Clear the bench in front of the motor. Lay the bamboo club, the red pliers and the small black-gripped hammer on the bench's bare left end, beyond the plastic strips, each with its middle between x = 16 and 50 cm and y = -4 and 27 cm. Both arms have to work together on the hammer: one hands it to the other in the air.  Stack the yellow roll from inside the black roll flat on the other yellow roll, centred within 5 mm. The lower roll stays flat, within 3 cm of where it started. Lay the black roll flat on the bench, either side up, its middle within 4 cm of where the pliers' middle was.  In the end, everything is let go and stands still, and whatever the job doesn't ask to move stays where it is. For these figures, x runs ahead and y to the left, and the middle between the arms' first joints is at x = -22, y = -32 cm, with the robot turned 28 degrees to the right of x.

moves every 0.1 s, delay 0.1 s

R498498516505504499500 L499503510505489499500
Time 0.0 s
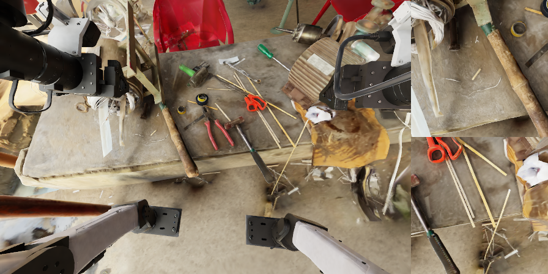C566 R575567302502587549600501494094 L447569313503588548600499495094

R497497532511508497500 L497507519509478497500
R477509546511504498494 L509527516508474494494
R461519552510500499494 L522538510507474492494
R447527555508496500492 L532552503505475489491
R443531557507495501495 L536557503505474487494
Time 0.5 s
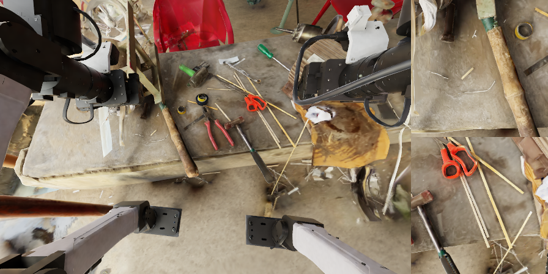C566 R560575314499585553600501500086 L454587314498590544598494517086

R442534557506494501492 L536561502504473486493
R442534557506494501495 L537562501503473486495
R440535555505494501493 L533556499501478489494
R439536554505493501495 L529551496500482491500
R438538552504492500492 L519540494498488495500
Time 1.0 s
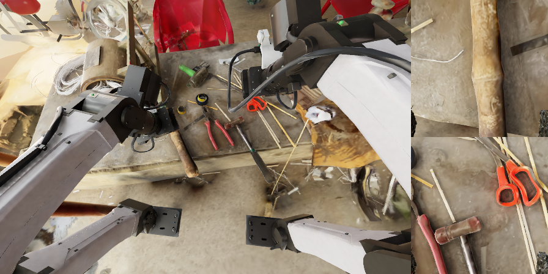C566 R534594332491587549599502516075 L468616308499593537591485539076

R438536551504491500495 L511534490495492498500
R438531553505490500493 L504518495497495500500
R438526554506490501495 L502507499499497500500
R445524547505492501494 L501501502
R452525539502493500500
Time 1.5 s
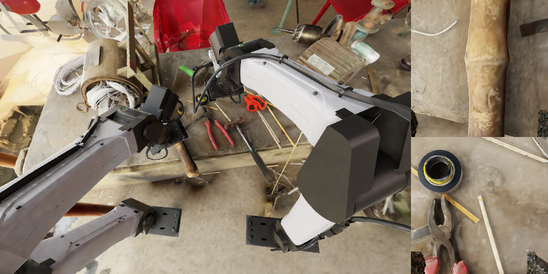C566 R509615347486589543595501530064 L471624305499595532588485545076

R465517531502496500500
R475509527503498500500
R486501517503499501500
R492496511503500501500
R495495507
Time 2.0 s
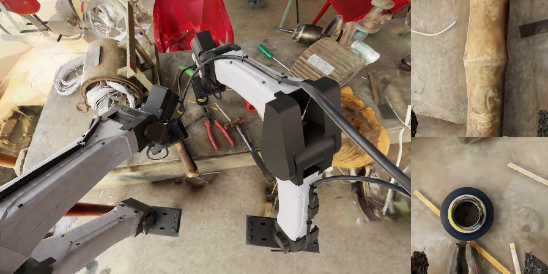C566 R501622355484589543594501533062 L471625305499595532588486546076

R495495507503500500500
R495495507503500500500
R495495507503500500500
R496496506
R498499504
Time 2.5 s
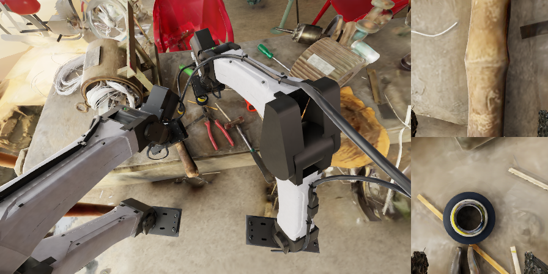C566 R499620356483588544594501534062 L471625305498595532588486546076

R500501503
R500501502
R500499502
R500498502
hold
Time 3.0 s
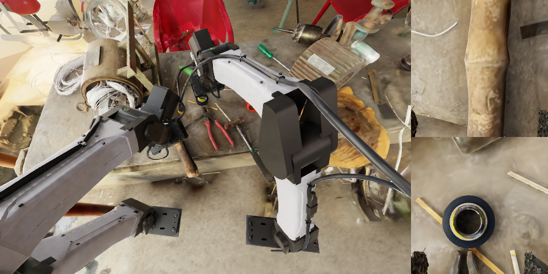C566 R499621356484588545594500533062 L471625305498595532588486546076

hold
hold
hold
R493504511504500502491 L507502518507499497500
R486508523507500504491 L514505536514499495500
R484525524506500503490 L513523534510499496500
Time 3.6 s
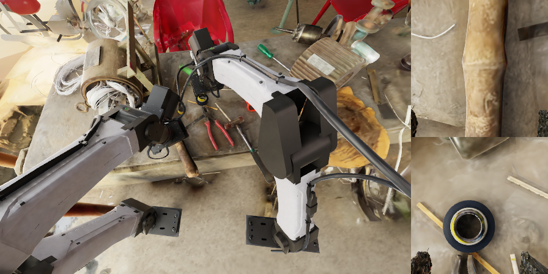C566 R498621359483587547594500534054 L472625309500593536587483546076

R486540520502500502494 L508541523504499499500
R493542507498500499500 L500544505497499501500
R499538499495500498500 L496537495494499502500
R500519497497500499500 L497519497
R500507498 L498509499
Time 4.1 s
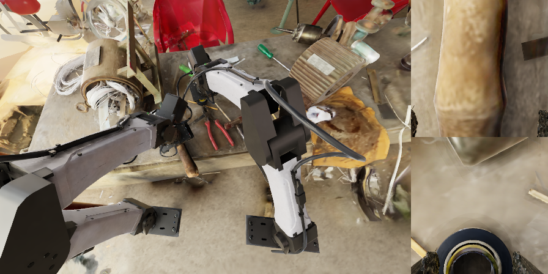C566 R495637362484588545594500534048 L473640311498595532588486546076

R500502498 L498504500
R500502498 L497504498
R501503497 L497504497
R501503497 L497504497
R501503497 L497503498
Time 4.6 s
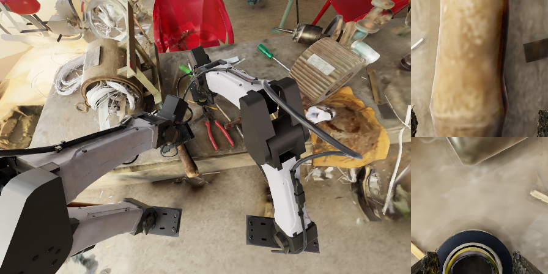C566 R495636363484587546594500534048 L473640311498595532588486546076

R501503497 L498501500
R501503496499500500460 L499500500501500500460
R501503496499500500460 L499500500500500500460
R501503497499500500468 L499500500500500500460
R501502497499500500469 L500499500500500500460
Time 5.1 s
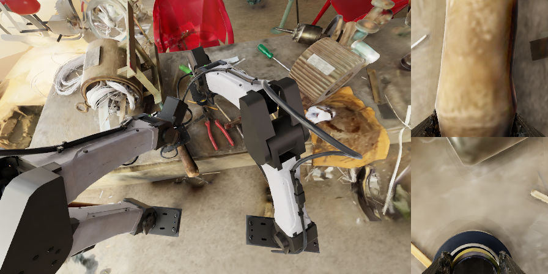C566 R495637363484587546594500534032 L473641311498595532588486546041

R501502497499500500470 L500499500500500500460
R501502497499500500470 L500499500500500500460
R501502497
R501502497
R501502497
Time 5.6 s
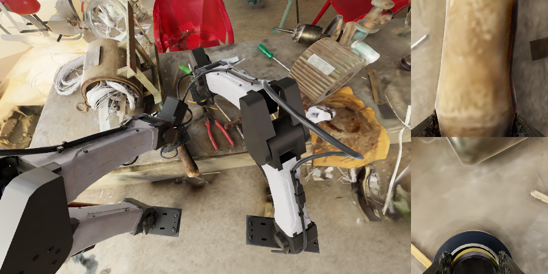C566 R495637363483587546594500534031 L473641311498595532588486546041

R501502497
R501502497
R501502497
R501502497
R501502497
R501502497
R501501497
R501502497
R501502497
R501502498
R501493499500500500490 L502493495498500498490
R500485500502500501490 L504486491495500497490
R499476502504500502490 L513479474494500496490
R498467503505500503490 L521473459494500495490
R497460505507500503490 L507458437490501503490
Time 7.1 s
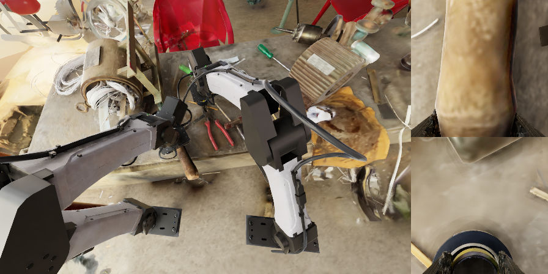C566 R496636362484587546594500534031 L475637305499596527587487548041

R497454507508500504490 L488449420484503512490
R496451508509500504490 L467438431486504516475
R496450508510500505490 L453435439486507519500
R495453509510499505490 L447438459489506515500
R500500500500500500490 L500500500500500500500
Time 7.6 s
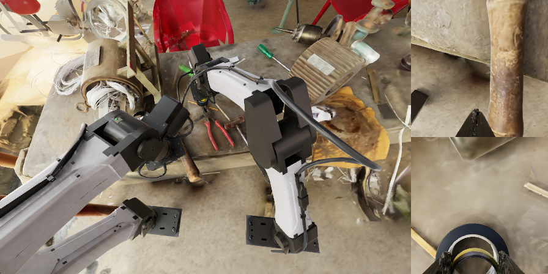C566 R496632361483587546594501533031 L471612286494597522590496543000

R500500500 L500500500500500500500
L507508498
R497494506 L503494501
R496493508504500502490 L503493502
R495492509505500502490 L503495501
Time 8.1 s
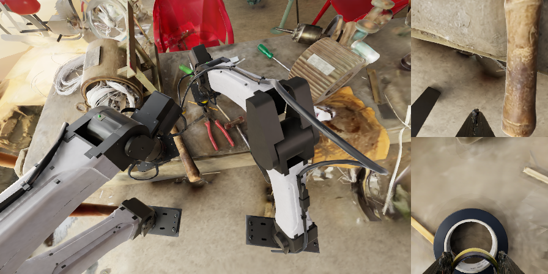C566 R497633358485589543595500533031 L470613286493598521590498543000

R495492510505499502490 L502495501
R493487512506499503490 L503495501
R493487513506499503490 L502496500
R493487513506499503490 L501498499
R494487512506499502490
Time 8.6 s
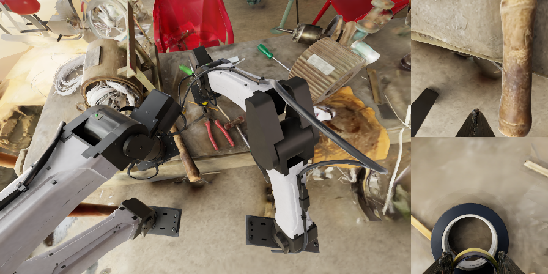C566 R498634358485589543595500532031 L470612287493597522590496543000

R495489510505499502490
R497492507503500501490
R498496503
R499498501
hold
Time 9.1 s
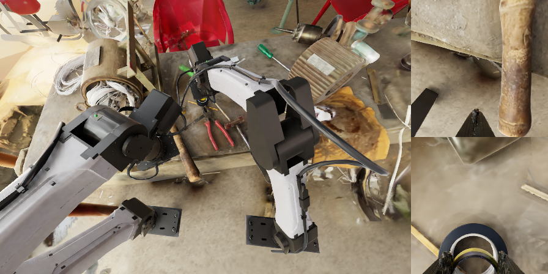C566 R496631361483587547595501532031 L470612287493597522590496543000

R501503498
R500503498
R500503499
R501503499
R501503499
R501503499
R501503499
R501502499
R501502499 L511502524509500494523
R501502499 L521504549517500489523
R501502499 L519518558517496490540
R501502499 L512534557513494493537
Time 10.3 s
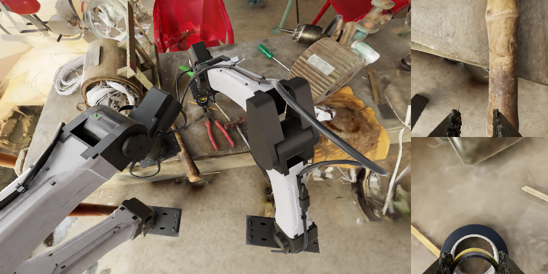C566 R496631361483587547595501533031 L474612294499595531589487544035

R501502499 L503541538505495498539
R501502499 L499536523501497500521
L500521515502499500508
L500514511
L499510508
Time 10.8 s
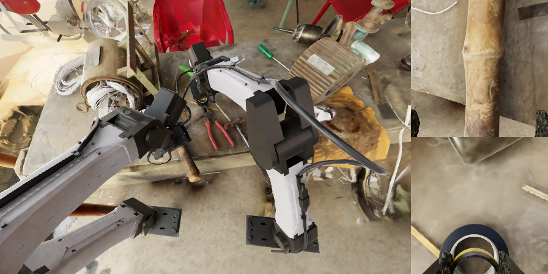C566 R496631361483587546595501533031 L474622301498595532587486548073

L498511506
L497511505
L497511505
L498508505
L499504504
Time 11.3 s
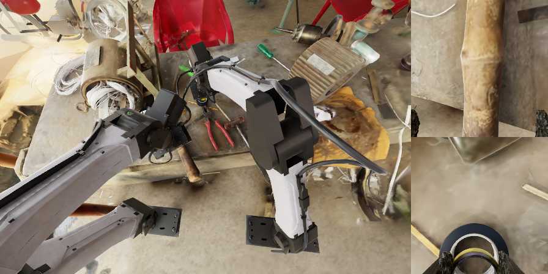C566 R496631361483587546594501533031 L474624302498595532587486548073

L500502503
hold
hold
hold
hold
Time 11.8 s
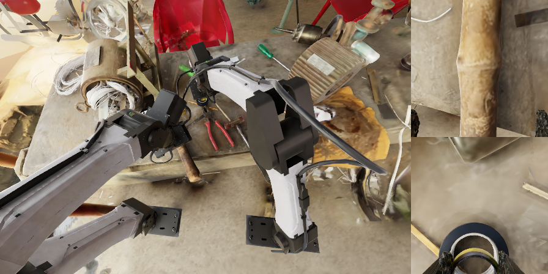C566 R496631360483587546594501533031 L474625303498594533587485547074

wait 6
L505503516506501498500
L512506533512502495500
L510523531509501496500
L507535524505500498500
L502536509499500500500
L500530500497500501500
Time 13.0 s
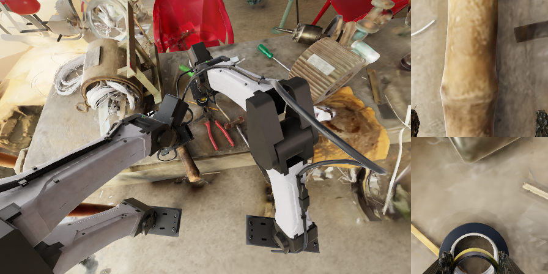C566 R496631360483587546594501533031 L474637307498595533587486548074

L501513502
L502503504
L503498506
L503498505
L503498504
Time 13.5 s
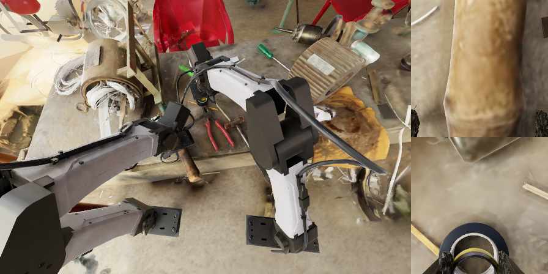C566 R496631360483587546594501533031 L474641307497595531587487548074

L502498503
L502498503
L502499502
L501499502500500500460
L501499501500500500460
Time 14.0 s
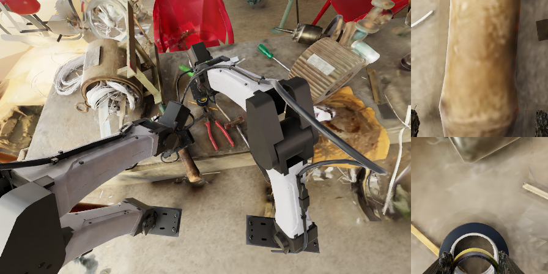C566 R496631360483587546594501533031 L474641307498595532587486548054

L501499501500500500460
L500499500500500500460
L501499501500500500460
L500499501500500500460
L501499500
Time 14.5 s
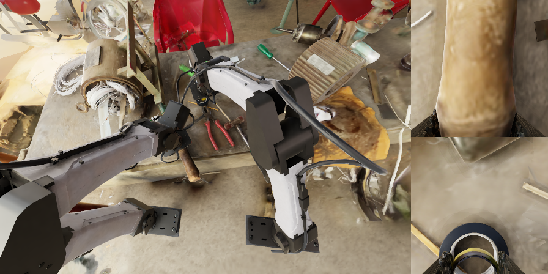C566 R496631360483587546594501533031 L474641307498595532587486548041

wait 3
R499494500501500501490 L503493494497500499490
R499488501502500501490 L506487488494500497490
R499482501504500502490 L512479474493500496490
R499476502505500502490 L518472462494499495490
R499473502505500503490 L500456442490497502490
R499470502506500503490 L476444428484494511490
R499470499505499502490 L458433434484495514490
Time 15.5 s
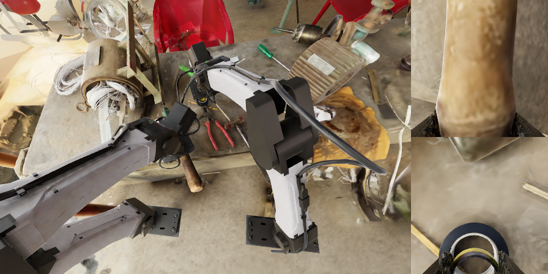C566 R496631360483587546594501533031 L477630295498597524587490547041

R498471496504499502490 L448431440485499516490
R493471490503497501490 L444434459490500512490
R488471484502496501490 L443438474494501509490
R478470477503493501490 L440443498502500506490
R471470473504492502490 L442447515508501503490
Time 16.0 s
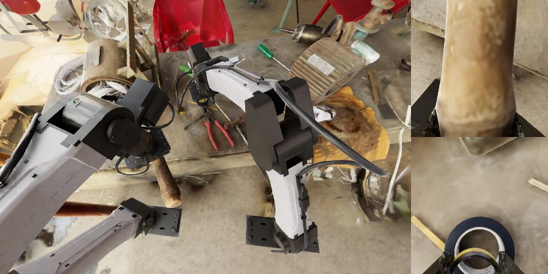C566 R493631358483588544593500535031 L460603287489598518584500554041

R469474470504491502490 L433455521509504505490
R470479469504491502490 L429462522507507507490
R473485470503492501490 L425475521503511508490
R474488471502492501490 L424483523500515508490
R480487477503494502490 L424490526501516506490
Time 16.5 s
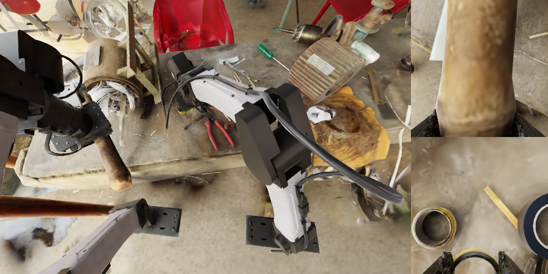C566 R481632345479589540588500547002 L427591293480596519580504560041

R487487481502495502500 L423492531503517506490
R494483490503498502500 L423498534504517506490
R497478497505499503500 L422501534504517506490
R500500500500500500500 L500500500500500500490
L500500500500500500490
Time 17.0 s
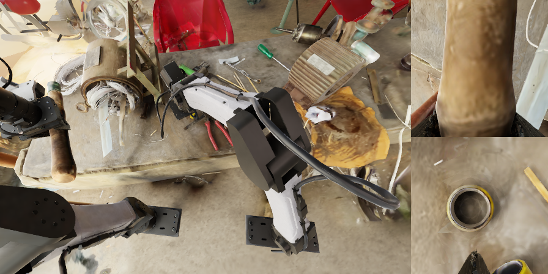C566 R479634340479591537587499550000 L397595299480597515584509553041

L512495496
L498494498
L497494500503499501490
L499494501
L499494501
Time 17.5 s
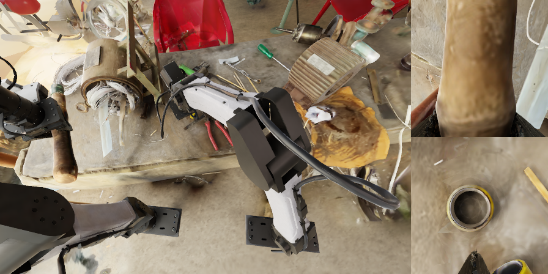C566 R479634340479591537587499550000 L401595298482597513584509553041

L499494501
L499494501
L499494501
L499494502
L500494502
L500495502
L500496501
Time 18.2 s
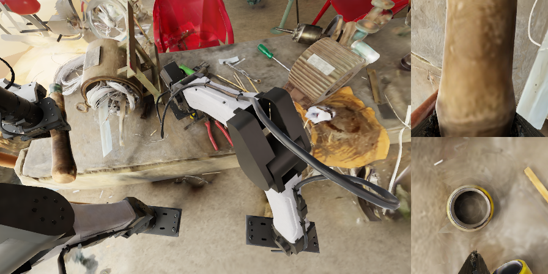C566 R479634340479591537587499550000 L401594298481597514584509553041

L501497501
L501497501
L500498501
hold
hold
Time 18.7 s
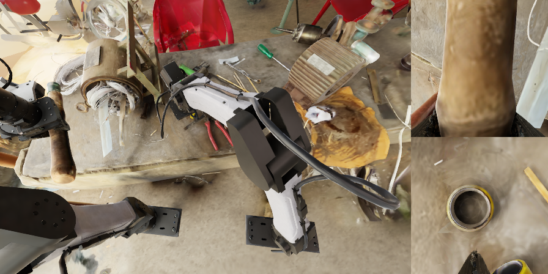C566 R479634340479591537587499550000 L401593297481597515584509553041

hold
R499491501502500501500 L486500510501505502490
R499483502503500502500 L472500518503511505490
R498475502504500503500 L451506526502513506490
R497467503506500504500 L437517530499513505490
R499467496503495503500 L426527531497513504490
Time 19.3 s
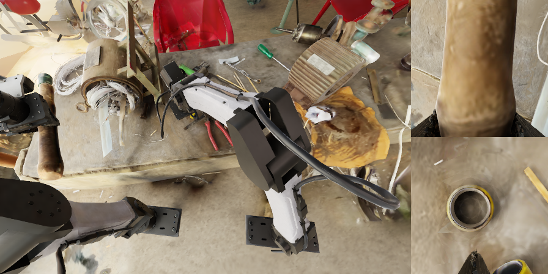C566 R479634341479591537587499550000 L389592302477595520588512546041

R500466489501491502500 L421532530497513504490
R504472485497485500514 L421536526498513505490
R508480483494480498509 L422539524499514505490
R512485484492477497516 L426545519500514505490
R517486487491475496509 L427549517500514504490
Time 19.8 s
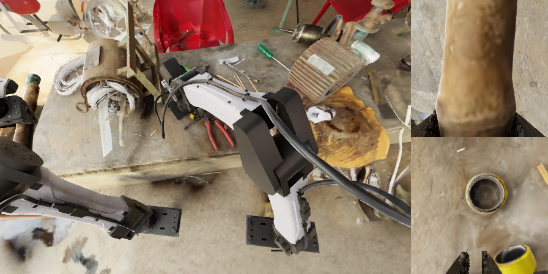C566 R479630336476593529576500565013 L357604310474594521592518535041

R522487491491475495517 L429554514501512505490
R523492490491474494512 L428556513502511505490
R522501488490473492518 L445558509501507504490
R523511485488473489513 L459558506500504502490
R521514489489475489518 L482550505
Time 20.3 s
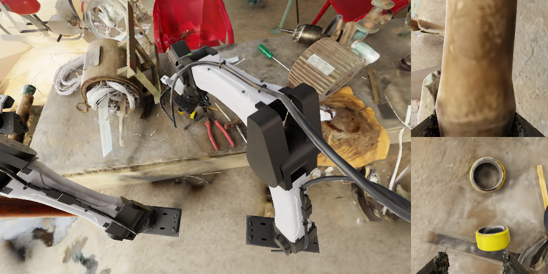C566 R484623337475595517554499584042 L332623310470593523593523528041

R521512492490478490512 L493542506499502498490
R514508497494485494511 L499534506
R507505502496490497506 L502537504499501497490
R505505500496495499500 L509543500497501494490
R505506499496497499500 L515546496496501491490
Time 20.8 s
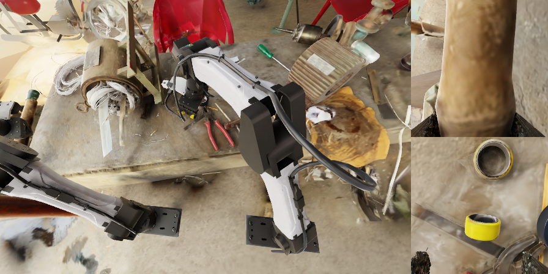C566 R486624339479597511536497593059 L329628311469592524593525527041

R507507495495499499500 L513540497496501492490
R507507495495500499500 L510533499497501493490
R506507496495500499500 L507528500498501495490
R506507496495501500500 L507528500498501495490
R505506497496501500500 L507528500498501495490
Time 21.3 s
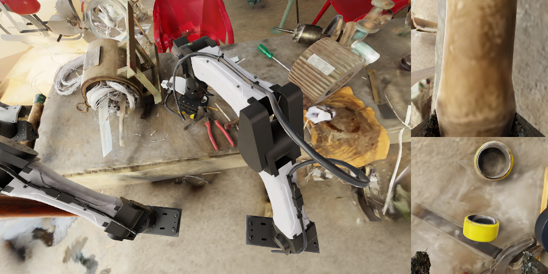C566 R487625338480598509535498594059 L331631310471593523594523526041

R504504498 L508528500498501494490
R502503498 L508526500498500494490
R500503498 L506519500499500496490
R500502498 L504508501
R500502499 L501499502
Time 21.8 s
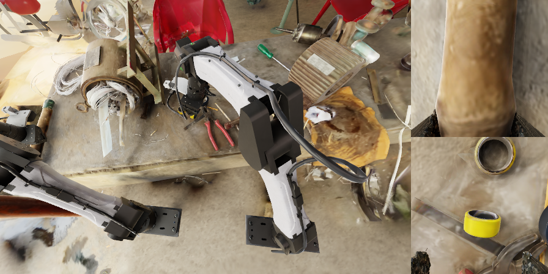C566 R488625338479598507536500593059 L333639309476595521595519526041

R500502499 L500497502
L500497501
L500497500
L500497500
L500497500
L500497501
L500497500
L500497500
L500497500
L500498500
L500497500
L500497500
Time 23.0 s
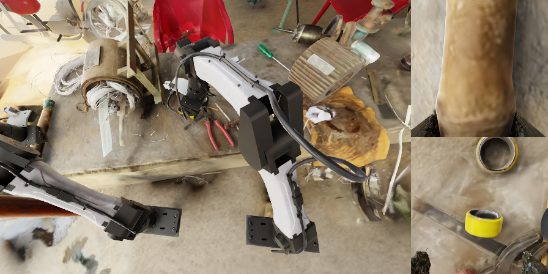C566 R488626338480598507536501593059 L333639310476595521595519526041

L499497500
L499497500
R496506511504506501500 L499497500500500500517
R492513522508512502500 L500497500500500500517
R491527520506511501495 L500497500500500500515
R490536517504509501495 L500497500
R495534509501506499500 L502490498
R500527503500504497500 L504482496
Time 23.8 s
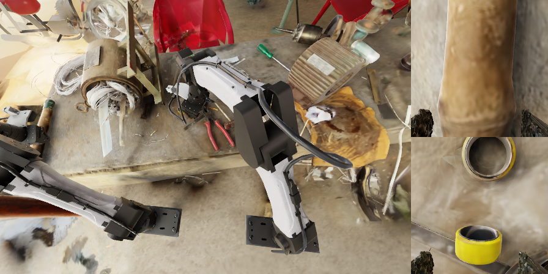C566 R488638339481598506543503590055 L333639310476595521595519526056

R499512505502503498500 L511470491499500499500
R498501508504503499500 L518460487498501497500
R497497509505503500500 L517460489498501498500
R497497509504502500500 L513468491499501499500
R498497508504502500500 L510485493498501498500
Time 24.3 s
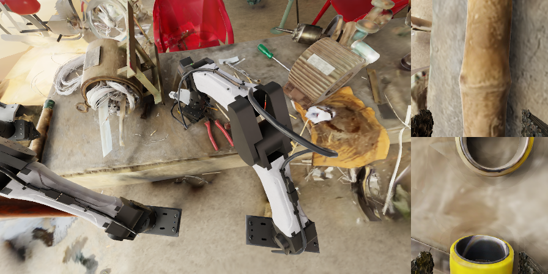C566 R488642338482598504544504590055 L334625309472593524594522526056

R498497508504502499500 L509497493497501496500
R498497508504502499500 L509502493497501496500
R498497506503501500500 L508502494497501496500
R497497505503501500460 L508503494497501496500
R497497503502500501460 L507503494497501496500
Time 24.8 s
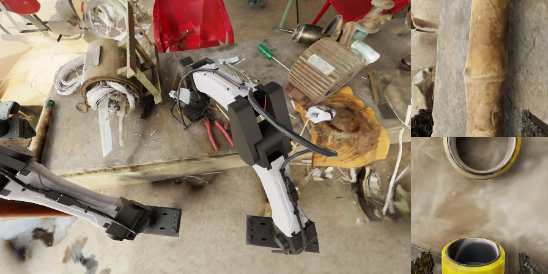C566 R488641340483598507546502589035 L335624309472593523594521526056

R497497502501500500465 L506503495498501497500
R498498501501499500468 L503502497
R499498501500500500468 L502503498
R499498500500500501468 L501502498
R499498500 L499502499
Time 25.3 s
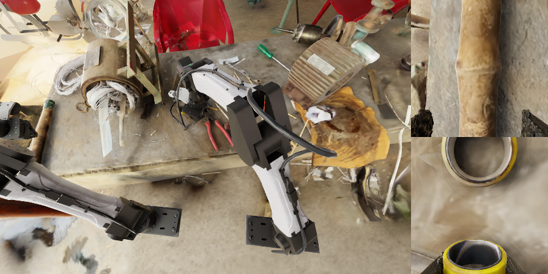C566 R487641340483598508546501589033 L337624308475594522595519525056

L499502499
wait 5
L501502500
L501502500
L501502500
L501502500
L501502500
hold
R500491501502500501490 L501502500
R499483503503500502490
R491472513508501507490
R482460523513503513490
R489464514511503512490
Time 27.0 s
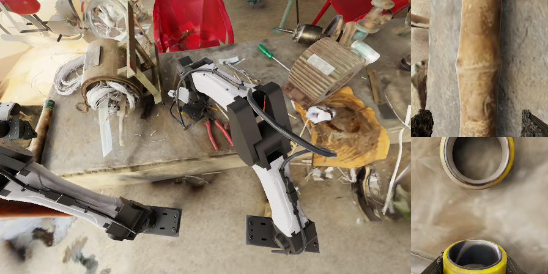C566 R487641342481598510547500588033 L336624307475594522595519525056

R498469501507502509490
R502476495507504512490
R499481498509506517490
R496482506513508522490
R492476516516510526490
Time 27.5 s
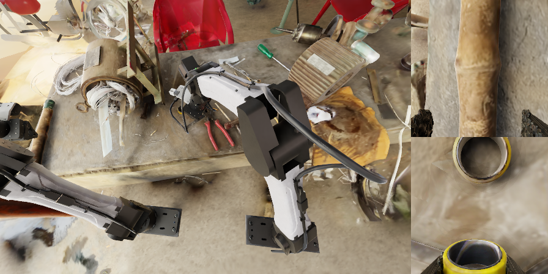C566 R488638338472594517552500586033 L337624307475594522595519525056

R490472521519510527490
R489468523521510528490
R489467522522510527490
R489466522522510526490
R488453531528512529490
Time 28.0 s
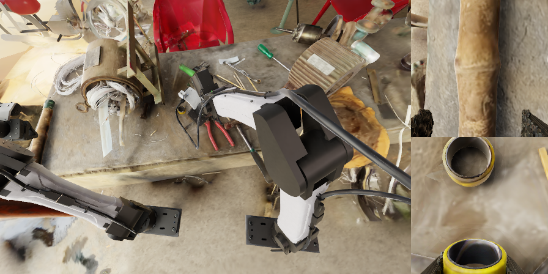C566 R488639338455582536563501578033 L337624307475594522595519525056

R486440539533514533490
R489443533532512530490
R493450525528509526490
R497469515521505518490
R498485509516502512490
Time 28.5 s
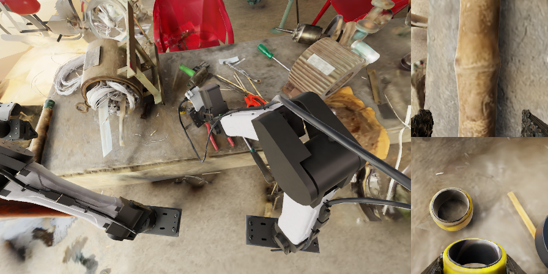C566 R485635343443558558572502569033 L337624307475594522595519525056

R498494508512501508490
R500506506508501505490
R502518502503501502490
R504525498499501499490
R504516499
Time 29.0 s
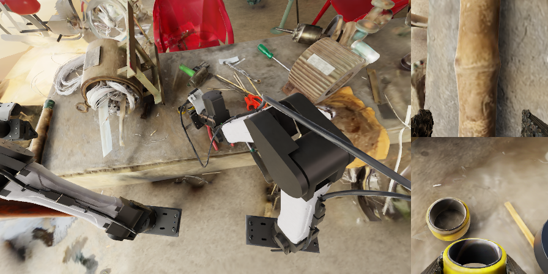C566 R485638343441553561573502569033 L337624307475594522595519525056

R503507501
R502502502
R502502501
R502502501
R502502501
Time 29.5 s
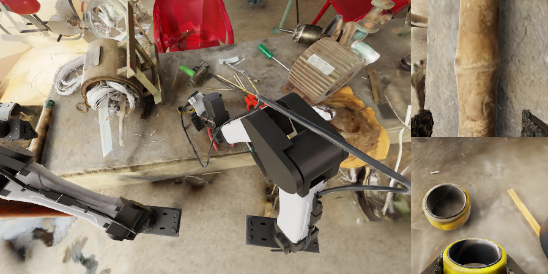C566 R485640343441553561573502569033 L337624307475594522595519525056

R501502501
hold
hold
hold
hold
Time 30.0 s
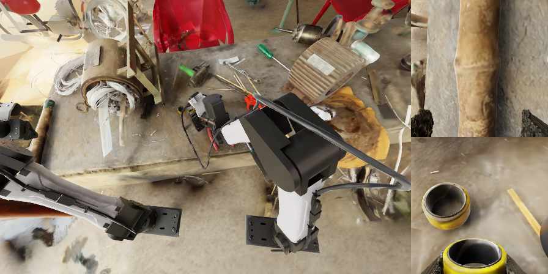C566 R485640343441552561573501569033 L337624307475594522595519525056

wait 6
R501503500
R501504500
R501504500
hold
R501501501500500500519
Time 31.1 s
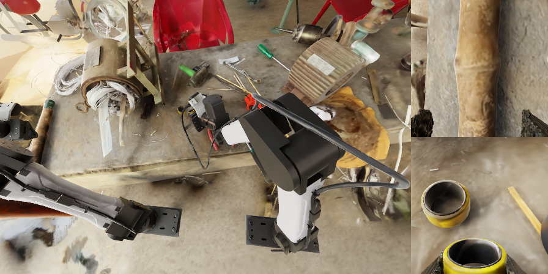C566 R485641343441552561573501569033 L337624307475594522595519525056

R501502501500500500519
R501502501500500500517
R502504500
R502504500
R502504500
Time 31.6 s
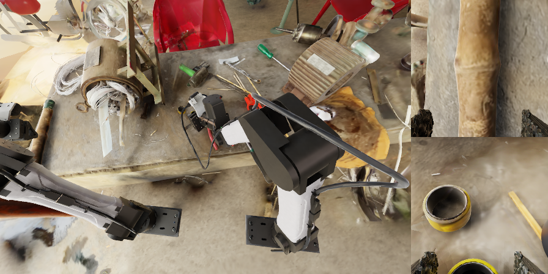C566 R485640344440551562572501569050 L337624307475594522595519525056

R502504500
R502504500
R502504500
R502504500
R501495501501500500500
R500485503503500501500
R500477504504500502500
R500468504505500503500
R501469502502501500500
R502470500499501497500
R503470496494502493500
R503470495491502489500
R503469492488502487500
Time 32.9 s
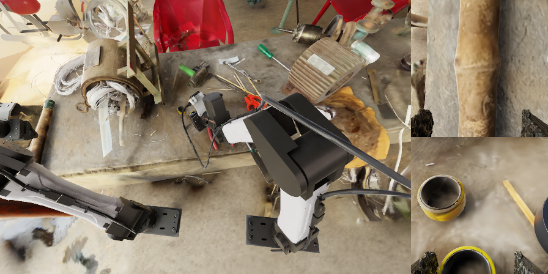C566 R488640343446560559575502566050 L337624307475594522595519525056

R502469489486501486500
R501470484485500486500
R502472481483500486500
R502471480484500486505
R499468480484499487505
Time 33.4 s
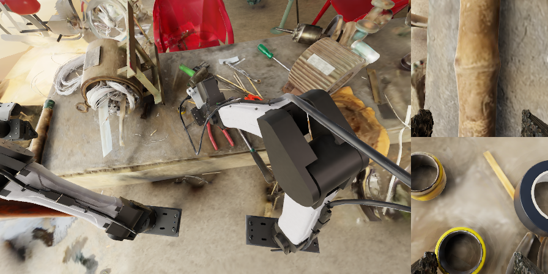C566 R492637341463580546579501561052 L337624307475594522595519525056

R494469484489498491500
R492473487492497494500
R493483486494497496500
R492488488496497498500
R490490490498497499500
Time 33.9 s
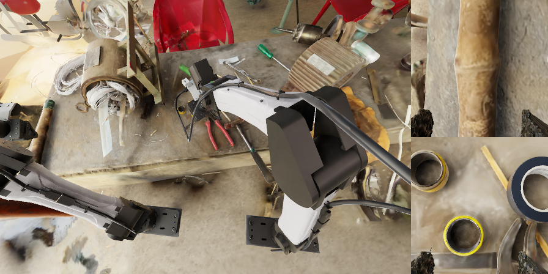C566 R493631340470588538580500561055 L337624307475594522595519525056

R489489493499497500500
R487486495501497501500
R486484496502497502500
R488485497502497502500
R493488498
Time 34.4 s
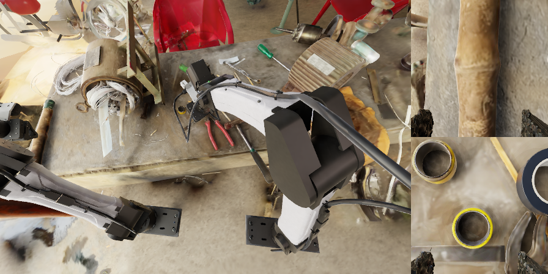C566 R491631338471589536578500562055 L337624307475594522595519525056

R498489500
R499491501
R499492500
R499491501
R499491501
R499492501
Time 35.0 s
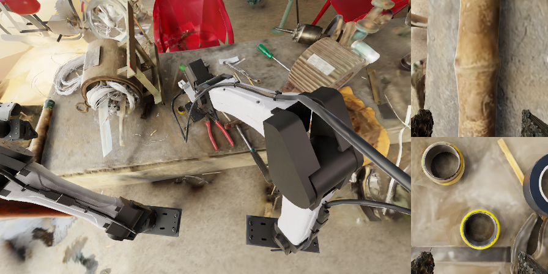C566 R491630338471589536578500562055 L337624307475594522595519525056

R500493501
R500496501
hold
hold
hold
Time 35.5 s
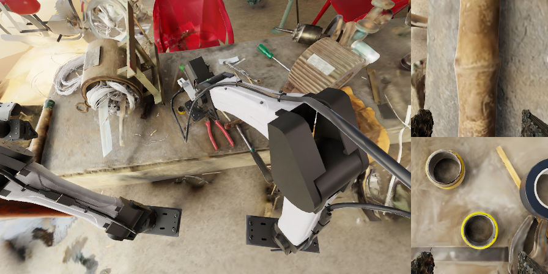C566 R491628338470588537578500562055 L337624307475594522595519525056

R499502497498491500500
R498502493497483499500
R496500494497476500500
R498500498497473500500
R500503504498478500500
R500509505498483500500
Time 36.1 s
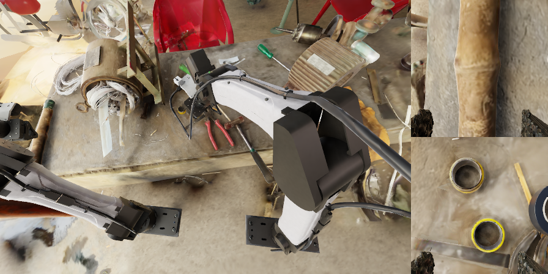C566 R489621339461586533562499578055 L337624307475594522595519525056

R497516505499489500500
R495520507500493501500
R495529509500496501500
R494536512500497501500
R494549512498498501494
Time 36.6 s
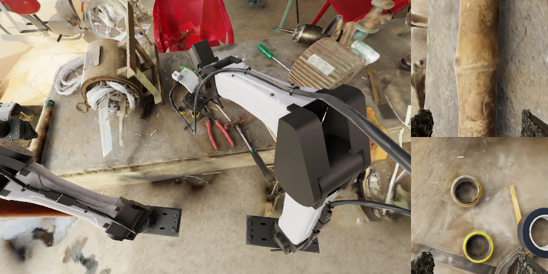C566 R487620342457584533556496583055 L337624307475594522595519525056

R495559509496498500494
R499562501493498498494
R503562494491498497500
R504550492492498497500
R503540493493498498500
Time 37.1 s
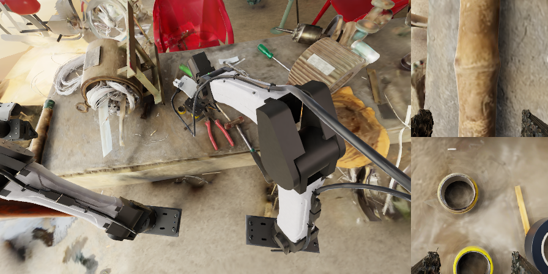C566 R486632343459586530556498583047 L337624307475594522595519525056

R503533495495498499500
R502531495495498499500
R502531495495498499500
R502531495495498499500
R503528495495499499500
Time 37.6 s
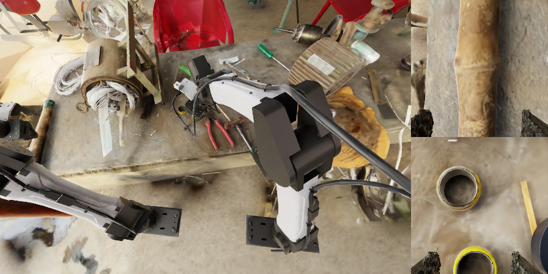C566 R486636343459587528555499584047 L337624307475594522595519525056

R503518496497500500500
R502506500499500501460
R501498503501500501460
R500497502501500501468
R500498501500500500468
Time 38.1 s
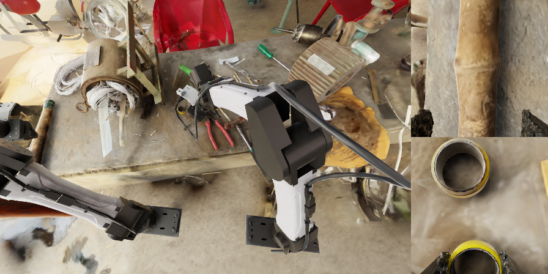C566 R487641342459588525554501584033 L337624307475594522595519525056

R499498500500500500468
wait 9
R499490501502500501490
R499482503503500502490
R498474504505500503490
R497465505507500504490
R497458506508500504490
R496453506509500505490
R502460502505505502490
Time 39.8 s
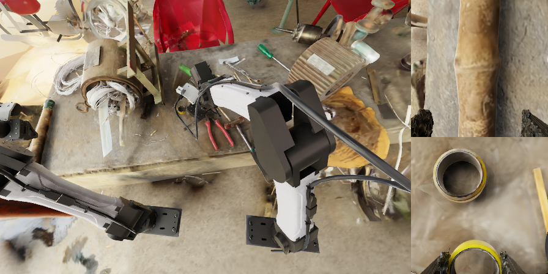C566 R486636343457586528554500584033 L337624307475594522595519525056

R507469498501509500490
R505479496498514497490
R501484495496518496490
R490484497497518496490
R480485496497516496490
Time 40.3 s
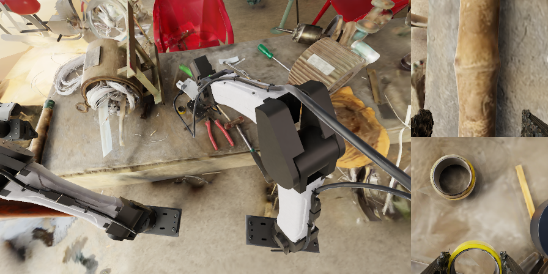C566 R487632342463588530564501577033 L337624307475594522595519525056

R475486500499511499490
R478494503500508500490
R491505503499507498490
R499509501498506497490
R503507501499505497490
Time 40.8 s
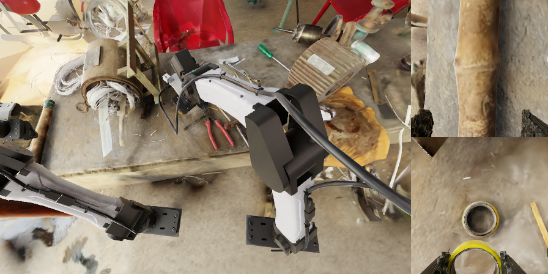C566 R478627342462587533568502573033 L337624307475594522595519525056

R502504501500504497490
R501503501500504497490
R501503501500503497490
R500503500500503498490
R500503499
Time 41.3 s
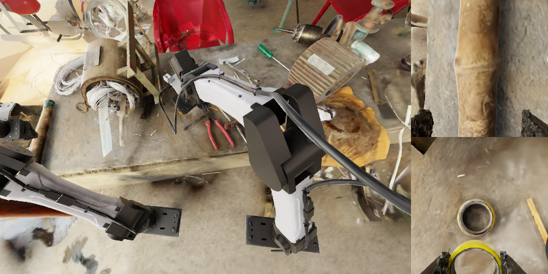C566 R478627343464587534570501571033 L337624307475594522595519525056

R501502499
hold
R501502499
hold
hold
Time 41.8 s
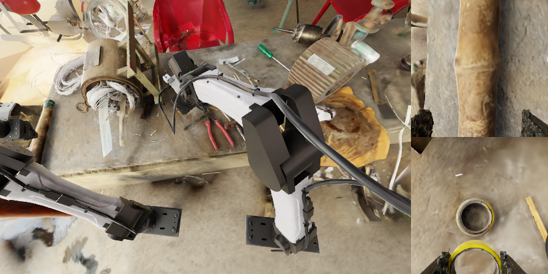C566 R478628343466587534571501570033 L337624307475594522595519525056

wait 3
R496506503
R491510507498500499490
R481511519501500501490
R474506529505499504490
R483507518504499503490
R493509507501500501490
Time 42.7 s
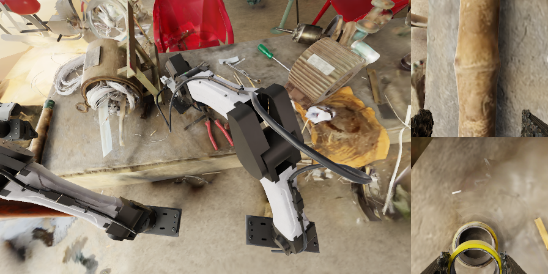C566 R474635347466588533571501570033 L337624307475594522595519525056

R497503503
R497499503
R497499504
R497499504
R496499503
R496499503
R497498503
R497499503
R499500502
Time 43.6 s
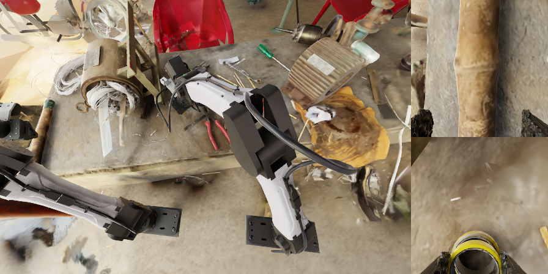C566 R473636348466588533571501570033 L337624307475594522595519525056

R499500501
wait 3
R501502499
R501502499
R501502499
R501502499
hold
hold
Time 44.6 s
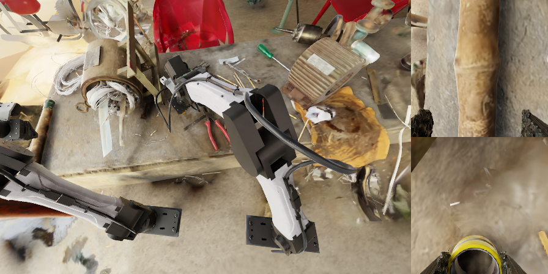C566 R473636348465588534571501570033 L337625307475594522595519525056

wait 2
R500501500
R500503500
R500502500 L496498502501498502500
L493496505502497504500
R500500501500500500520 L501493503502495504500
R500500501500500500520 L510490500501494504500
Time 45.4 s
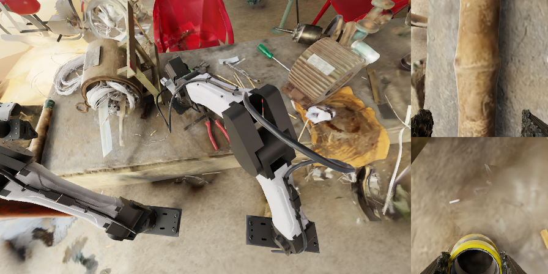C566 R473636348465588533571501570034 L337625307476595522595518526056

R500499501500500500518 L539483494499493500500
L560466493499493500500
R501489500 L573452493500494501505
R502481498499500499500 L577451493500493501505
R509464495498501497500 L579458490499492500505
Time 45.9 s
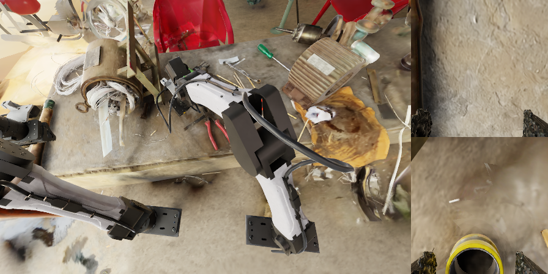C566 R473637348466588533571501570052 L362620304481597517595513530061

R516448493496503496500 L581467487498491498500
R532441488498504496500 L582471486498490498500
R546438481499505497500 L581471486498489498500
R562441475501506498500 L579472489499488499505
R573443478503508500500 L578475490499487499505
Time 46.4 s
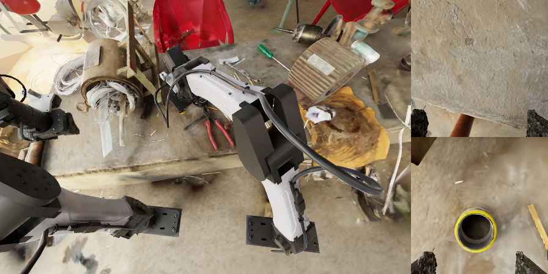C566 R481624343470590531573501568052 L395609304484597516593510534065

R579457477502508500505 L577480493498487499506
R578470475502507499505 L576483494498487499500
R576484472501506499500 L575486498499487500500
R574491471501505499500 L574488499499487501500
R572497473502505499500 L572489503501487501500
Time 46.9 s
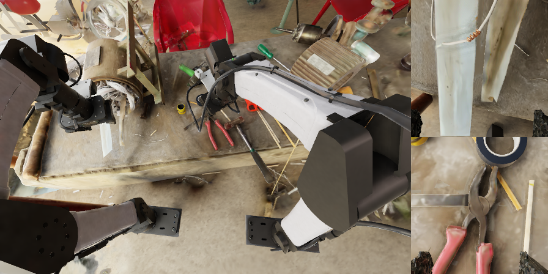C566 R513620332478593531582501557056 L429602308486598516593507537070

R569501474503505500500 L571488508503486501500
R560503477502505500500 L572488521508486499506
R552504480502505500500 L574490533512486498506
R537501483501504501500 L576501533509487496505
R526500481499503501500 L578507531508488495500
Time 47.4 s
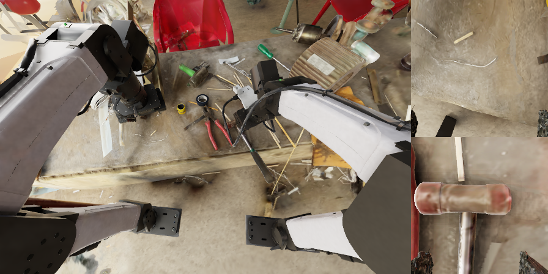C566 R540628321486595528589500545056 L464602316489598518592503540077

R513493488 L578512531507489495500
R505489493503499502500 L578515531508490495500
R502486496503498502500 L578519534509493495505
R501486497504498502500 L579522537511495494505
R501485498504498502500 L559529531509497496500
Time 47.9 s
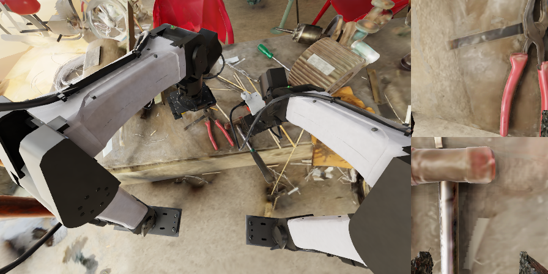C566 R543630319488596526590500543056 L497612324493598518591498542082

R501486498504498502500 L539536523507498498500
R501488498503498502500 L513532510503497502500
R500494497 L498530500500497505500
R499500496 L495520498500498505500
R499502496 L497511500501499504500
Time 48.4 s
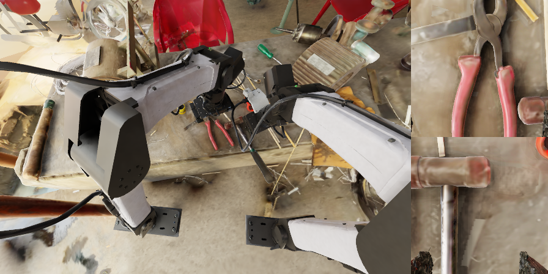C566 R543625320485594530589499545056 L504624326494598517590498543082

R500502496 L499505504503499503500
R500501497 L500504504503499503500
R501501497 L500503504503499503500
R501501498 L499503504503499503500
R501501498 L499503503503499502500
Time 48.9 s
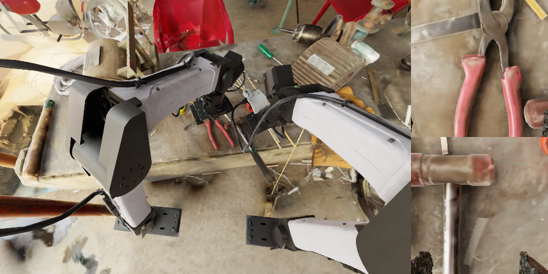C566 R543626319485594530589500545056 L504625327493598518590499543082

L499502502
L499502501
hold
hold
hold
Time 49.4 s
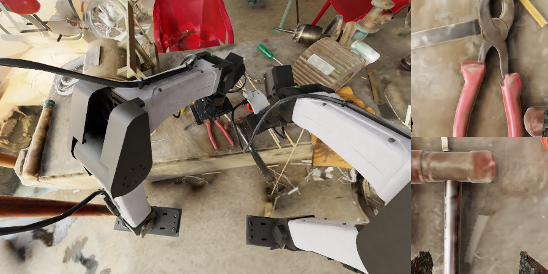C566 R543626319485595529589500545056 L504626328491597520590499544082

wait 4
L509506510503503497500
L518514521508505494500
L516531519505504496500
L512543514502503499500
L504541504497502501500
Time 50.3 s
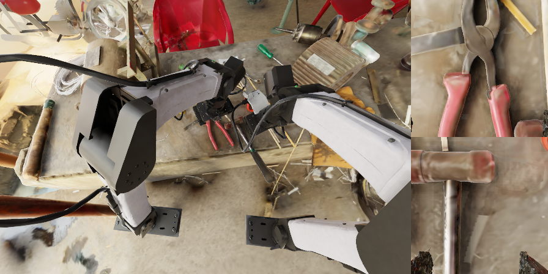C566 R543626319485595529589500545056 L507634331493597523590496543082

L499533498496502503500
L499516499498502501500
L500506501
L501502501
hold
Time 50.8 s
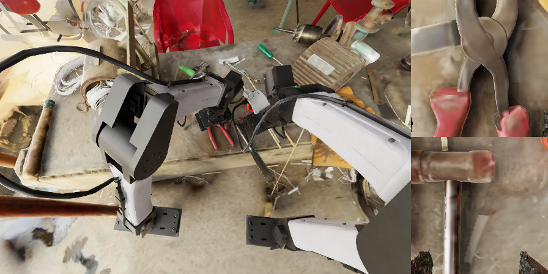C566 R543626319485595529589500545056 L506642330491598520590499543082

hold
hold
hold
hold
L500500500499501500460
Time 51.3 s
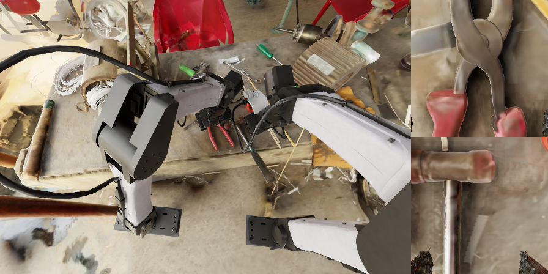C566 R543626319485595529589500545056 L506642330491598520591499541082

L500500500499500500460
L500500500499500500460
L500500500499500500460
L500500500499500500460
L500500500499500500460
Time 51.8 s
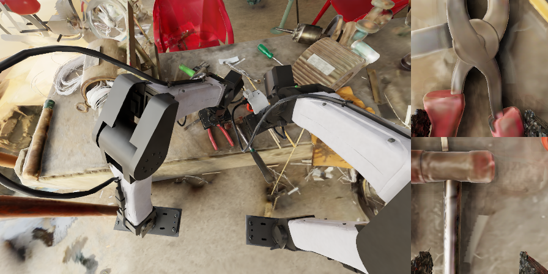C566 R543626319485595529589500545056 L507642331492597521591499541060

hold
hold
hold
hold
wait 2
L500500500500500500514
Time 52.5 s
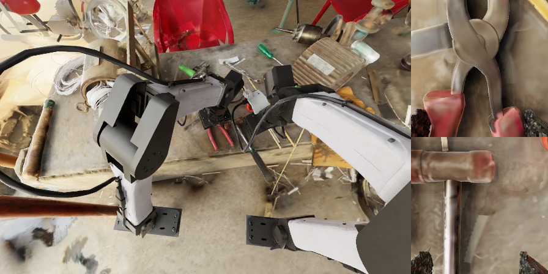C566 R543626319485595529589500545056 L507642331491598520591500541060

L500500500500500500511
L500500500500500500510
L500498501
L500497501
L500497501
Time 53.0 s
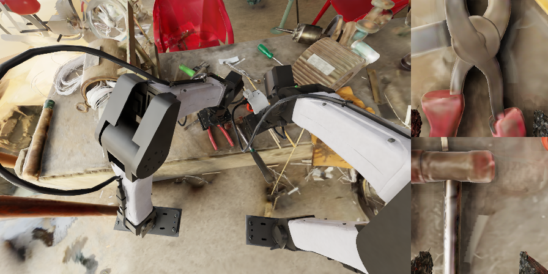C566 R543626318485595529589500545056 L507643330491598519591500540071

L503496505503500498500
L506496509505499497500
L503499505503500498500
L500502500501500500500
L499503500
L499502499
L499502500
L499502500
L499502500500499500460
L499502500500499500460
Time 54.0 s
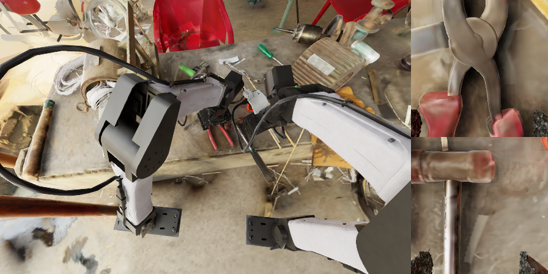C566 R543626318485595529589500545056 L507643330491598520591500541060

L500502500501499500460
L500502500501500500460
L500503500501499500460
L499502500
L498503499
L498503499
L498502499
L498502499
L498503499
L498503499
L498502499
L498503499
L498503499
L498502499
L498503499
L498503499
L498491499
L498480499
R501498506502504500500 L494465500500501499490
R502496512505508500500 L491449502
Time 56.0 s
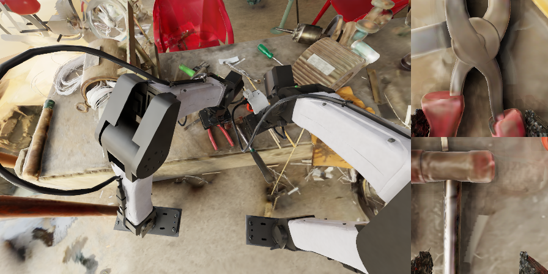C566 R543626318485595529589500545056 L507643330491598519591500541060

R494499511505508500500 L469446497499503499490
R485502509504506500500 L448445495499503498490
R478506501501502500500 L426445482498505499490
R474509496498498500500 L416450468496508501490
R480505505502499501500 L420452458495511501490
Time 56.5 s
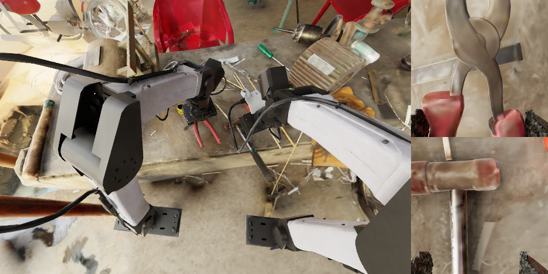C566 R538627318485594530591501542056 L486630326491599514591502541060

R487500516507500501500 L427450456497512500490
R491508520508501501500 L433449459499513498490
R492517521507501501500 L435449459501513497490
R493530516503501500493 L437452462502512497490
R493538513500500499493 L438454462503512497490
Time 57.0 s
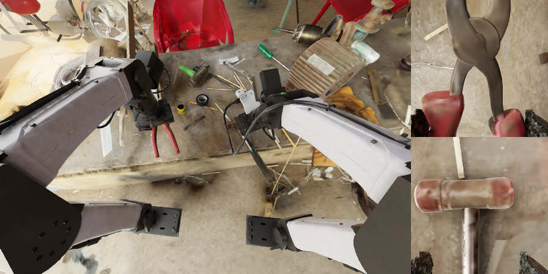C566 R536630322484592535591500542054 L455614312493599514593501536060

R494539505497500499492 L438457466504512497490
R495536499495500498495 L438459469506513497490
R495523500497500499500 L429459483511515501490
R495513502 L421456497518518505490
R495507504 L413466504518522509490
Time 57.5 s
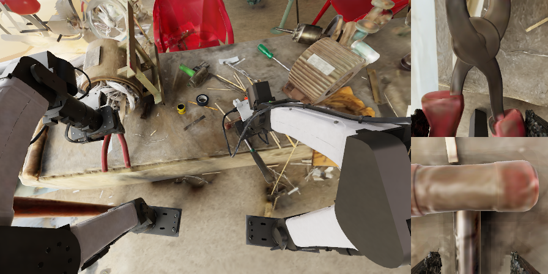C566 R536640320485595529591502542045 L423604300496598518594498535060

R495506504 L409481506514525511490
R495507503 L412507512509526511490
R495507502 L413521518509525512490
R496506502 L431536525508524511490
R498504501 L445544531508522509490
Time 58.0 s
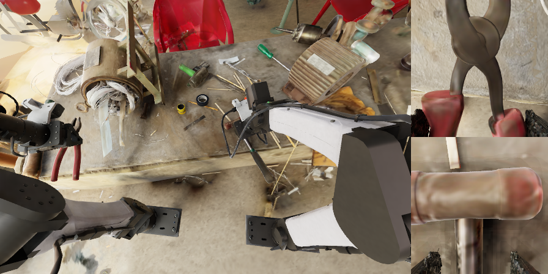C566 R535642321485594529591502542045 L391616295497598519598499518060

R499502501 L466545530507518506490
L482548524506512502490
R500501500500500499460 L493535517506508501490
R501500500500500499460 L496523514506505501490
R501500500500500499477 L494509515508504503490
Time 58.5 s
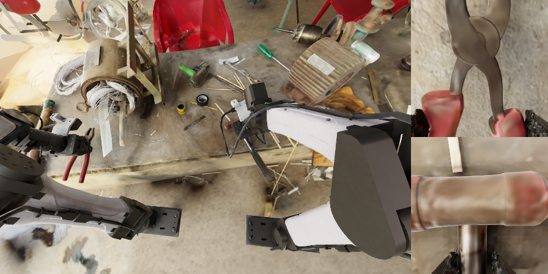C566 R535642321485594529591501542016 L386638298502599516600497505060

R501500500500500499485 L493503515508503504490
R501500500500500499485 L498503510506502501490
R501500500500500499485 L504505506504502497490
L504502505503502497490
L504499506504502498490
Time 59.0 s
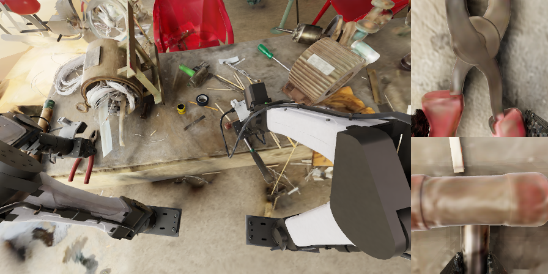C566 R535642321485594529591501542016 L385641298501598518600499505060

L504499507504502498490
L503499506504502498490
L503499506504502498490
L503499506504502498490
L503499506504502498490
L503498505503502498490
L502498504
L500497503
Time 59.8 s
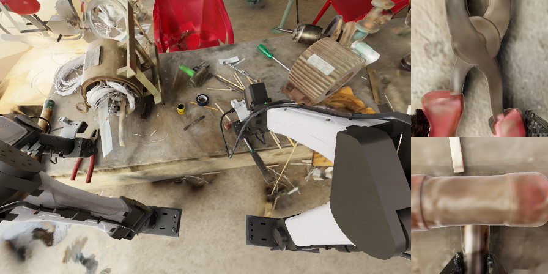C566 R535642321485594529591501542016 L386642299503598521600496503060

L498497502
L498497502
L497497502
L498497502
L498497502
L498497502
L498497502
L498497502
R501489500 L498497502500500501518
R501478500 L498497501500500501518
R499460497495511497490 L498498500500500501516
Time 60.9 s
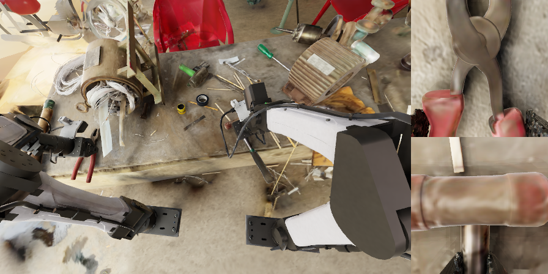C566 R535642321486594529591501542016 L385641301502597522600497502077

R496442495491522494490 L501502497
R478436504491536493490 L502492496
R462438513494545493490 L502482496
R450455523495549496490 L515460493498501495500
R447471525495549498490 L530440488498503490500
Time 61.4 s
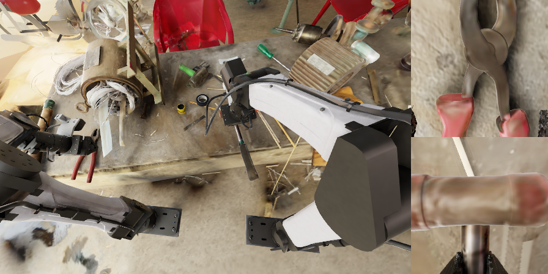C566 R521625327503597523599494509016 L384638301503597523600497502077

R457480524497541500490 L545425487502502489500
R465480522500533501490 L555420486506501489500
R477478518502522503490 L565428487508500490494
R484477519504514504490 L569435490509500492494
R494479511503508503490 L570444496510499494494
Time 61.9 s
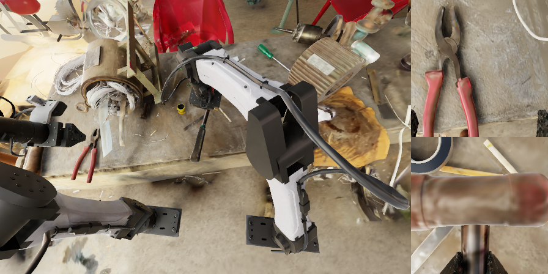C566 R502624338508598520597497475016 L399607301506594535600495498072

R500480505502505502490 L569451500512497496500
R503481500502503501490 L566462504512495498500
R503481500 L562470506512492500500
R502481502 L564479510514492500500
R502481502 L563485513516492501500
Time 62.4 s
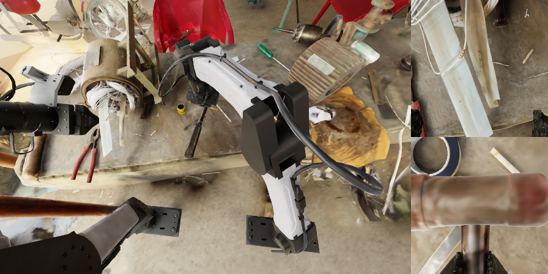C566 R502624339509598520596497471016 L427588305505585553600499493069

R502481502 L563493517519491500494
R501484502 L562496522522489498494
R501488501 L564504524523489495495
R501489500 L566507526524490492500
R500489501 L566512525523492490500
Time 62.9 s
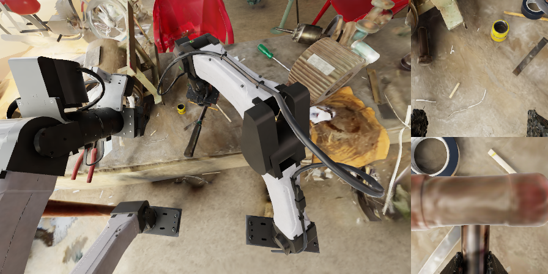C566 R502622339509598520596497471016 L464591308514574566598498481062

R500489502 L568513525523495489500
R499490501 L557517520519495491500
R499491501 L549521517516495493500
R499493501 L530522512510495497500
R500496501 L518523507505496500500
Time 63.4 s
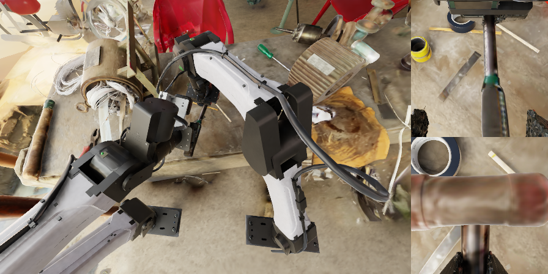C566 R502620339508597522596499471016 L491607309526567570595497469062

L505509508505494499500
L499500510506494498500
L496497510506493498500
L495498509506493499500
L494499508505493499500
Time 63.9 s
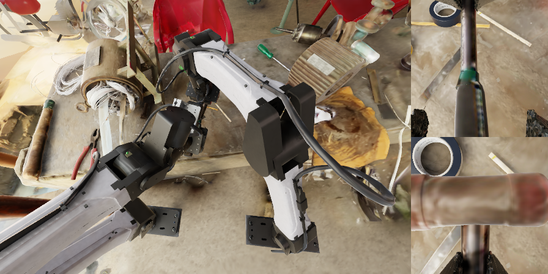C566 R502619339508597522596499471016 L494609309526566570595497468062

L494500507505494499500
L495499506504495499500
L497497505503496499500
L499496504502498499500
L500498502
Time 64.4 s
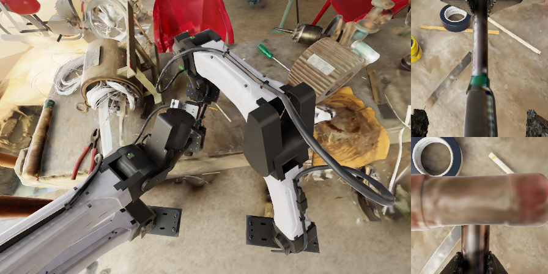C566 R502619339508597522596499471016 L492609311522563574596498473062

hold
hold
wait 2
L508495510505501497500
L516490520511502493500
L515507521508501495500
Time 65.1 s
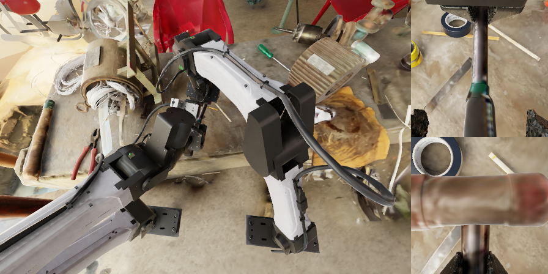C566 R502619339508597522596499471016 L494608313524560576596496473062

L511523518503501499500
L504531510498501503500
L498530504496500504500
L496516502499500503500
L497506502
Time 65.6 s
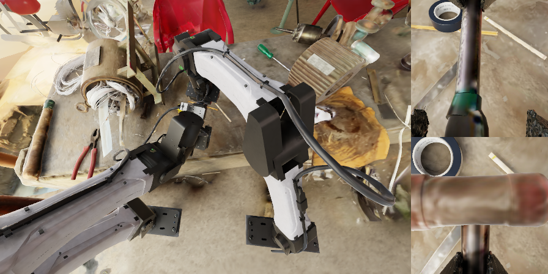C566 R502619339508597523596499471016 L496619316523562575596497473062

L497503501
R499502499 L496504501
R499502499 L496504501
R499502499 L496504501
R499502499 L496504500
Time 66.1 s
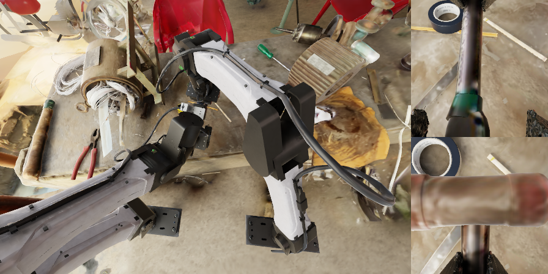C566 R502619339509597523596498471016 L496619316523561576596497473062

R499501499 L497504499
R499502499 L498504499498500501460
R499502499 L498504499498500501460
L498503499498500501460
L501503497498501500475
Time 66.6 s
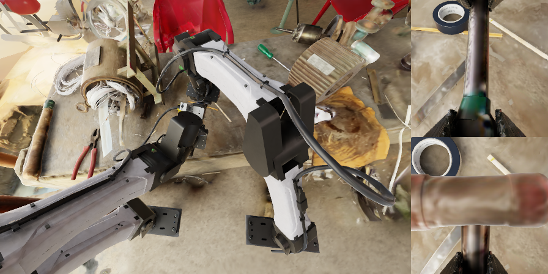C566 R502619339509597523596498471016 L495619317522561576596498474025

R499501499 L501503497498501500475
R499501499 L501503497498501500475
R499501499 L500502498
L500502498
L500502498
L500502498
L500502498
L500502498
L500502498
L500502498
L500502498
hold
R500501500499500500530
R500501500499500500530
R500501500499500499522
R503507496498500497500 L506480513509498495490
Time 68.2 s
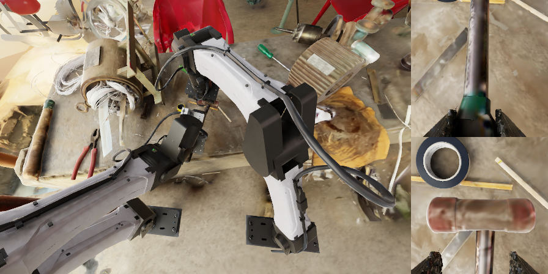C566 R501617340506597525596502471044 L492629310518575564596501471025

R505509495497500497500 L512464524517497491490
R505509496497500497500 L514460528519497490490
R505509496497500497500 L514460528519497490490
R504509495497500497500 L514462526518497490490
R509510488494500495500 L514464524516498490490
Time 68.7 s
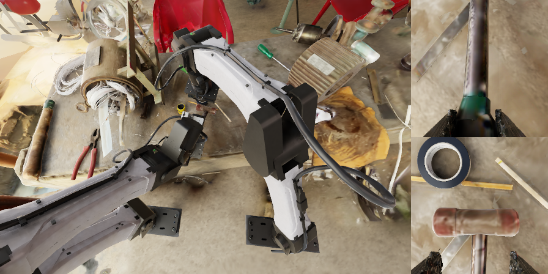C566 R501617340506597524596501471044 L491629311517573566596503472025

R514511480490500493500 L513468521514499491490
R516500479490498492500 L508482509506499494490
R516488481491497491500 L502498498499499498490
R502469509503491496500 L494505483493498501490
R489452539516485502500 L488509470489498504490
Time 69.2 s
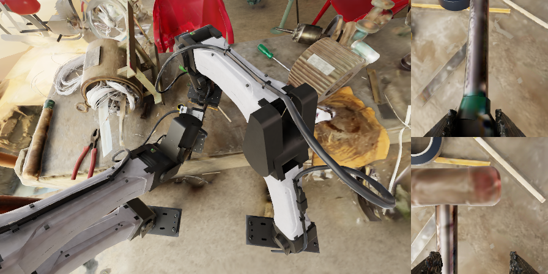C566 R504614335511598516596494473044 L492624313518568571597501475025

R482452550522477505508 L480502453486499505490
R482460547522471504508 L473496442485499506490
R488480543522466501514 L463490432482502508490
R490488546524463502510 L456490426480504511490
R491506543524466503515 L449488431480505511490
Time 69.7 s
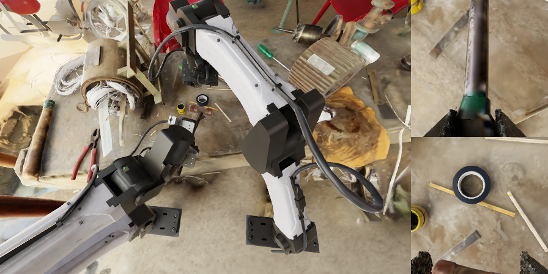C566 R499607347499594534600500505061 L485614296518574565596500473025

R487511545526470507510 L448488436481505509490
R484519537522476508511 L447487454486500505490
R483523531517481507506 L449485470491496502490
R487515523513488506506 L457488483493495501490
R493510517509493504500 L470489489495498499490
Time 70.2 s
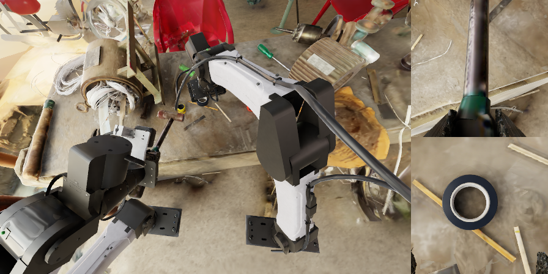C566 R500625351488591540595498531078 L461600284508574567599500489025

R496501515508496504500 L480489498498503498490
R496495515507498504500 L485485506502505497490
R496492515507498504500 L472477516507501498490
R496491515507499504500 L459470526511496500490
R496491514506499504500 L436470528512486500490
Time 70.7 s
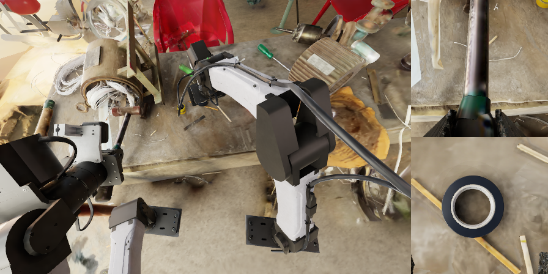C566 R499627352488591541594498533080 L439592283485573567598505517025

R496491514506499504500 L419469530513480501490
R497492513505499504500 L417472537514483500490
R497494510504499503500 L416474543515486502490
R497495506503499502500 L423482552516492502490
R497497503 L426488556516494503490
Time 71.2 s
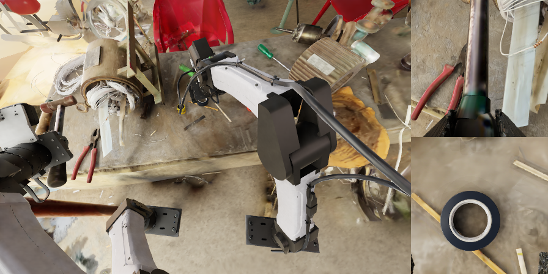C566 R499625355485588545594499533080 L405587291463570561588505548025

R498498501 L430494560517499504490
L433497564517504506490
L436507565517510507490
L440515563516514507490
L448529558515519507490
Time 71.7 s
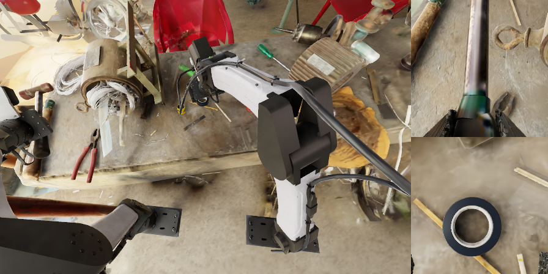C566 R499625355484588545594500534080 L378596308458565564585504552025

L456539554514525506490
L462550547513527505490
L465556541512527503490
L474555532511522501490
L483551526510518499490
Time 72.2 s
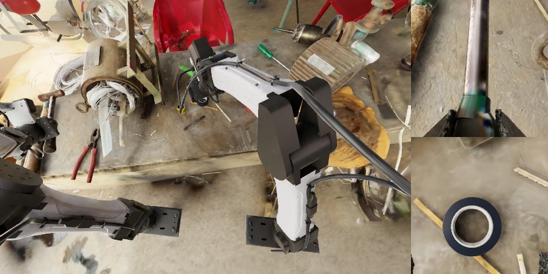C566 R499625355484588545594500534080 L360621319468564569592503540025

L498536520511515498490
L507525517511514498490
L512514515511513498490
L514511514511512498490
L519518510509511494490
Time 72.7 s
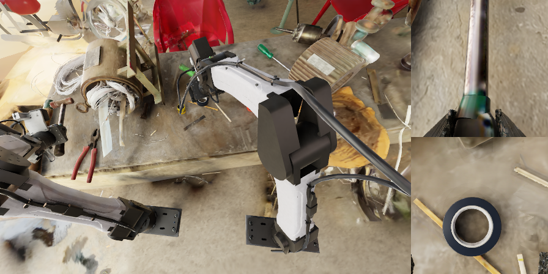C566 R499625355484588545594500534080 L354634321469563571593505536025

L524527507507511490490
L527527505506511489490
L527524505506511489490
L526518505506511490490
L526516505506511490490
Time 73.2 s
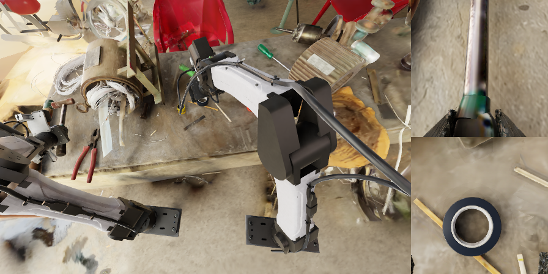C566 R499625355484588545594500534080 L353636322470563571593505535025

L526516505506511490490
L526516505507511490490
L525515505506510491490
L522510505506509492490
L517502507506508494490
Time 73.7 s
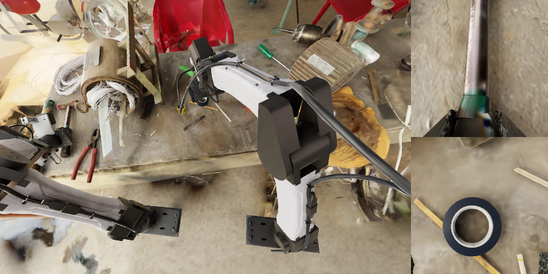C566 R499625355484588545594500534080 L356640321474563574595501532025

L516501507505507495490
L513500505504506496490
L510500504503504496490
L508501503502503497490
L506501502501501497490
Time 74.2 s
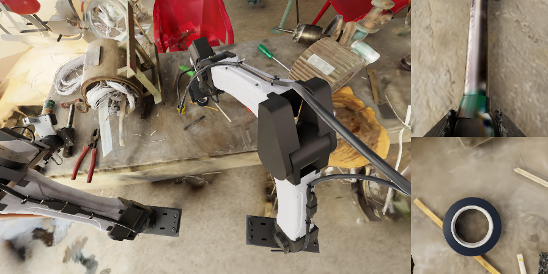C566 R499625355484588545594500534080 L359640323480560577596497527025

L504502501
L503502500
L502502500
L502502500
L502502499
L502502500
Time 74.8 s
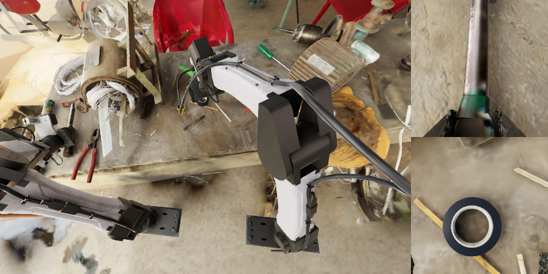C566 R499625355484588545594500534080 L359640323480560578596496527025

L502502499
L502503499
L502502499
L502502499
L502502499
R494503511504500502500 L502502499499500499521
R488507523508500504500 L502502500499500499521
R487524525506500504500 L502503499499500499518
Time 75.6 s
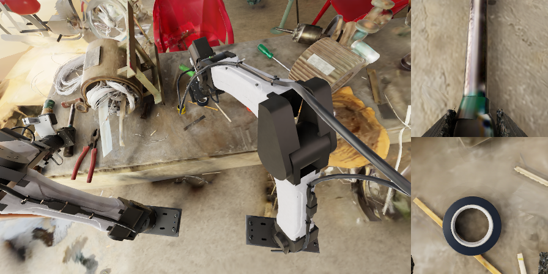C566 R498625356484587546594500534080 L360639324482558580596495526045

R487543526504500502500 L499506496496498500500
R492555516499500500500 L498507495495498500500
R496555507496500498500 L498507495495498500500
R497535506 L498498495495498500500
R496522506 L498489495496498500500
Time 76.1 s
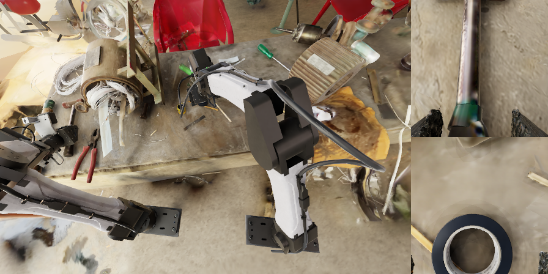C566 R497636359484588545594499534080 L360639324482558580596494526045

R497518506 L503472493496499499500
R497518506 L505454492496500498500
R497518506 L509443489497500500500
R497518506 L512443485
R498516504 L510455486499500502500
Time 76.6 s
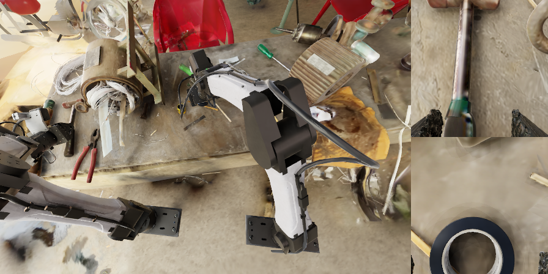C566 R496638360484588545594499534080 L363626321483560578596493526045

R499510503 L506466488499499503500
R499502503500500501460 L503482491
R499498502501500501460 L501490492
R499499501500500500460 L499494493
R499499500500500500460 L499494493
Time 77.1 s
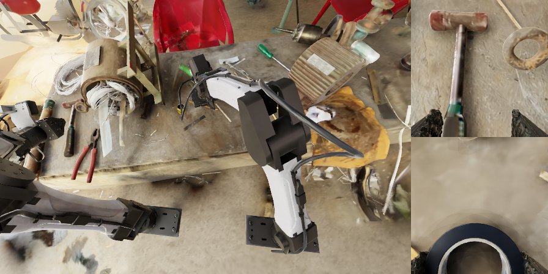C566 R496641360484588545594500534056 L365619320483560578596493526045

R499499500500500500460 L498493494
R500499501500500500460 L498493494
L498493495
L497494496
L496496496
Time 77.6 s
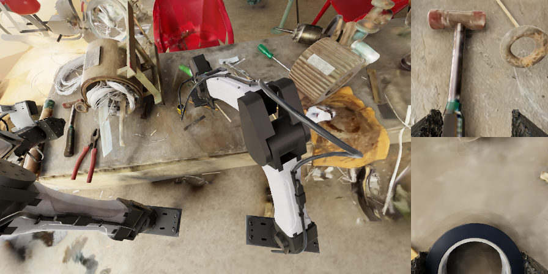C566 R496641361484588545594500534056 L366618320482560578596495526045

L497499498
L498499499
L499498501
L499498501
L499498501
L499498501
L499498501
L499498501
L499498501
L499498501
L499498501
R500491499
R500482499
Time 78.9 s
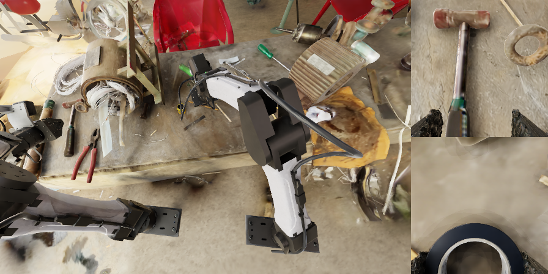C566 R496641361484588546594500534056 L365618319482561577596495527045

R501465496501500501490
R503452492502501501490
R509441478505501503490
R513426469510502506490
R520437453512502506490
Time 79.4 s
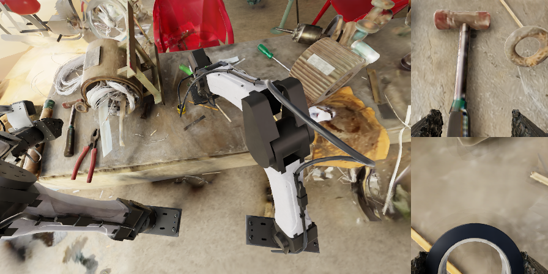C566 R498631356484588545594500534056 L365618319481561577596495527045

R523458447512502506490
R522495448507501504490
R519520452504500503490
R513528468503500502490
R507524480503500502490
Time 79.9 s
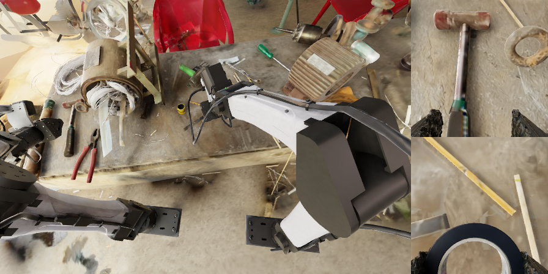C566 R510634333485589544594499534056 L365617319481561577596495527045

R498508497507500504490
R495501504508501504490
R498505499504501502490
R502511492500501500490
R503512490
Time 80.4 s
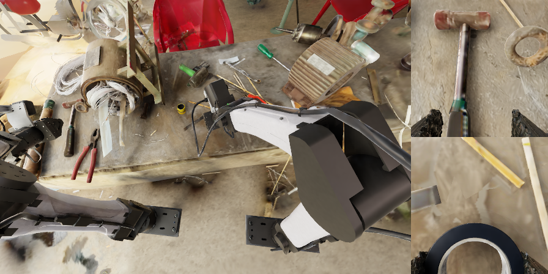C566 R510638332483587546594500534056 L365617319481561577596495527045

R503511490
R502508493
R501506494
R501506494500501501521
R501506494500501501521
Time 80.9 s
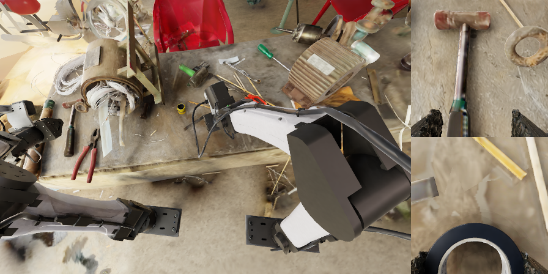C566 R510639331484588545594500534057 L365617319481561577596495527045

R501504495500501501518
hold
R499498500
R500497500
R500498500
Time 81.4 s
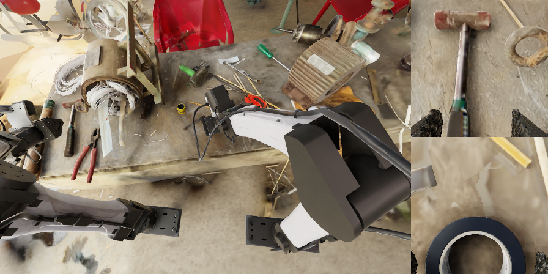C566 R511641329484588545594500534076 L365617319481561577596495527045

R500498500
R500497500
R500497500
R500490500
R500483500
R502469497499500499500
R504456493497500498500
R503448494496500498500
R504448493496500497500
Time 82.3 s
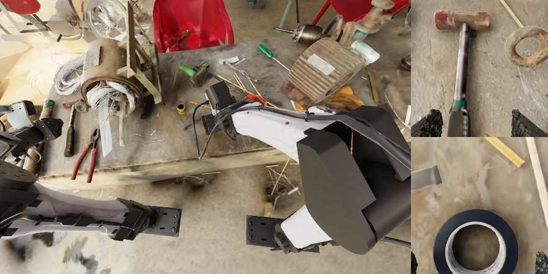C566 R511632329484588545594500533076 L365617319481561577596495527045

R503458497498500498500
R501466500500500499500
R501477501
R501482500
R502485500
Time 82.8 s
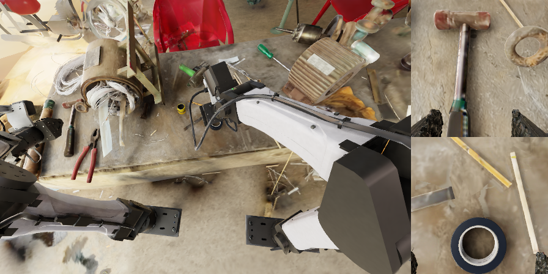C566 R510623330484588545594501533076 L365617319481561577596495527045

R502486500
R501485501
R501485502
R501486502
R501491501
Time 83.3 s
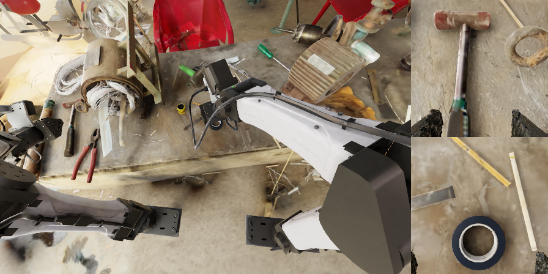C566 R510620330483588545594501533076 L365617319481561577596495527045

R502498500
R502502499
R502502500
hold
hold
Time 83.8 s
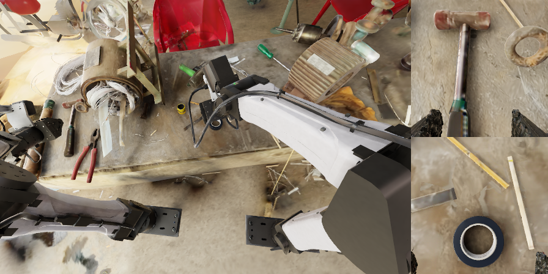C566 R510619330484588545594501533076 L365617319481561577596495527045

hold
hold
hold
hold
hold
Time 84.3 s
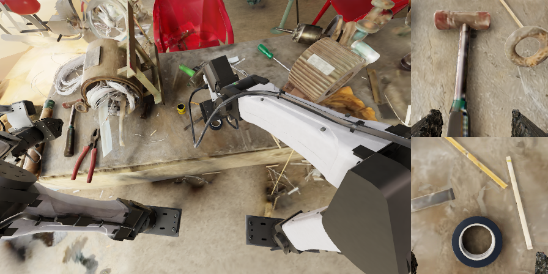C566 R510619330484588545594500533076 L365617319481561577596495527045

hold
hold
hold
hold
hold
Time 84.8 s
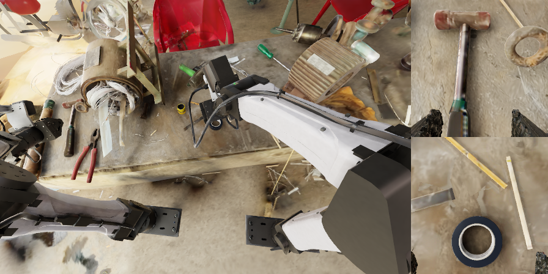C566 R510619330484588545594500533076 L365617319481561577596495527045

done
